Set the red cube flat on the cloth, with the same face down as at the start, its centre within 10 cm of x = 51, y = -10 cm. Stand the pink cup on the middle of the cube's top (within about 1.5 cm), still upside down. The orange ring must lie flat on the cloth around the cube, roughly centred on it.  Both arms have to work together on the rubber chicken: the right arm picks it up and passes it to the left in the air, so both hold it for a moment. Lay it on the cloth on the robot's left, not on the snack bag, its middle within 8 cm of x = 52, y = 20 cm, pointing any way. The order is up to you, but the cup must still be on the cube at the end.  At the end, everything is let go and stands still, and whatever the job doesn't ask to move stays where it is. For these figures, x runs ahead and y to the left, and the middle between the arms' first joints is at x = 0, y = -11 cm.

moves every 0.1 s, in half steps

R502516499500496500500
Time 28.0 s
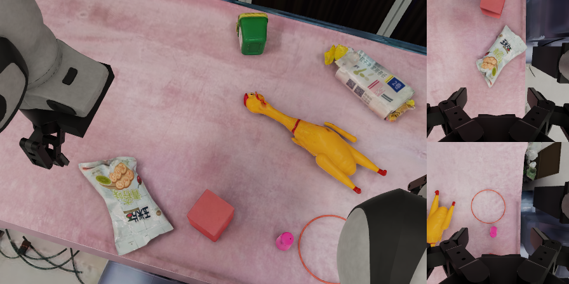C566 R563646272501600501468501405085e524562160 L446645313501600499468500405085e407561201

R501530498500494500500
R503570495500484500488
R506606492500476500488
R507648488498468501480
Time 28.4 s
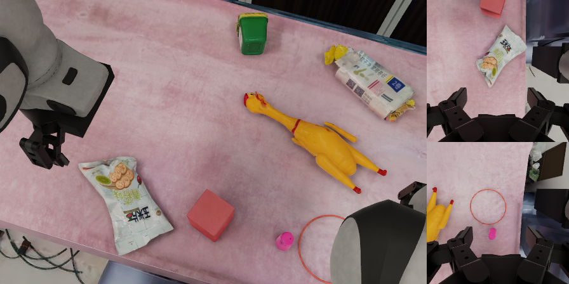C566 R563654272501600502474502403073e525561161 L446645313501600499468500405085e407561201

R508674485498462501488
R510686484496460501478
R509690483496458501486
R510682484496458501478
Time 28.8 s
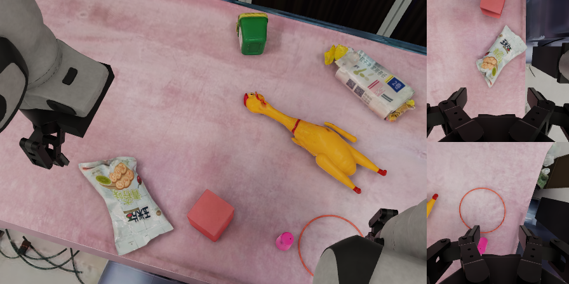C566 R564679270500600502493502400050e530557172 L446645313501600499468500405085e407561201

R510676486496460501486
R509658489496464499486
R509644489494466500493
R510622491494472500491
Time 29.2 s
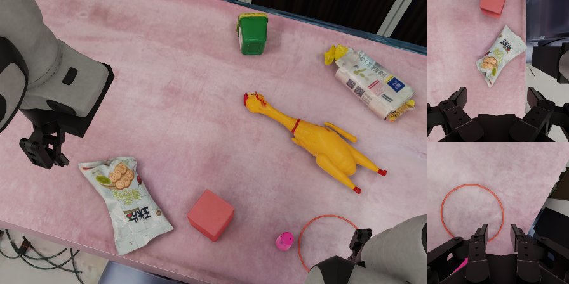C566 R564700268500600502509502400031e538553193 L446645313501600499468500405085e407561201

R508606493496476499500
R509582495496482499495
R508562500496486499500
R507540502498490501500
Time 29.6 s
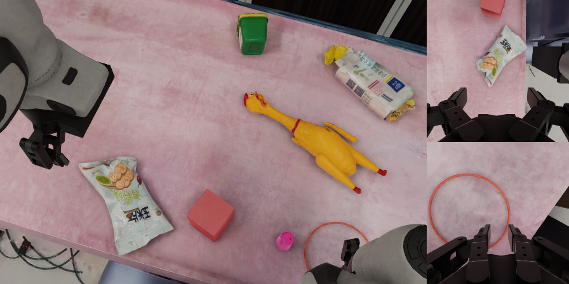C566 R565710267500600500518500402026e543554208 L446645313501600499468500405085e407561201

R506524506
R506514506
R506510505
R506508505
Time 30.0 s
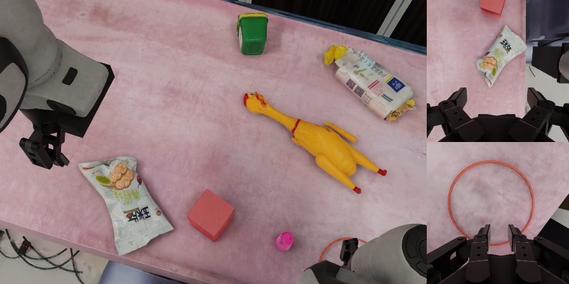C566 R565712267500600500520500402026e544555211 L446645313501600499468500405085e407561201

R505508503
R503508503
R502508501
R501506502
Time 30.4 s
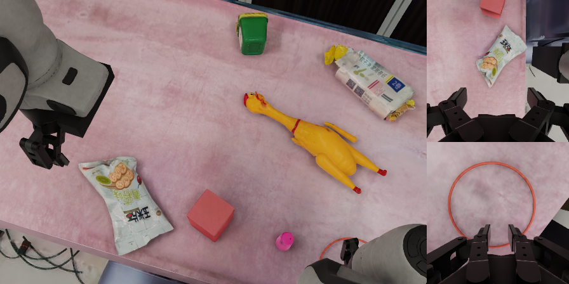C566 R565713267500600500520500402026e544555212 L446645313501600499468500405085e407561201

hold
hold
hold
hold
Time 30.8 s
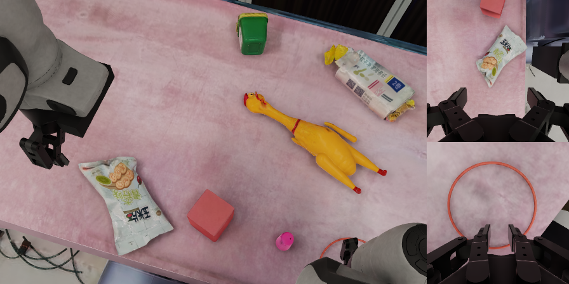C566 R566713268500600500520500402026e544555213 L446645313501600499468500405085e407561201

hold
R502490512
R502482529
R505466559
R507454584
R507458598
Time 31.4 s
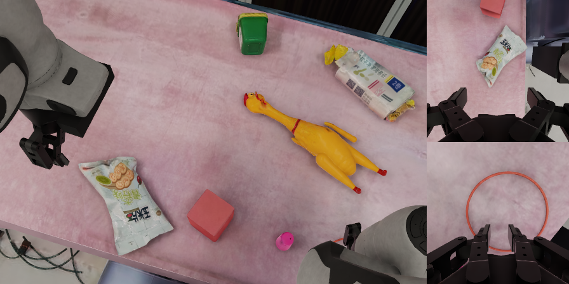C566 R567709276500600502521502402026e544555214 L446645313501600499468500405085e407561201

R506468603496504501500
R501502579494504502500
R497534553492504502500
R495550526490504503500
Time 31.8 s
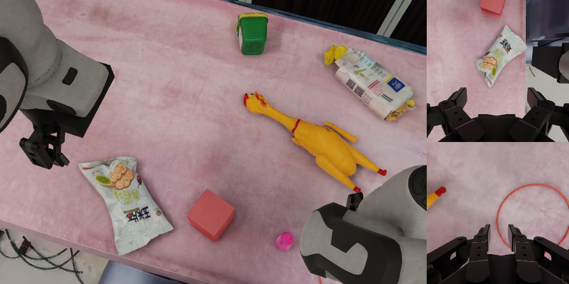C566 R569707288500600503521503402026e544557218 L446645313501600499468500405085e407561201

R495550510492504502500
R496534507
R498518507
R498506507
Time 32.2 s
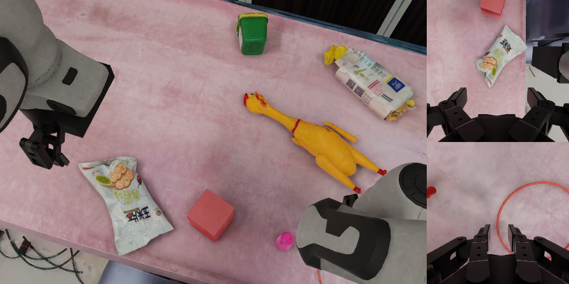C566 R568713288500600500520500402026e545559225 L446645313501600499468500405085e407561201

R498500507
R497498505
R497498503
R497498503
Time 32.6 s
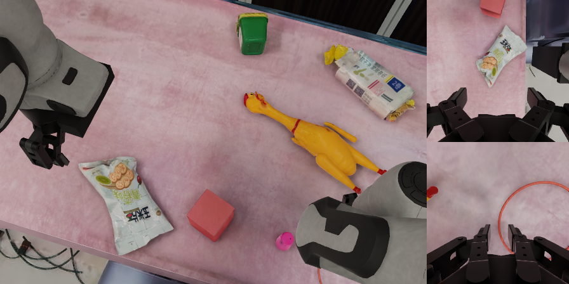C566 R568713289500600500520500402026e545559226 L446645313501600499468500405085e407561201

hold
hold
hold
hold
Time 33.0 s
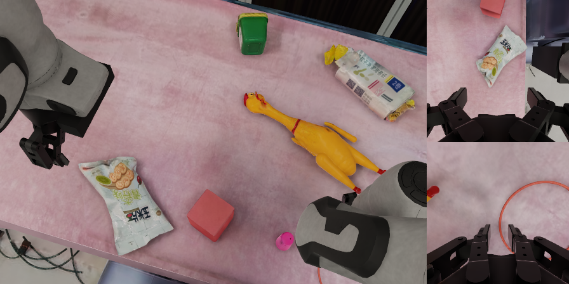C566 R568713289500600500520500402026e545559226 L446645313501600499468500405085e407561201

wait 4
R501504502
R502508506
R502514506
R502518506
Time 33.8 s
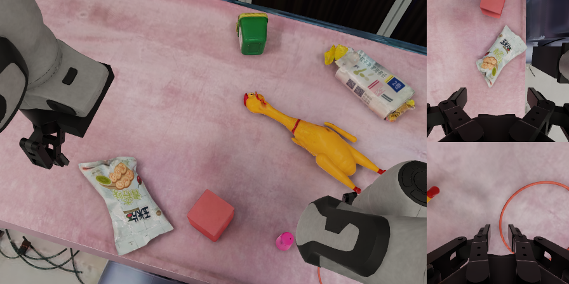C566 R568713290499600500520500402026e545560226 L446645313501600499468500405085e407561201

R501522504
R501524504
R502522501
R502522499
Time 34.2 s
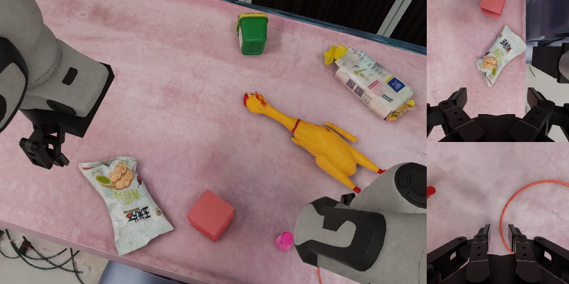C566 R568716289499600500519500402026e546561228 L446645313501600499468500405085e407561201

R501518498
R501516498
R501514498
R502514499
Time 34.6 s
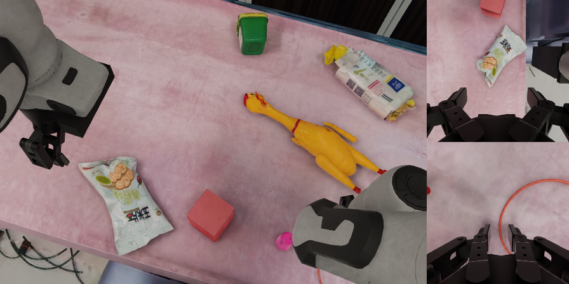C566 R568717289499600500519500402026e546562230 L446645313501600499468500405085e407561201

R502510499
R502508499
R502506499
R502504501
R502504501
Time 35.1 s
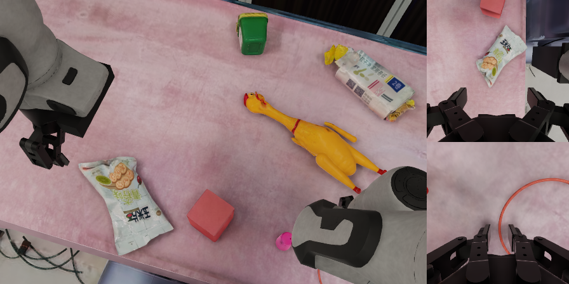C566 R568718289500600500519500402026e546562231 L446645313501600499468500405085e407561201

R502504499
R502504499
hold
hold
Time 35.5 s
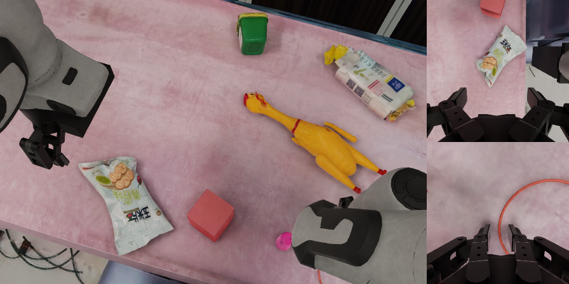C566 R568719289500600500519500402026e547562231 L446645313501600499468500405085e407561201

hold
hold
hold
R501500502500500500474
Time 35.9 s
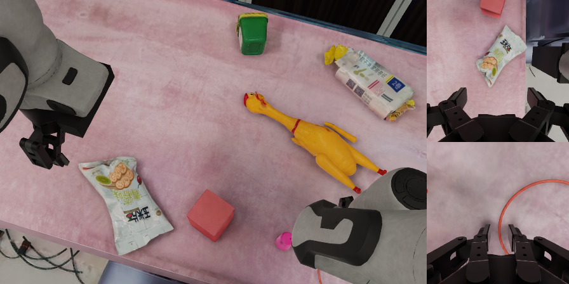C566 R568719289500600500520500402024e547562231 L446645313501600499468500405085e407561201

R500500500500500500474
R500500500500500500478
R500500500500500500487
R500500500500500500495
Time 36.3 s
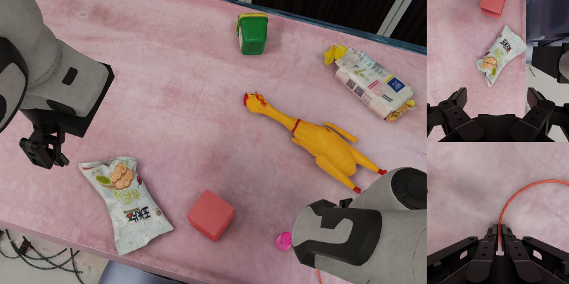C566 R568719289500600500520500402005e547562231 L446645313501600499468500405085e407561201

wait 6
R500484500
R500468500
R499430498
R499396496
R489376503
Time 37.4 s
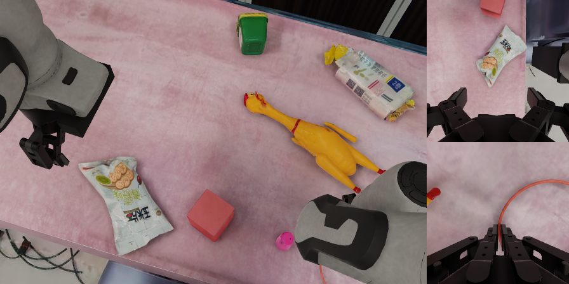C566 R568712291499600501520501402005e545560226 L446645313501600499468500405085e407561201

R478368511
R452398535
R429432557
R409470580493502498496
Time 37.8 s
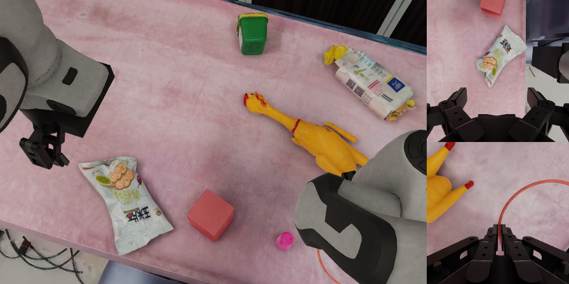C566 R562698298498600503521504402005e542556216 L446645313501600499468500405085e407561201

R401496593493502496496
R402510603491502497496
R405520608491502497496
R411524613491504497496
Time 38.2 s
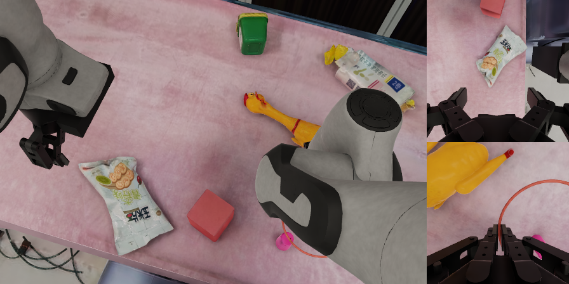C566 R545698314497600503521504402005e539559225 L446645313501600499468500405085e407561201

R414524616492504494496
R416522617492504494496
R415520618492502494496
R415518618492502494496
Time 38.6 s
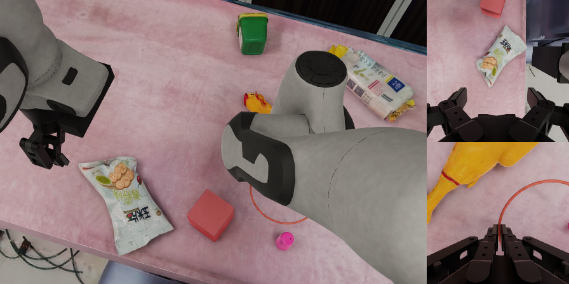C566 R531701330497600503521503402005e536565238 L446645313501600499468500405085e407561201

R417516619494504494496
R422516614493504492496
R429514609493504492496
R440526598495502491496
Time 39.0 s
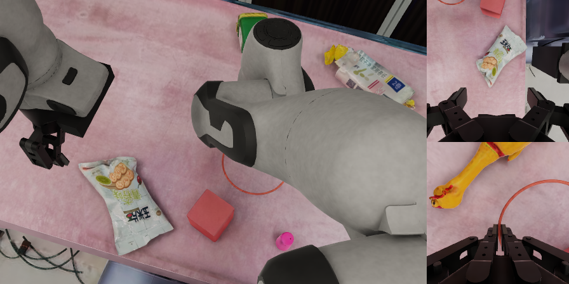C566 R517703346496600502521503402005e532574249 L446645313501600499468500405085e407561201

R450536590495502491496
R468552568495502491496
R483560549495504491496
R497556530495504491496
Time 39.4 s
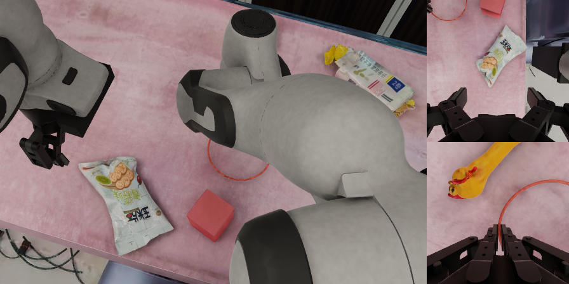C566 R510711354495600501521502402005e530582257 L446645313501600499468500405085e407561201

R504548520497502490496
R508532514499502490496
R509518510501502489496
R509506510503502491496
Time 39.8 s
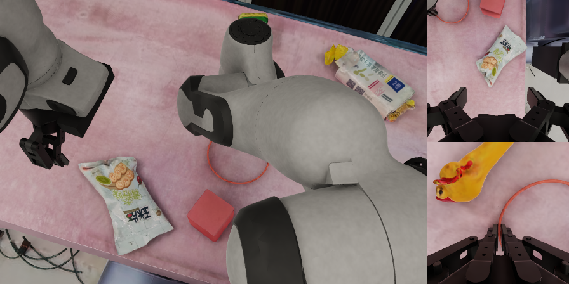C566 R510718354496600498520499402005e529587261 L446645313501600499468500405085e407561201

R509498510503502491496
R509498508503502491496
R509500508503502491496
R509500508503502491496
R509500508503502491496
R509500508503502491496
R509500508502502491496
R506498506502500491496
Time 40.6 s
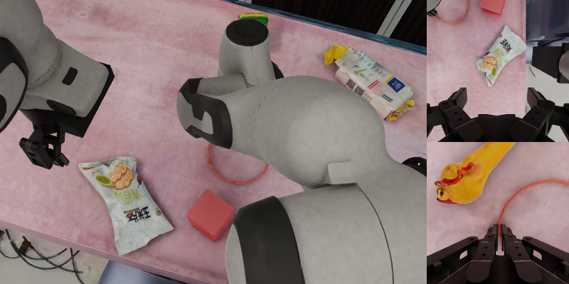C566 R511718355498600499520500402005e529587261 L446645313501600499468500405085e407561201

R506498506
R504498505
R503496503
R502498501
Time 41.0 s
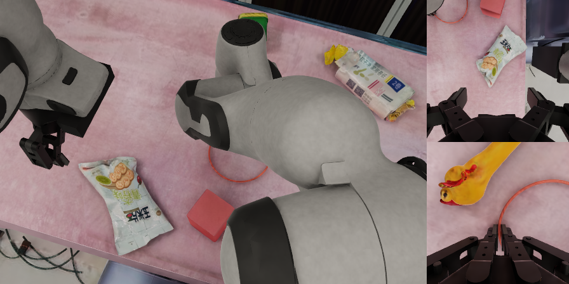C566 R511718356500600500520500402005e528588261 L446645313501600499468500405085e407561201

hold
hold
hold
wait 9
R499498498500500500522
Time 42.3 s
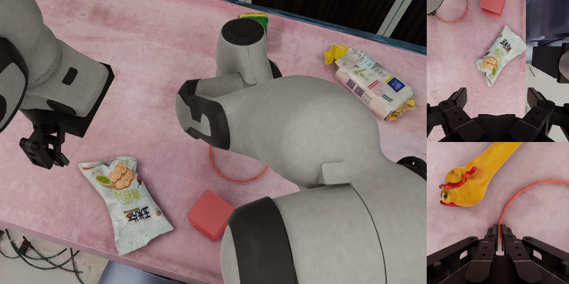C566 R511718356500600500520500402006e528588261 L446645313501600499468500405085e407561201

R499498498501500502522
R499498498501500502519
R499498498501500502511
hold
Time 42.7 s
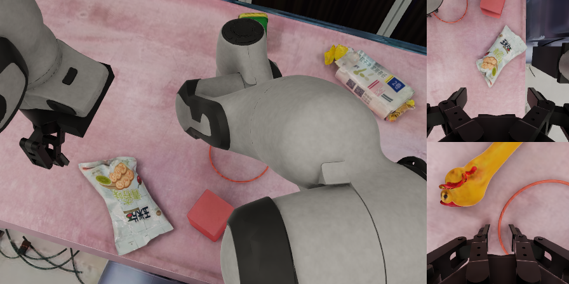C566 R511718356500600500520500402026e528588261 L446645313501600499468500405085e407561201

hold
hold
hold
hold
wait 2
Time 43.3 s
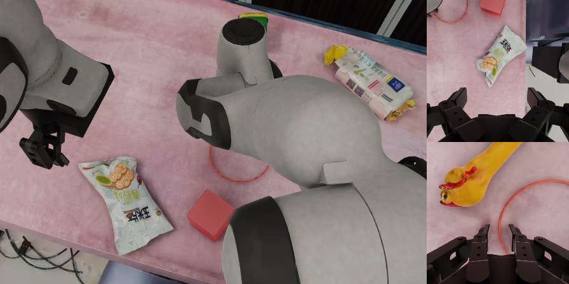C566 R511718356500600500519500402026e529588261 L446645313501600499468500405085e407561201

hold
R498484499
R498470499
R508442498499504502500
R517418493499510502500
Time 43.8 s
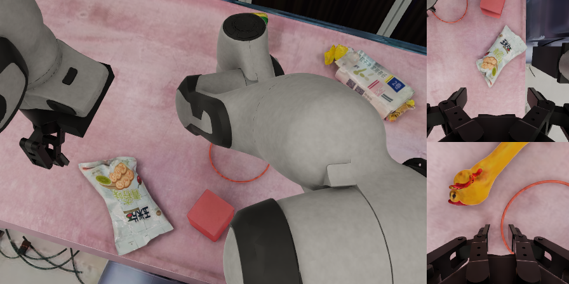C566 R512714357500600501519501402026e529586260 L446645313501600499468500405085e407561201

R547416484496528507512
R572424474495544512512
R603442467495564518522
R622458461496576522514
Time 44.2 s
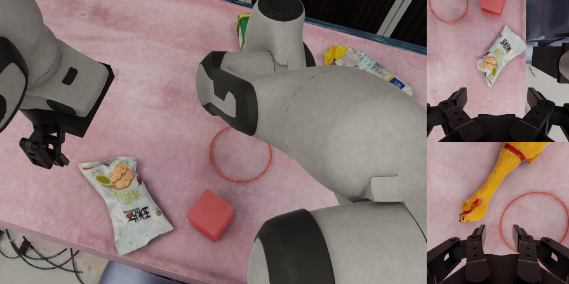C566 R522703357493600502498501400042e534579255 L446645313501600499468500405085e407561201

R624468460498578521523
R618472462502576520515
R598478470505570515515
R582484475506564513508
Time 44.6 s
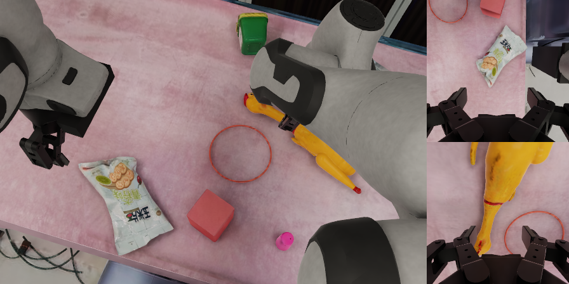C566 R541699353484599506463499407066e542574250 L446645313501600499468500405085e407561201

R563496479505552511511
R549508483507544508500
R530518489506532505500
R516522491503522503500
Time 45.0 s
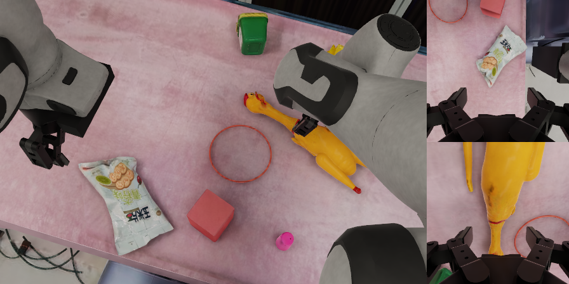C566 R549699351481598511447499415074e544573248 L446645313501600499468500405085e407561201

R505518494502514501500
R500510500502510501500
R499508502502508499500
R499506504502506499500
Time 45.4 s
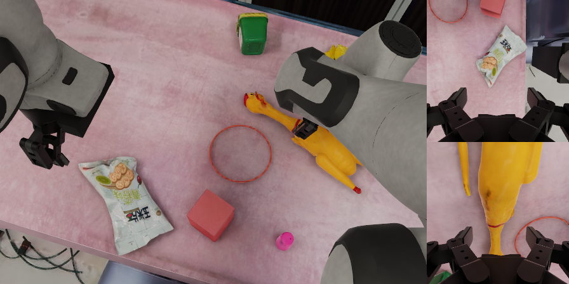C566 R549701350481597512445499417074e545573248 L446645313501600499468500405085e407561201

R499506502502506499500
R499506502502506499500
R499506502
R499504502
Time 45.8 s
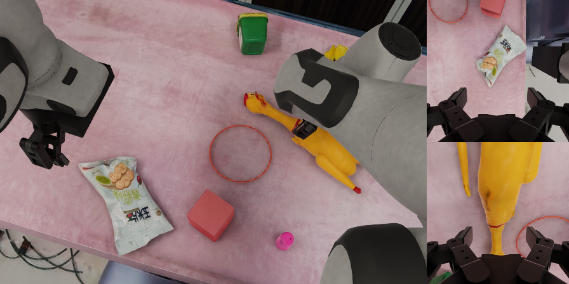C566 R549701350481597513443500418074e545573248 L446645313501600499468500405085e407561201

R499504502
hold
hold
hold
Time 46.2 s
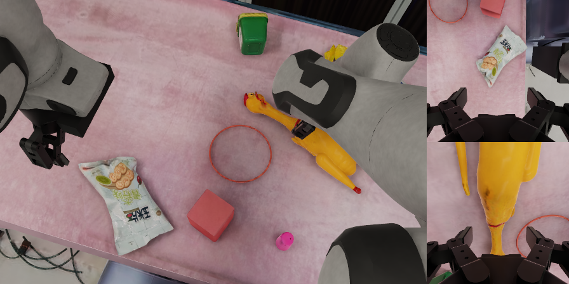C566 R549701350482597513442500418074e544573248 L446645313501600499468500405085e407561201

hold
hold
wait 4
R501510502
R501522502
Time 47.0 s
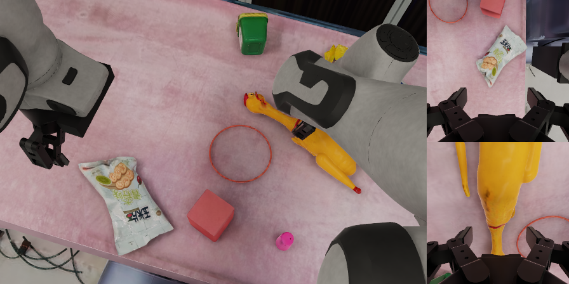C566 R549702350482597513442500418074e544573248 L446645313501600499468500405085e407561201

R500544500
R500560500
R498566501
R496566501
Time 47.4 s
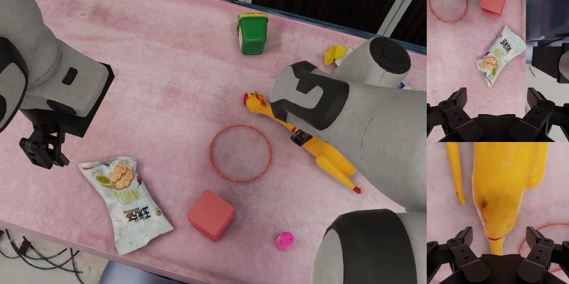C566 R550710349483598513441500419074e545576251 L446645313501600499468500405085e407561201

R496554501
R495544504
R495530506
R495520506
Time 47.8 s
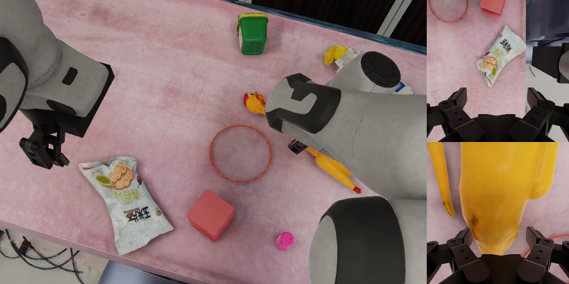C566 R550717348483598512441500419074e545580255 L446645313501600499468500405085e407561201

R496510507
R497502509501496504500
R497498509501496504500
R497498509501496504500
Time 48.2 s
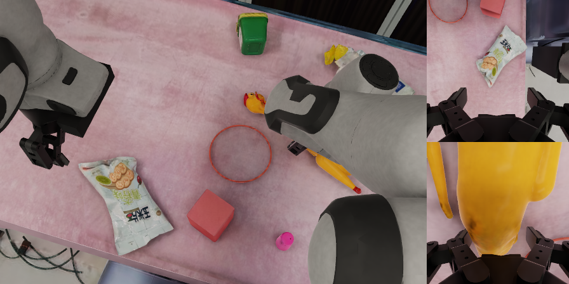C566 R550718348483598512441500419074e545580255 L446645313501600499468500405085e407561201

R496498507
R498498507
R498500507
hold
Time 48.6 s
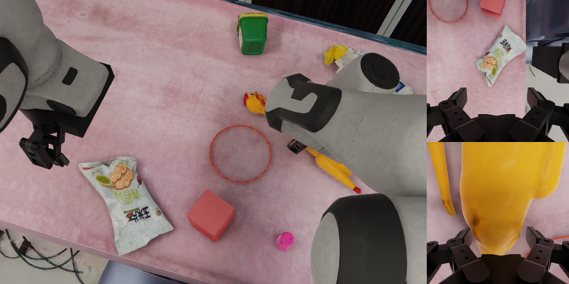C566 R549718349482598513442500418074e546581255 L446645313501600499468500405085e407561201

hold
hold
R497498497
R497498497
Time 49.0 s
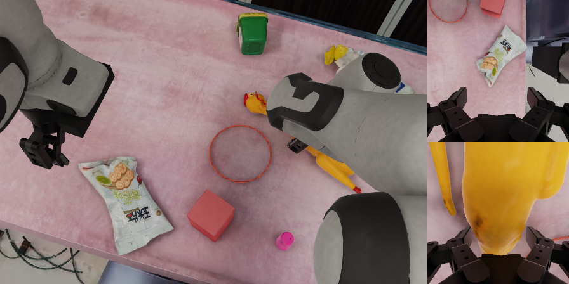C566 R549718349482597513443500418074e546581256 L446645313501600499468500405085e407561201

R499498496
hold
hold
hold
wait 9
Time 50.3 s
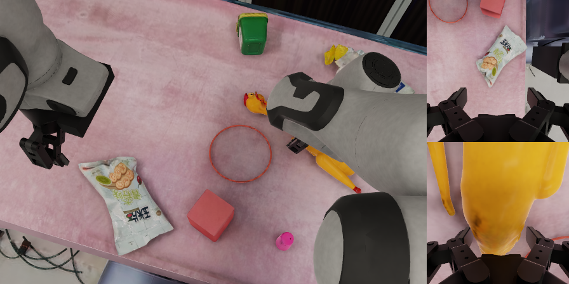C566 R549718349481597512443499418074e546581256 L446645313501600499468500405085e407561201

R499498498500500500460
R499498498500500500460
R499498498500500500460
R499498498500500500460
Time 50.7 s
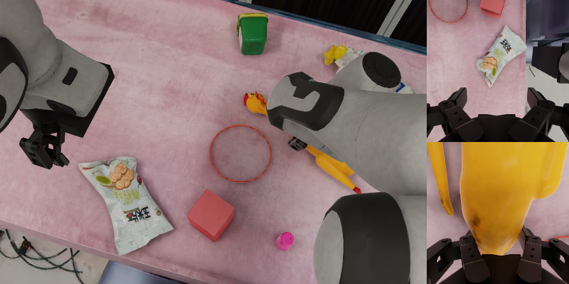C566 R549718349481597512443499418048e546581256 L446645313501600499468500405085e407561201

R502498499502500499460
R500500500502500499460
R500502500502500499460
R500502500502500499460
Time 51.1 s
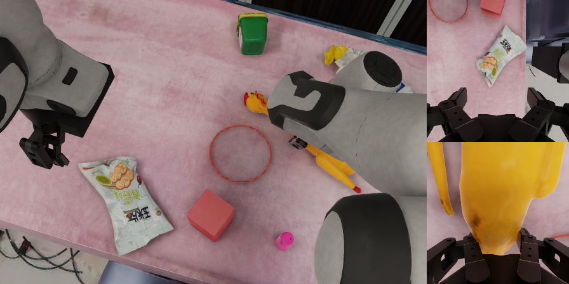C566 R549717349481597512443499418043e546581255 L446645313501600499468500405085e407561201

hold
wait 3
R500488500 L511504509
R500474500 L520508519499502496500
R492438500 L546520542498504492495
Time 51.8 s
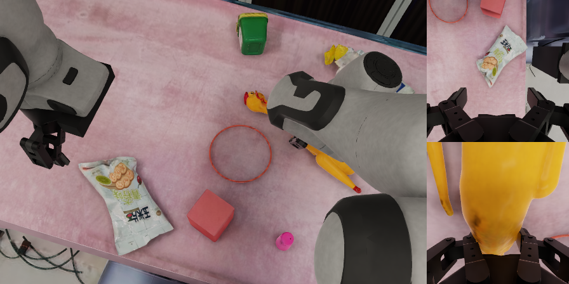C566 R549716349481597513443500418043e546580254 L447646314501600500468500405084e408561203

R485406498499498498490 L572530564496504487495
R457380496498494499490 L603542590493508483492
R430368490496492499490 L620550608490510480500
R406380487493490498490 L631556621488510481492
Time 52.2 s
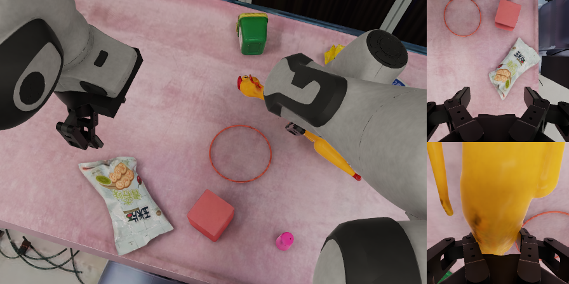C566 R543701352479597515446502416043e543574249 L459650323509600499466502406075e411556216

R390400483493488496490 L633562629485510479495
R394428482493488496490 L634562633485510479492
R403448483493490496490 L633562635487510479495
R424464483493492496490 L626558631490510480493
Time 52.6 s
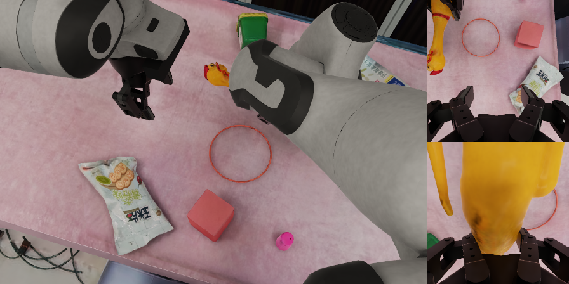C566 R526690352478596515452502412043e538568243 L477658339519598493462500407066e421553240

R442472486490494495490 L621556624490510480500
R462478486490496495490 L609550611492510481495
R476480489492498494490 L598544602493508483500
R489484493492500494490 L583536588496508487500
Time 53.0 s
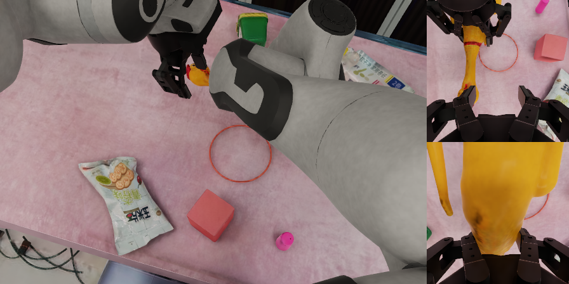C566 R519687351478597513455502411043e536567241 L491665352526596488459499409060e430557259

R498488494492502494490 L571528577497506489500
R503492495493502496490 L557520558497506490500
R505492494493502496490 L546514542498504492500
R505494494493502496490 L533508527496504493500
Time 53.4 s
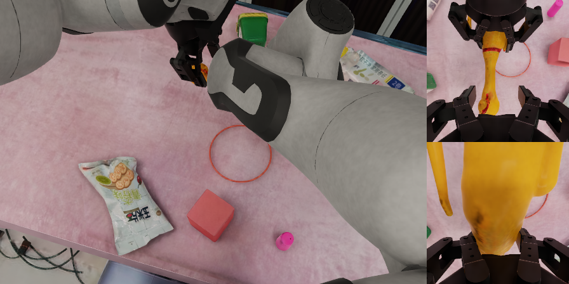C566 R518687350478597513455501411043e536567241 L497668359529595487458500409060e434561267

R505494494493502496490 L524502518496504495500
R504492499494502495490 L518500511496504495500
R502492501 L514498506497504497500
R503496503 L512498505
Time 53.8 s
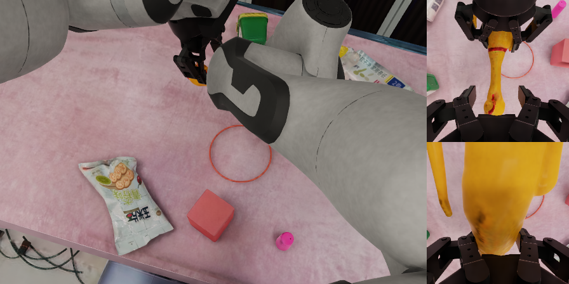C566 R519686350480597510454500411042e536567241 L499668361530595487458500409060e435562269

L511498503
L509500503
L507502504
L503502503
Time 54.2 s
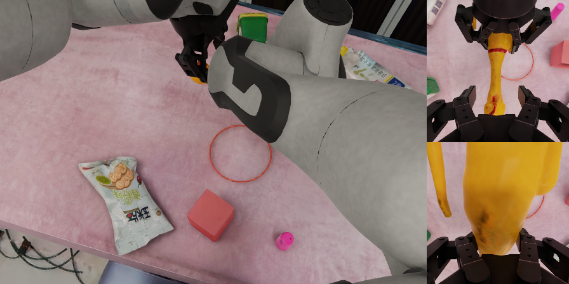C566 R519686350480597510454500411041e536567241 L500668361530594485457500410060e435562270

R496502501
R496502501
R499502502
hold
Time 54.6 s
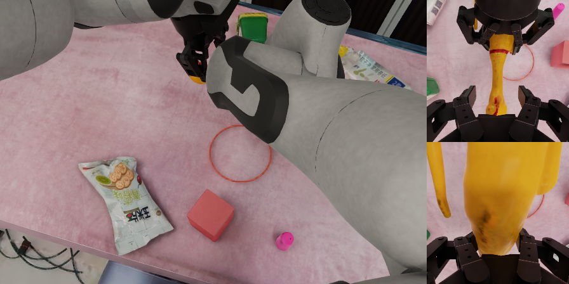C566 R519686350480597510454500411041e536567241 L500669362530594485457500410060e436563270

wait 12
L507514496
L513528494500504500500
L520550490
L528572489
L531580493
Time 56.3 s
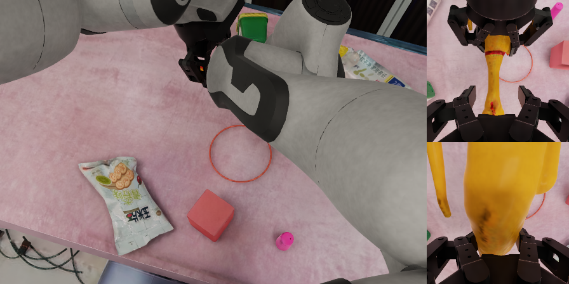C566 R519686350480597510454500411041e536567241 L502673359530594483455498411060e437563271

L530582497
L527572500
L523562501
L518546503
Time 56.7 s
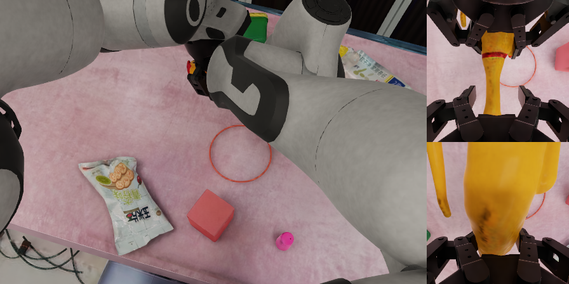C566 R519686350480597510454500411041e536567241 L505682358530594482455497411060e439566275

L516536504506500498500
L512524507506500498500
L509516508506500498500
L507512508506500498500
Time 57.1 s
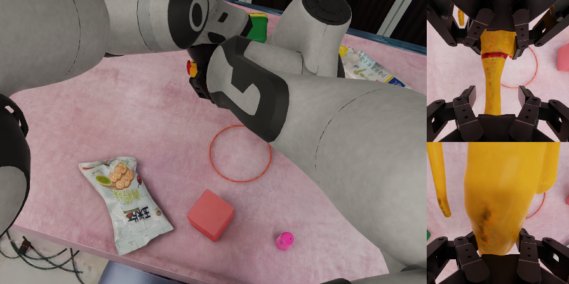C566 R519686350480597510454500411041e536567241 L505683358530594482454497411060e440567275

L507510508
L507510508506500498460
L507510508506500498460
L507510508506500498460
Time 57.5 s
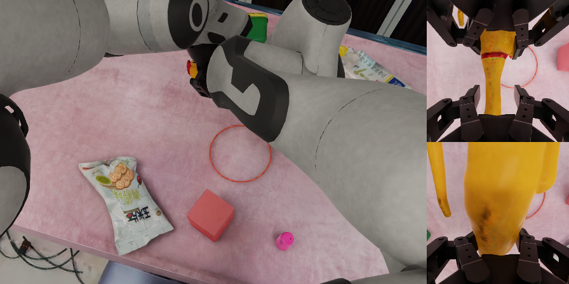C566 R519686350480597510454500411041e536567241 L505683358530594482454498411044e440567275

L507510508506498498460
L506510505504498499460
L504510501502500499469
L501510496500500500478
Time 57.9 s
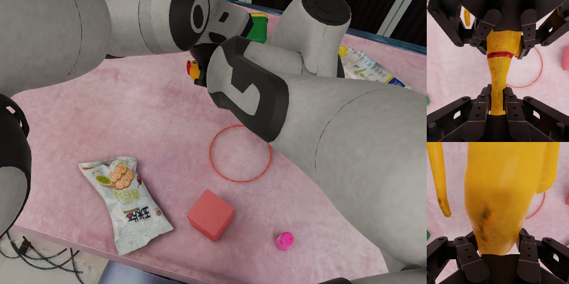C566 R519686350480597510454500411041e536567241 L506683360530594485455501411013e440567276

L500510494498500501486
L500508494498500501487
R501496502 L500506494498500501487
R501494502 L501504496
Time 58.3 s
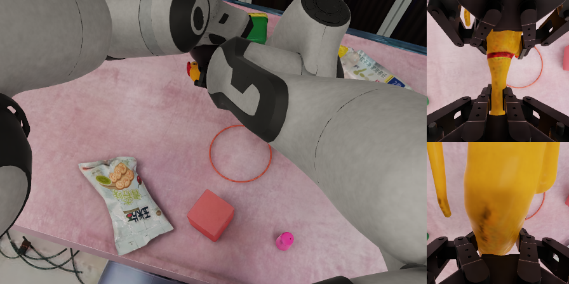C566 R519687350480598509454499411041e536567241 L506684359530594485455501411013e440567276

R501494502 L501504496
R501494502 L501504496
R501494502 L501504496
R501494502 L501502496
R501494502 L501502496
R501494502 L501502496
R501494502 L501502496
R499494502 L501502496
R499494502 L501502496
R499494502 L501502496
R499494502 L501502496
R499494502502500499538 L501502496
R499494502502500499538 L501502496
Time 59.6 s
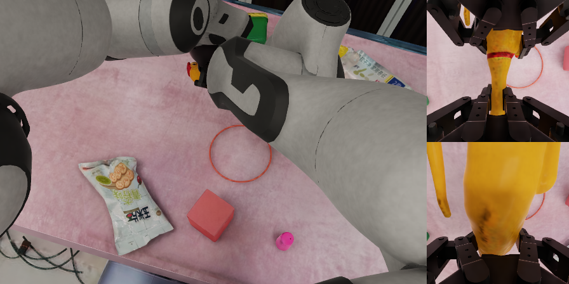C566 R519686350480597510454500411044e536567241 L506684359531594485455501411013e440567276

R499496502502500499538 L501502496
R499500498500500500530 L499502496
R502512493496500501521
R503524489494500500513 L496492507
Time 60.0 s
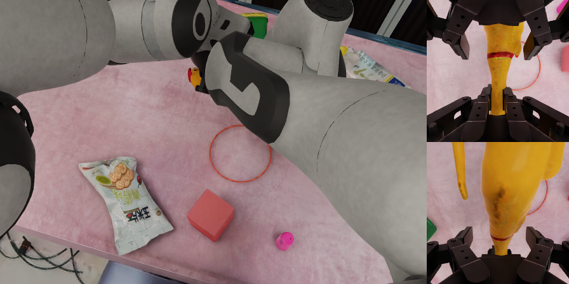C566 R518682352480597513454503411075e536566240 L506687357530594483454499411013e441567276

R504530486494500500505 L497484511
R502528487494500500500 L497484511
R501520489 L497484511
R500512494 L498486509
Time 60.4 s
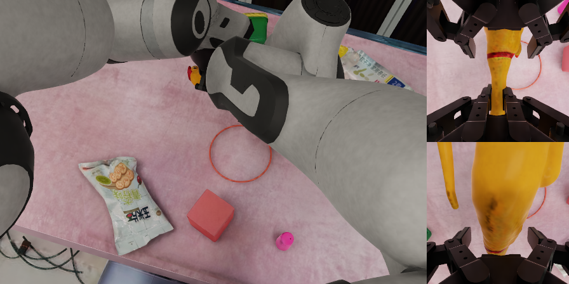C566 R519686350480597511454500411078e536567241 L506685358530594484455500411013e440567276

R501502498 L499490504
L498496501
R500494500
R500494500
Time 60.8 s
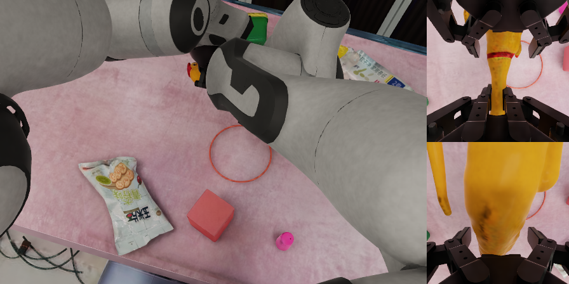C566 R519687350480597510454500411078e536567241 L506684359531594485455501411013e440567276

R504480499 L499502498
R508466498 L499502496
R514432492 L499502498
R519400486 L499502498
R513386467498502499500 L485506498
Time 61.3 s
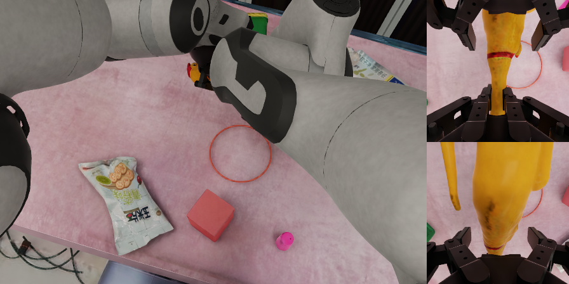C566 R520679349480597511454500411078e536565237 L506684359531594485455500411013e440567276

R504386451496502495500 L471508500500496500490
R478418413495508491500 L436512503500492500490
R457452379492510486500 L404518502500486500490
R435484348491512484500 L368522500502482499490
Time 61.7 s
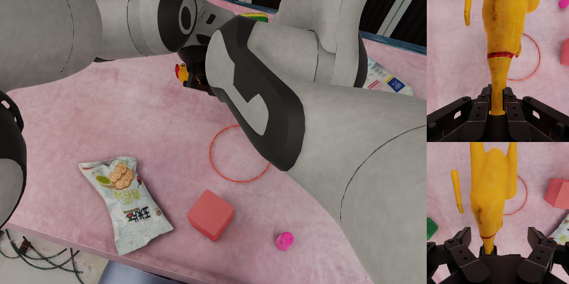C566 R518666341484598509452500412078e535559225 L498687360529594485459498409013e438566276

R422500331488514483500 L345522499503478497490
R424504331490514482506 L336520496505474496490
R432504337492514481506 L333520492505474496490
R446502356493514483500 L336520491507474496490
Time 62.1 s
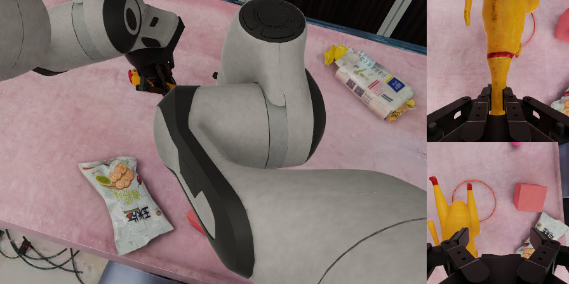C566 R505668319492600503447498415084e532555212 L472691362531594487470497405013e431564274

R457500371493514485500 L340520490507474496490
R468498395496512487500 L345522493507474496490
R475498411497510489500 L347522492508474498490
R484498432498508492500 L357524495508476498490
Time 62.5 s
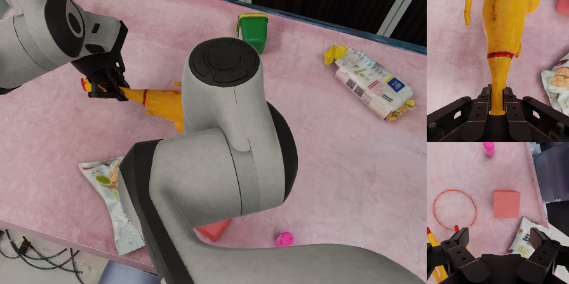C566 R499668305497600500443499418084e532553202 L447694361532594491483497402013e425562273

R489500449498506494500 L367524496508476498490
R496500466501504496500 L385534499508480498490
R499500477 L400544501506482500490
R502500485 L423562502506486500490
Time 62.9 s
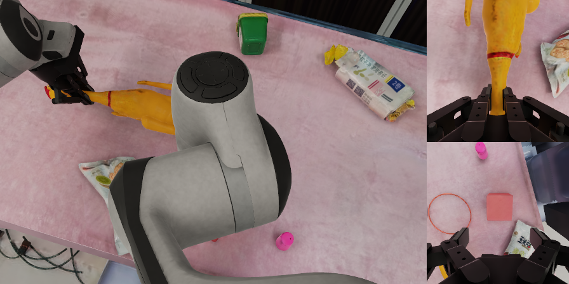C566 R498668301499600500442499419084e532553198 L429698361534594495493498400013e421563274

R500500487 L441576505506488500490
R501500489 L462584505504492501490
R499500490 L473586506504494501490
R500498492 L485576507
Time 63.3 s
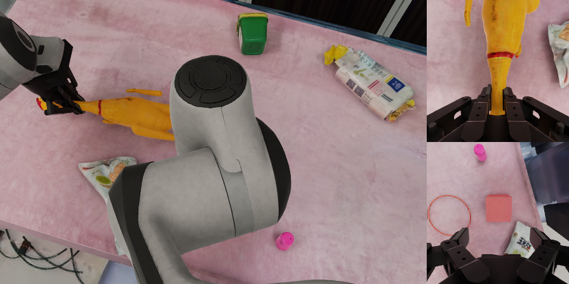C566 R498668299499600500441500419084e532553197 L423708360534594497497497400013e420566280

R499498496 L491564511506498500490
L496550514506500500490
L498538513506500500490
L498526513506498500490
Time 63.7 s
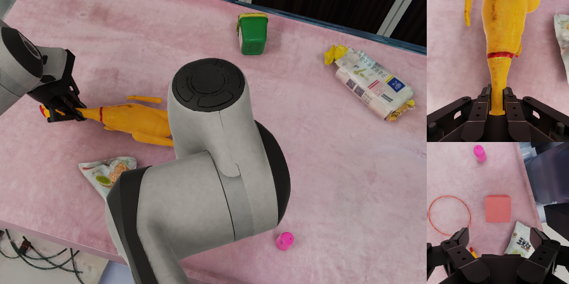C566 R498667299500600501441500419084e532553196 L422713359534594496497497400013e420569284

L498520513507498502490
L498518513507498502490
L498516513507498502490
L498516513507498502490
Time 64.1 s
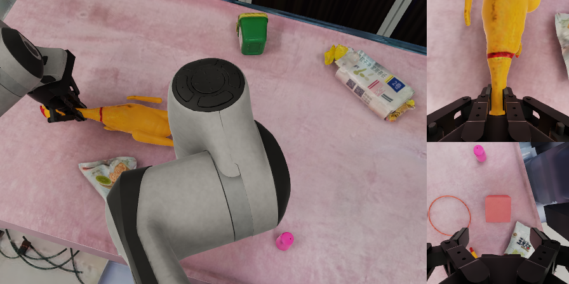C566 R498667299500600501441500419084e532553196 L422714360534594497497498400013e420569284

L500516513507498502490
L499516511
L498512507
L497506505
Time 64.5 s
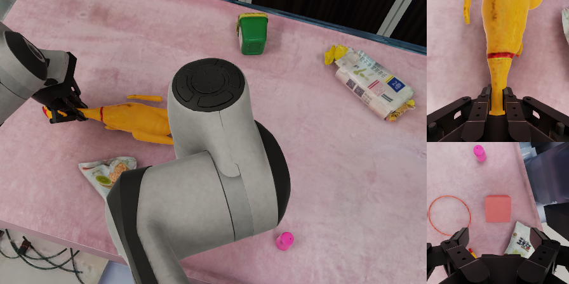C566 R498667299500600501441500419084e532553196 L422716361533594499497500400013e420570285

hold
L499496502
L499496502
L500496500
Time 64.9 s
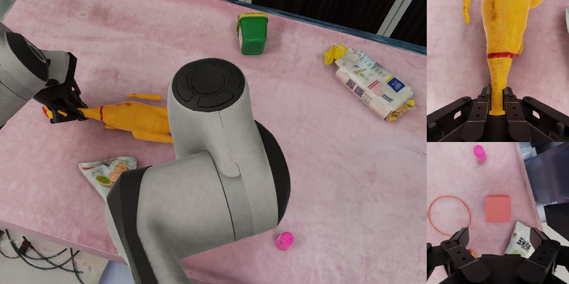C566 R498668299500600500441500419084e532553196 L422716361533594500498501400013e420570286

L499496498
L501496498
L501496496
L503498495
L503498495
L503498495
L503498495
L503498495
L503498495
L503498495
L501498498
L501496498
hold
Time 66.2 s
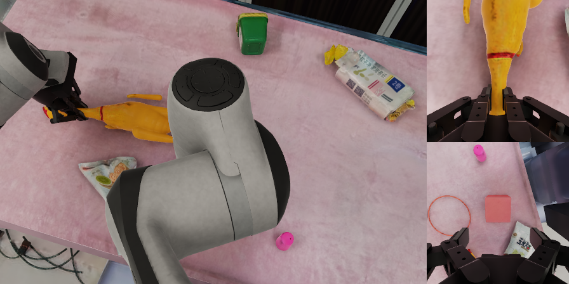C566 R498668299500600501441500419084e532553197 L422716361533594500498500400013e420570286

hold
hold
L498496501500500500537
L498498499498500501537
L498498499498500501536
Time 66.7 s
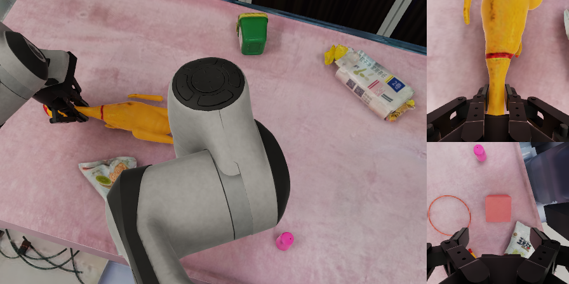C566 R498668299500600501441500419084e532553197 L422716361534594500498500400026e420570285

L498500499498500501528
L496500499498500501519
L496502501500500500511
hold
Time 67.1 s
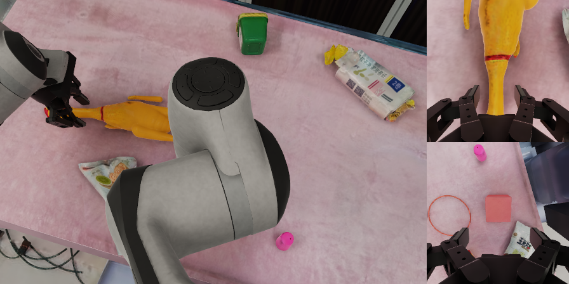C566 R498668299500600501441500419084e532553197 L422715361534594499497500400050e420570285

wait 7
R502518499 L501486502
R502534499 L500470500
R502576499 L502432499
R503612497 L501396498
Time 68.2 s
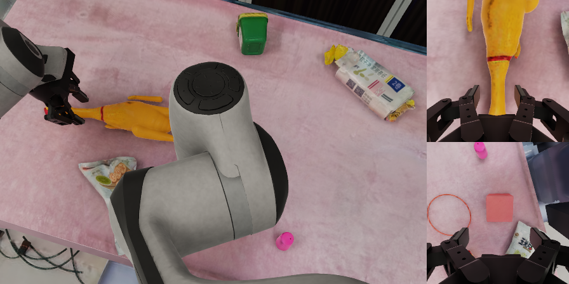C566 R497672300499600501441501419084e531553201 L422712362534594499497500400050e419568283

R504634493 L501374496
R503642491 L502364491
R500624492 L504380486
R498604494 L507400481
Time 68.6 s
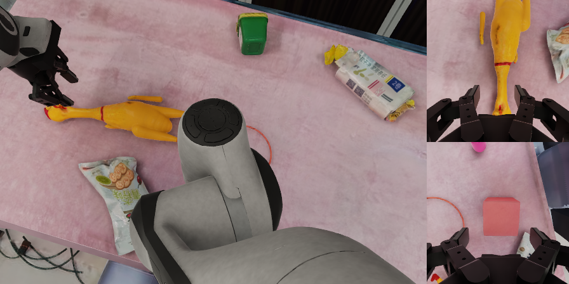C566 R498689300500600501442500418084e530555212 L421695364534594500497501400050e418562274

R496574495 L508432479
R496552495 L510456476
R498528494 L510478476
R498512494 L508492479
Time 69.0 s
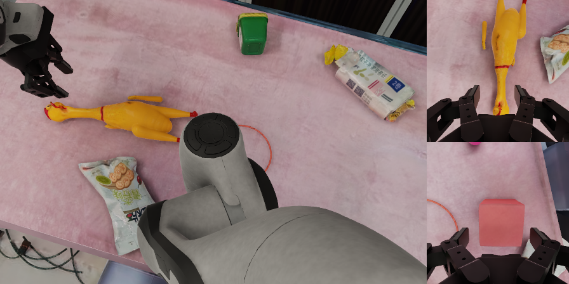C566 R498700300499600500442500418084e529558221 L421686363534594500497501400050e417559267

R499502496 L509498481
R499500496 L507500481
R501500496 L507500483
R500500494 L507500483
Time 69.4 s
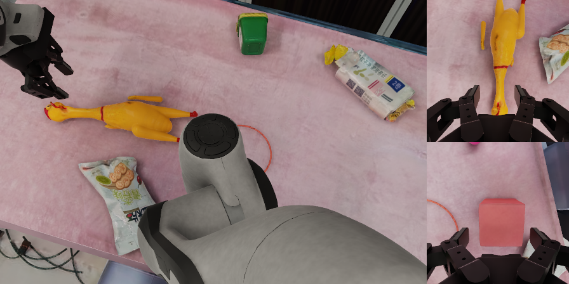C566 R498700300500600500442500419084e529558221 L421686362534594500497501400050e417559267

R500500494 L506498486
R500500494 L505498490
R503500495 L501496496
R503498495
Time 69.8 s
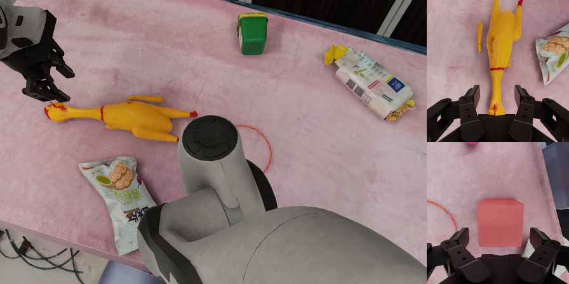C566 R498700300500600500441500419084e529558221 L422686361534594499497500400050e418558265

R503498497
R502496499 L499502502
R500496500 L499504502
R500496500 L499504502
L499504504
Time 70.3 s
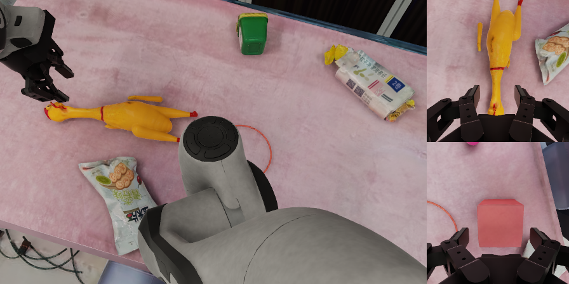C566 R498700300500600501441500419084e529558221 L422686360534594499498500400050e418558265

L499504504
L499502504
L499502504
L499502504
L499502504
L499502504
L499502504
L499504504
L501504502
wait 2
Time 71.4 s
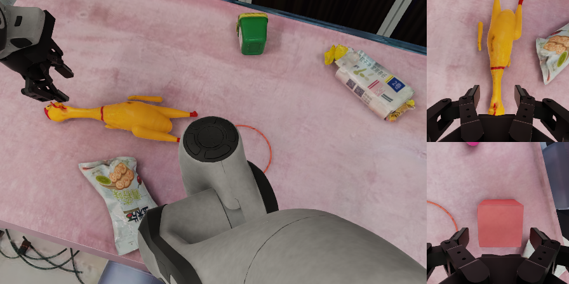C566 R498700300500600501441500419084e529557221 L422686361534594500498500400050e418558265

hold
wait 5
R499514502
R497528505
R497544505
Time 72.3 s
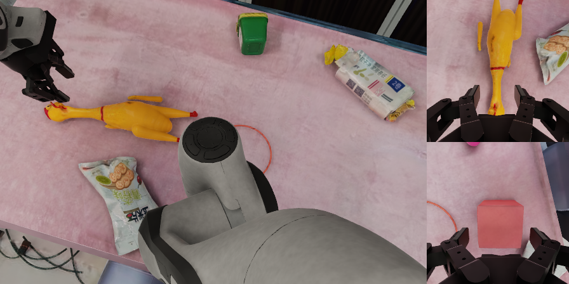C566 R498700299500600501442501419084e529558222 L422686361534594499498500400050e418558265

R495560506
R497566505
R499568504
R501558504
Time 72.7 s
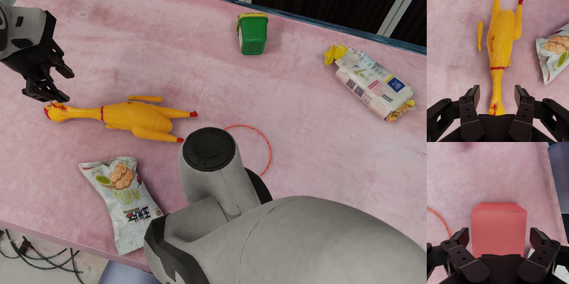C566 R498708299500600500442500418084e529560227 L422686361534594499498500400050e418558265

R499546504
R497530505
R496518507
R497512509
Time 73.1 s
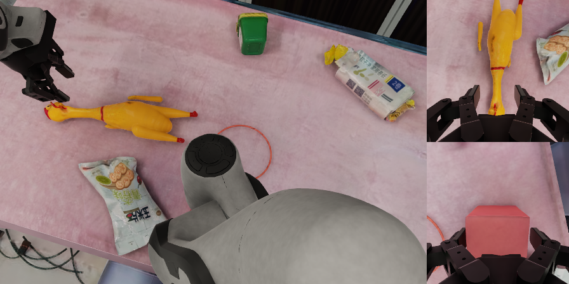C566 R498711298500600499442500418084e528562231 L422686361534594500497500400050e418558265

R497508509
R498508509
R498508509
R500508506
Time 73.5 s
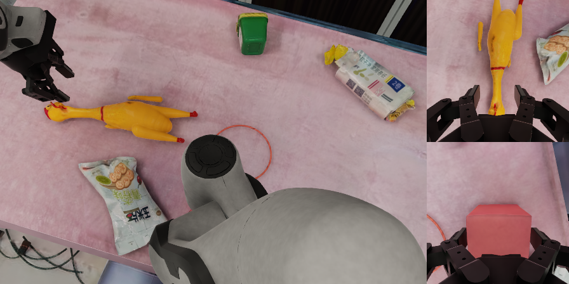C566 R498712299500600500441500419084e528562231 L422686361534594500497500400050e418558265

R499506504
R499502504
R497500505
R497498505
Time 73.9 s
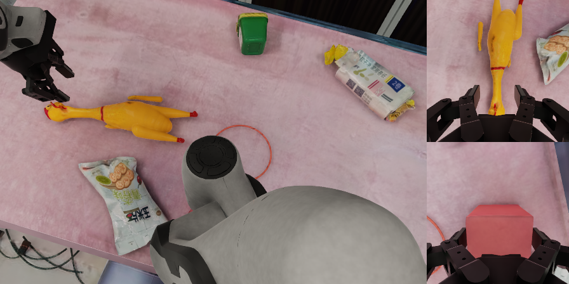C566 R498713299500600501441500419084e528562232 L422686361534594500498500400050e418558265

hold
hold
hold
hold
hold
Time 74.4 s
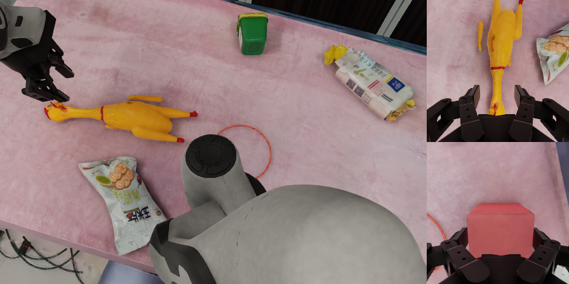C566 R498713299499600501441500419084e528562232 L422686361534594500498500400050e418558265

R501500498498500499460
R501500498498500499460
R501500498498500499460
R501500498498500499460
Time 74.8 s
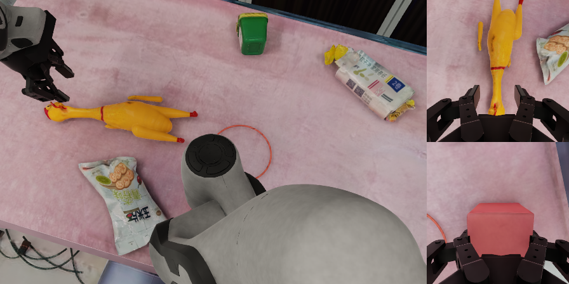C566 R498713299500600501441500419062e528562232 L422686361534594500498500400050e418558265

R501500498498500499460
R501500498498500499460
R501500498498500499460
R501500498498500501460
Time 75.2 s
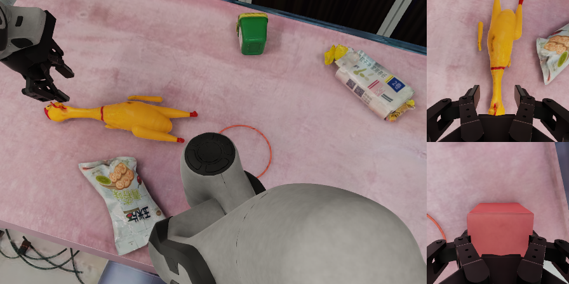C566 R498712299500600500441500419061e528562232 L422686361534594500498500400050e418559265

hold
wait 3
R500486500
R501474502
R508452519
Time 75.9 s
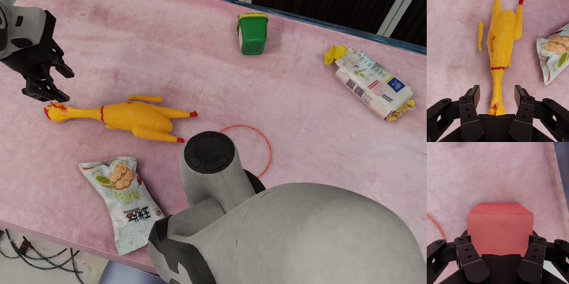C566 R498712299500600499441499419061e528562232 L422686361534594500498500400050e418559265

R514430533
R527434569
R539446595
R546468611
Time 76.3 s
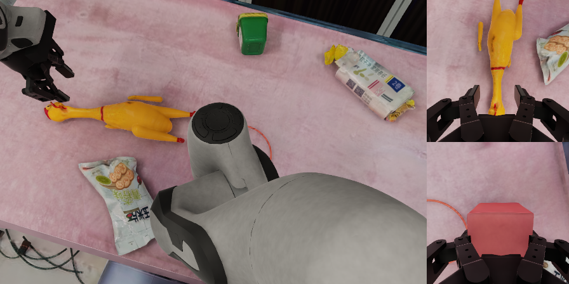C566 R502704309501600500441500420061e530562231 L422686361534594500498500400050e418559265

R549488619
R544504616
R536512612
R529516604
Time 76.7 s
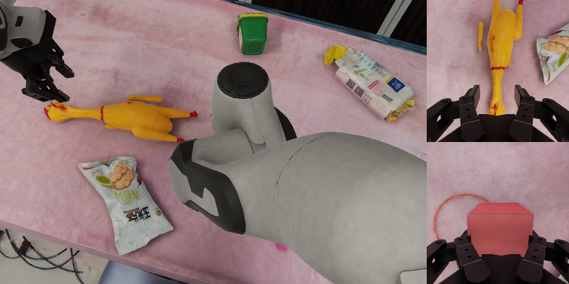C566 R510703324501600500440500420061e532565238 L422686361534594500498500400050e418559265

R525516597
R520522586
R517528576
R511532557
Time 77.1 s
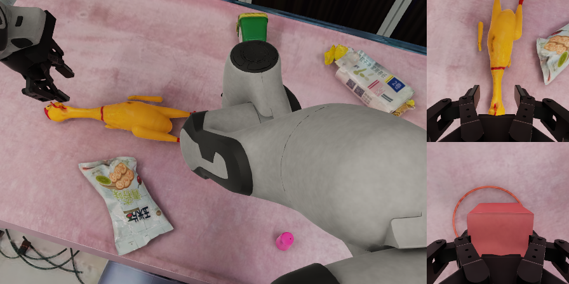C566 R514707335500600499440499420061e533571246 L422686361534594500498500400050e418559265

R506534542
R502528527
R501520518
R500510515
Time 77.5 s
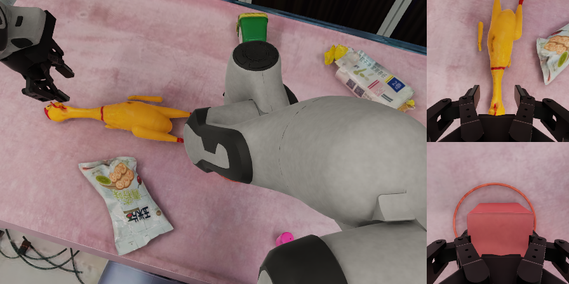C566 R514712337500600497440498420061e534575250 L422686361534594500498500400050e418559265

R500504515504496499490
R500500515506496498490
R502500514506496498490
R500500515506496498490
R500500515506496498490
R500500515506496498490
R500500515506496498490
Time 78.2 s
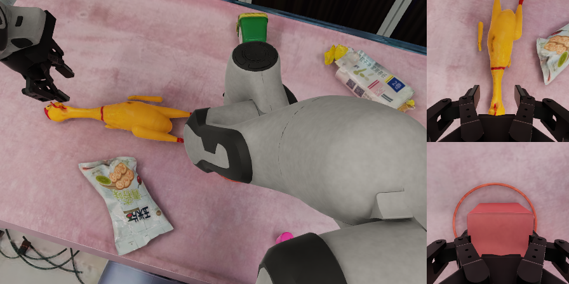C566 R515712337500600497440498420061e533575250 L422686361534594500498500400050e418559265

R500500513506496500490
R499500511
R500500506
hold
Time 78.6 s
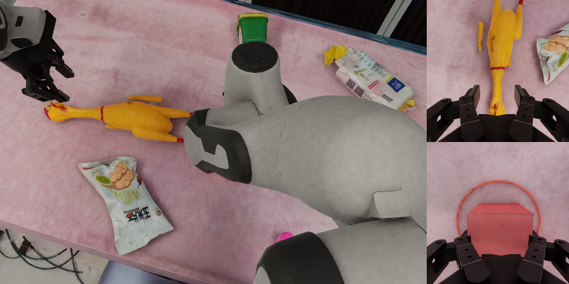C566 R515712339500600500441500419061e533575251 L422686361534594500498500400050e418559265

hold
hold
hold
hold
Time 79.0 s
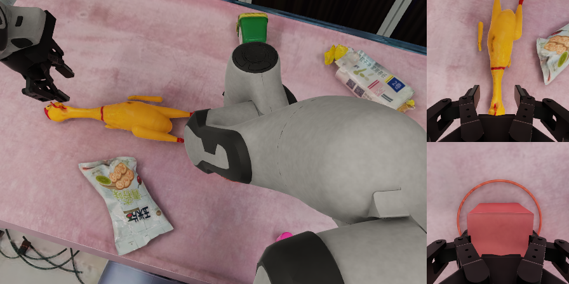C566 R515712339500600500441500419061e533575251 L422686361534594500498500400050e418559265

R499500498498500501524
R499500498498500501524
R499500498498500501524
R499500498498502501517
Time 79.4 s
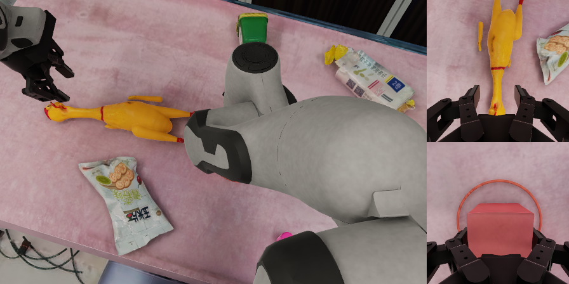C566 R515713339500600500441500419080e533575251 L422686361534594500498500400050e418559265

R499498498498502501509
hold
hold
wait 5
R499482498
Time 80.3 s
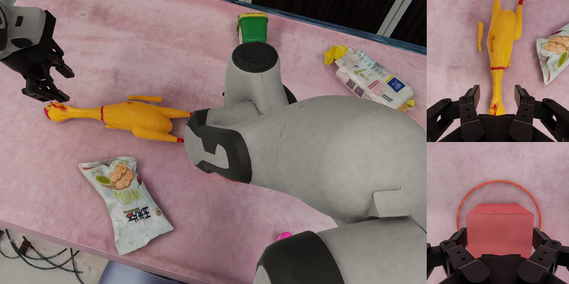C566 R515712339500600499441500419085e533575251 L422686361534594499498500400050e418559265

R500468500
R499432498
R499398496
R506388473
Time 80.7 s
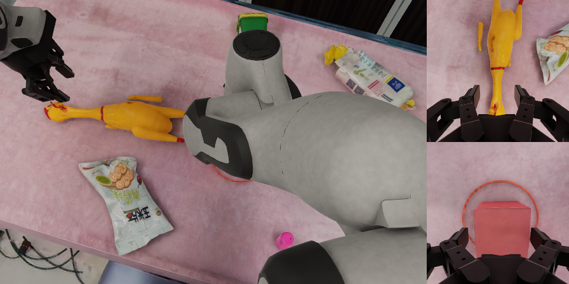C566 R515705340500600499440499420085e533572247 L422686361534594499498500400050e418559265

R515390452
R534426404502496501491
R550460362500496500491
R564488326500496500487
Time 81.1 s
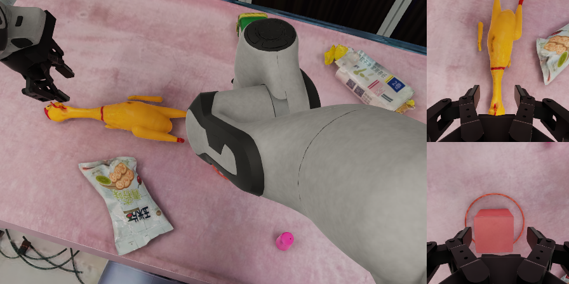C566 R519694331500600498440498420075e534564236 L422686361534594499498500400050e418559265

R570500311502496501493
R569500314507496502490
R566498319507496502494
R559498336508498500492
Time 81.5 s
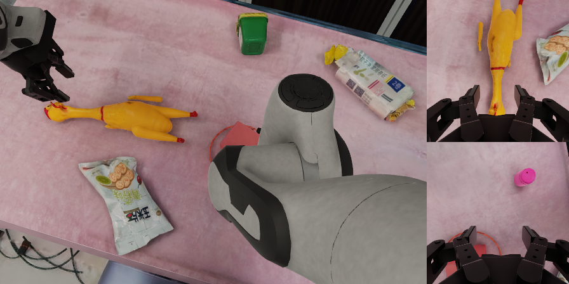C566 R529696307500600495440496420062e536557221 L422686361534594499498500400050e418559265

R554498354508498500495
R544508382510498499495
R536516404510496499500
R524522434510496499500
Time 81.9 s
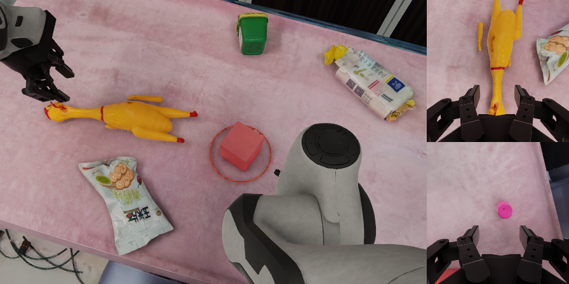C566 R535697291500600496440497420056e536554210 L422686361534594499498500400050e418559265

R516526456508498500500
R511518474506498500500
R508510485506498500500
R508506491506498500500
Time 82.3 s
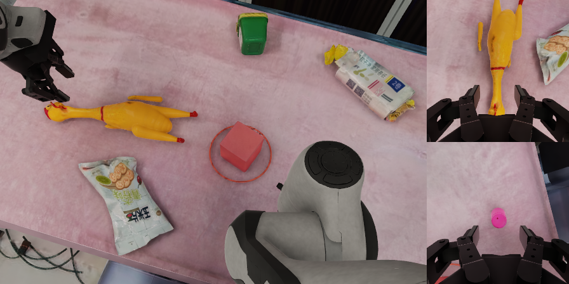C566 R535699288500600497440498420056e536554209 L422686361534594499498500400050e418559265

R506506494507496502500
R508506491506496500500
R508506491506498500500
R505504490
R504502493
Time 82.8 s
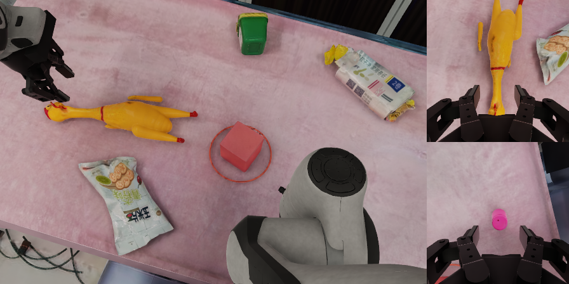C566 R536700287500600499441499419056e536554208 L422686361534594499498500400050e418559265

R501498496
R501496498
R500494500
hold
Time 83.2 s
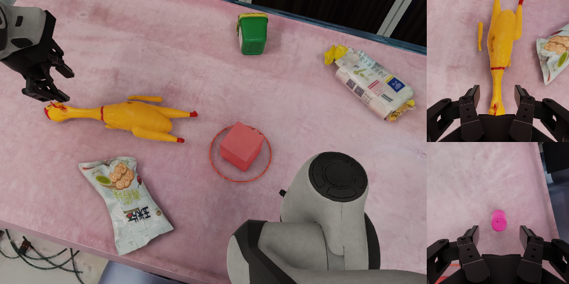C566 R536700287500600500441500419056e536554208 L422686361534594499498500400050e418559265

hold
hold
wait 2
R499516502
R500530506
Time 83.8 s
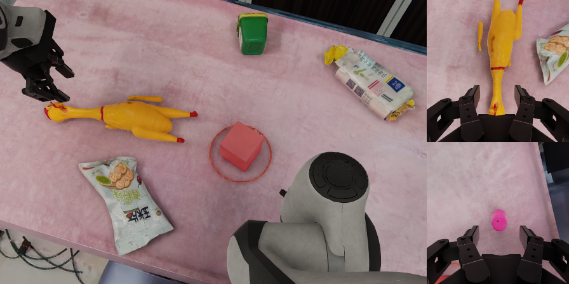C566 R536700287500600500441500419056e536554208 L422686361534594499498500400050e418559265

R500550506
R500566506
R501570502
R502568501
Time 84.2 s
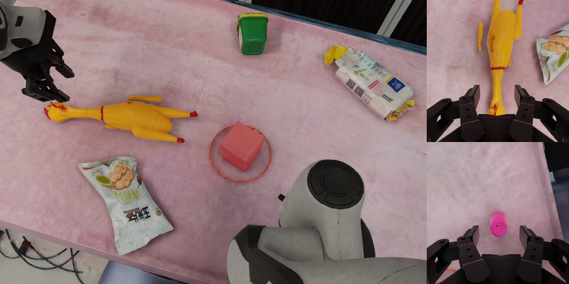C566 R536706286499600500441500419056e536555214 L422686361534594499498500400050e418559265

R502556501
R502544501
R501528504
R500518506
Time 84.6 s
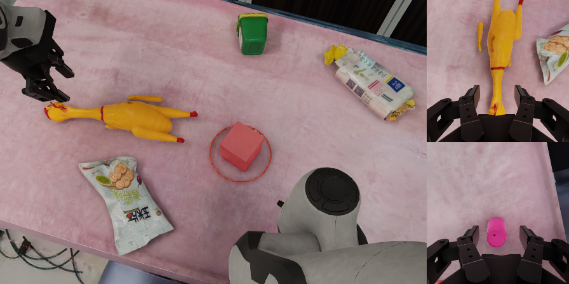C566 R537711285499600499441499419056e537557220 L422686361534594499498500400050e418559265

R500512508
R501510510
R500510508
R500510508
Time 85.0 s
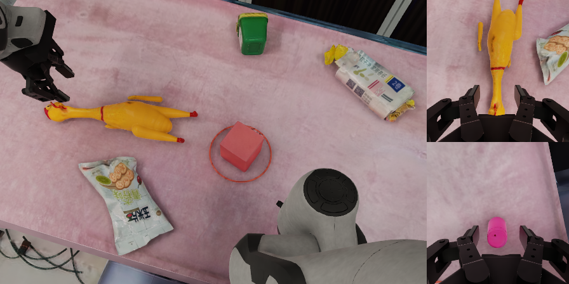C566 R537712286500600500441500419056e538557221 L422686361534594499498500400050e418559265

R500508506
R500506508
R500502508
R500500506
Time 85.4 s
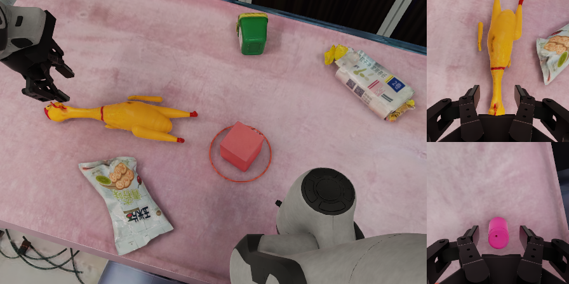C566 R537713286500600500441500419056e538558222 L422686361534594499498500400050e418559265

hold
hold
hold
hold
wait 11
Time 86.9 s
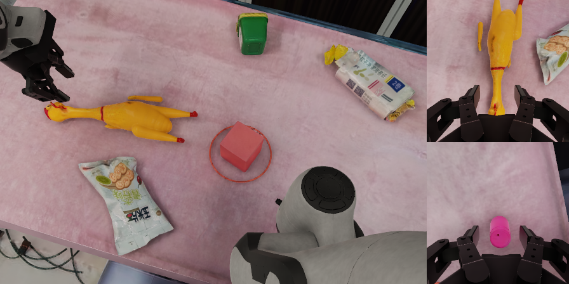C566 R537713287500600500441500419056e538558223 L422686361534594499498500400050e418559265

R499498498500498500460
R499498498500498500460
R499498498500498500460
R499498498500498500460
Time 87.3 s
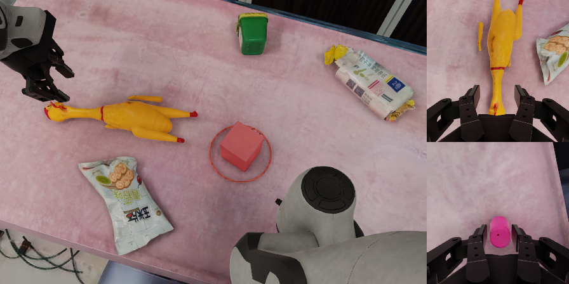C566 R537713287500600500441500419031e538558223 L422686361534594499498500400050e418559265

R499498498500498500465
R499498498500498500473
R499498498500498500475
R499498498500500500475
R499498496500500500475
hold
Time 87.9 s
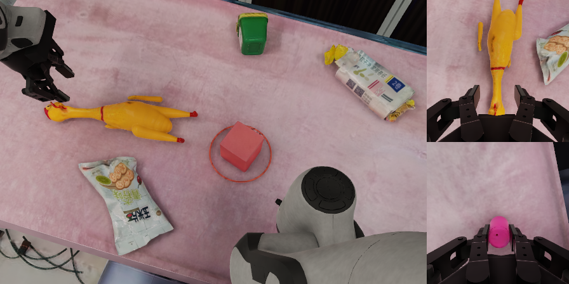C566 R537713287500600500441500419026e538558222 L422686361534594499498500400050e418559265

hold
hold
hold
R501484502
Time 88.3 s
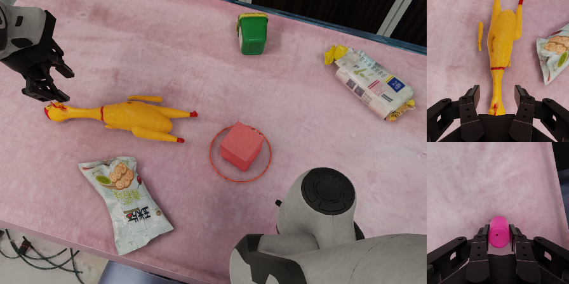C566 R537712286500600500441500419026e538557221 L422686361534594499498500400050e418559265

R499468504
R489438526
R481412548
R463408586
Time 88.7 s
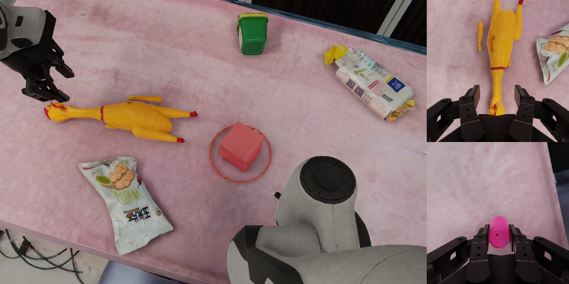C566 R536705289502600500442501418026e537556216 L422686361534594499498500400050e418559265

R451414615
R440430633
R434446641497506505490
R431458646495506506490
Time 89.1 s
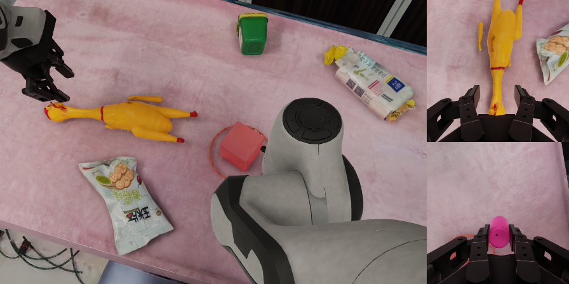C566 R529691306502600502444503417026e535555214 L422686361534594499498500400050e418559265

R432468648495506506490
R437476644495506506490
R442480639495506504490
R449494628495506504490
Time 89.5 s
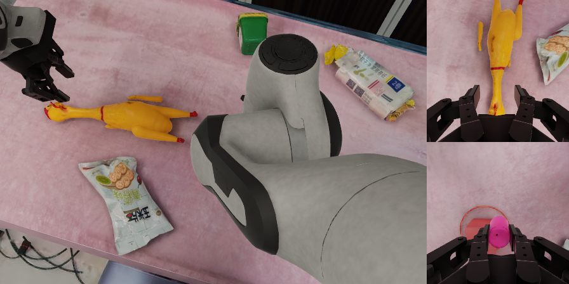C566 R521684323500600502443502418026e535558223 L422686361534594499498500400050e418559265

R453508621494506502490
R464538601494506502490
R471562584496506499490
R480574558496504499490
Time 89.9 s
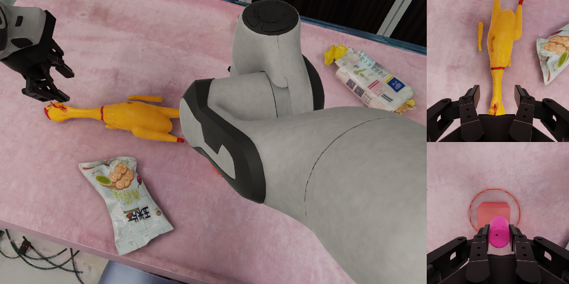C566 R516685335500600501443500418026e534563233 L422686361534594499498500400050e418559265

R487576541
R492562530
R495548526
R497534526504506501490
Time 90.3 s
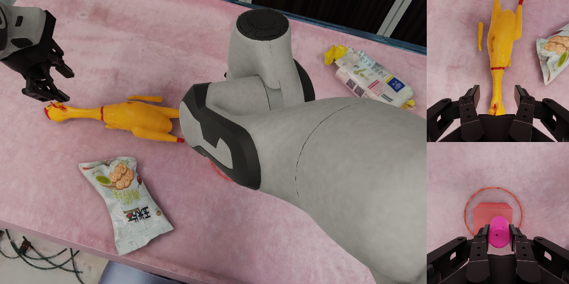C566 R515693335500600498443498418026e534566239 L422686361534594499498500400050e418559265

R497526524504506501490
R497522524504506501490
R497522524504504499490
R497522524504504499490
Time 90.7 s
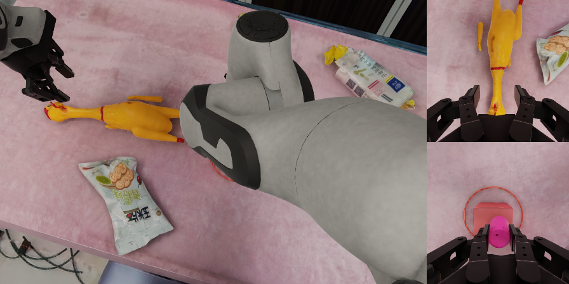C566 R515693336500600498443498418026e534566239 L422686361534594499498500400050e418559265

R497522524504504501490
R497520524504506501490
R497520524504506501490
R498518521
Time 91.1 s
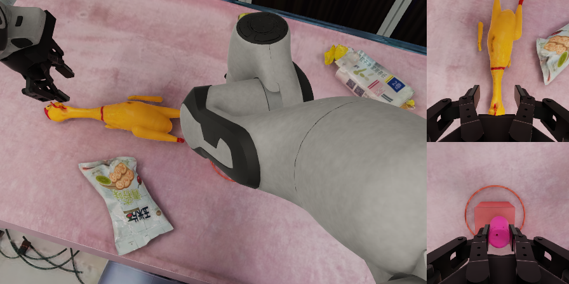C566 R515695337500600499442499419026e534567240 L422686361534594499498500400050e418559265

R499512517
R499506511
R500500506
hold
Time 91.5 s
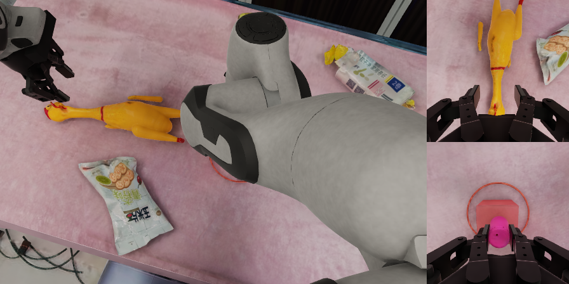C566 R515696339500600499441499419026e534568242 L422686361534594499498500400050e418559265

hold
hold
hold
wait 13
R499500496500498500531
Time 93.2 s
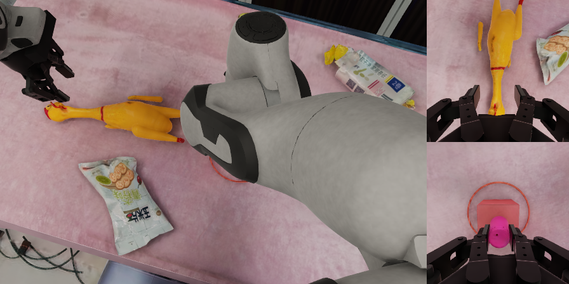C566 R515696339500600500441499419026e534568242 L422686361534594499498500400050e418559265

R499498496500498500531
R499498496500498500531
R499498498500500500522
R499498498500500500514
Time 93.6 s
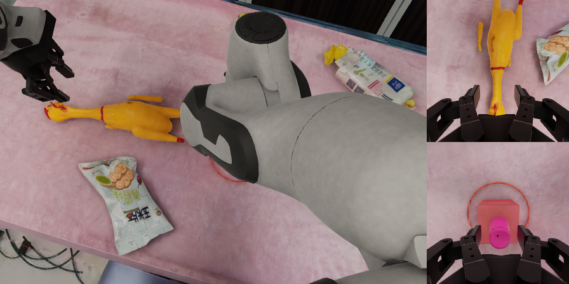C566 R515696339500600500441499419053e534568242 L422686361534594499498500400050e418559265

R499498498500500500505
hold
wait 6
R500488500
R500474500
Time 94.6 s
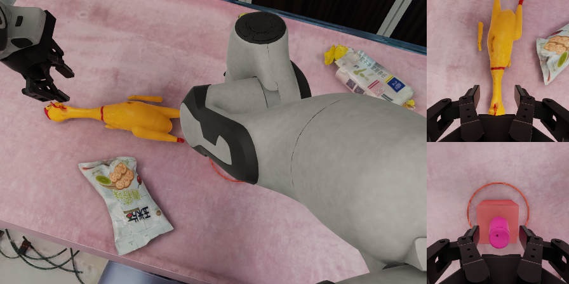C566 R515695339500600500441500419056e534568241 L422686361534594499498500400050e418559265

R500444500
R499418498
R500404494
R496396495
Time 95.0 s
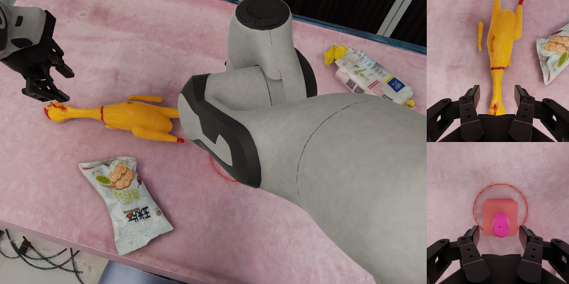C566 R516685339501600502441502419056e534565237 L422686361534594499498500400050e418559265

R494408495
R491422498495500504500
R491446498494500506500
R489464499494500506500
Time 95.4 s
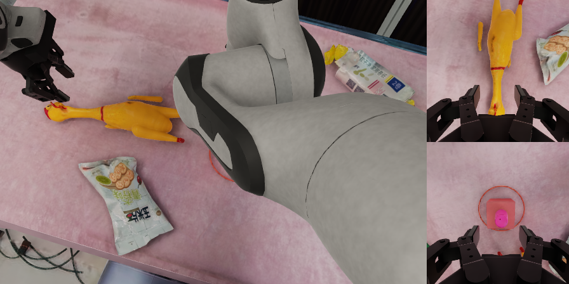C566 R516674339503600502441504419056e534561231 L422686361534594499498500400050e418559265

R489480499494500506500
R490490501494498506500
R488494502494498506500
R488496502494498506500
R488496502494500506500
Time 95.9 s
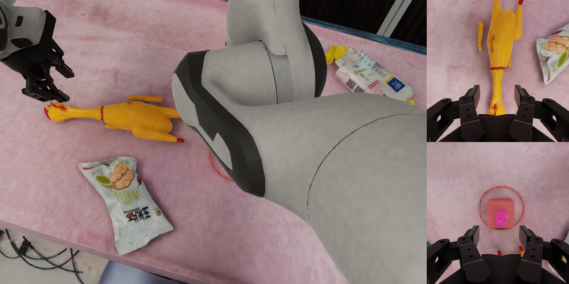C566 R516673338503600502441503419056e534561230 L422686361534594499498500400050e418559265

R488496502494500506500
R491496505495500506500
R494498506497500505500
R498502507
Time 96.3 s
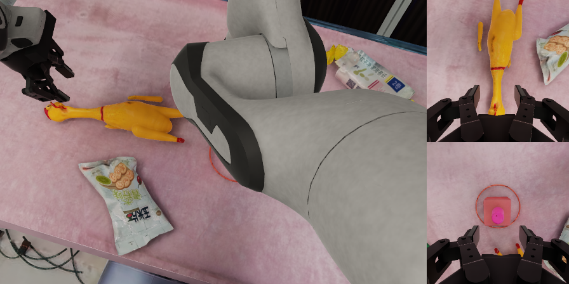C566 R515671338500600500441500419056e534561230 L422686361534594499498500400050e418559265

R499506504
R501508504
R501506502
hold
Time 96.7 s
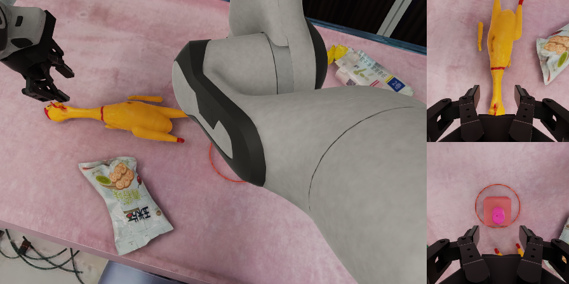C566 R515672339500600499441499419056e534561231 L422686361534594499498500400050e418559265

hold
hold
hold
hold
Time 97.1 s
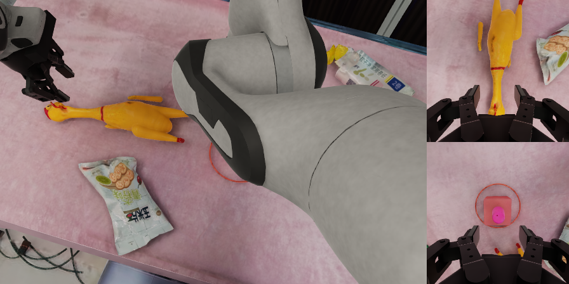C566 R515672339500600500441499419056e534562231 L422686361534594499498500400050e418559265

hold
hold
hold
hold
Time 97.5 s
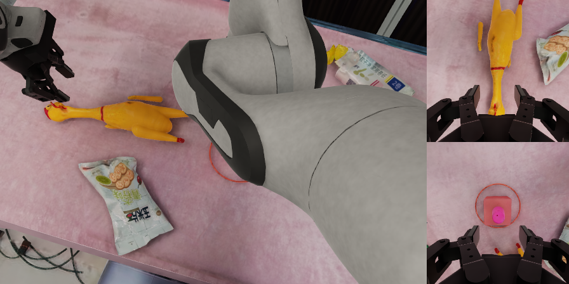C566 R515672339500600500441499419056e534562231 L422686361534594499498500400050e418559265

hold
hold
hold
hold
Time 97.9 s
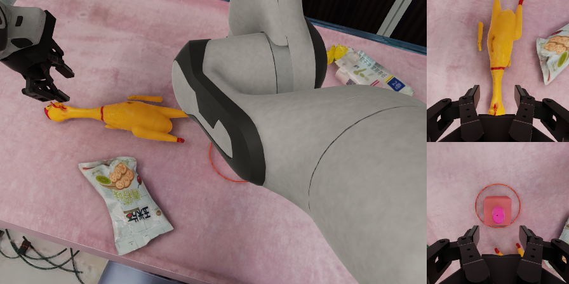C566 R515672339500600500441499419056e534562231 L422686361534594499498500400050e418559265

done
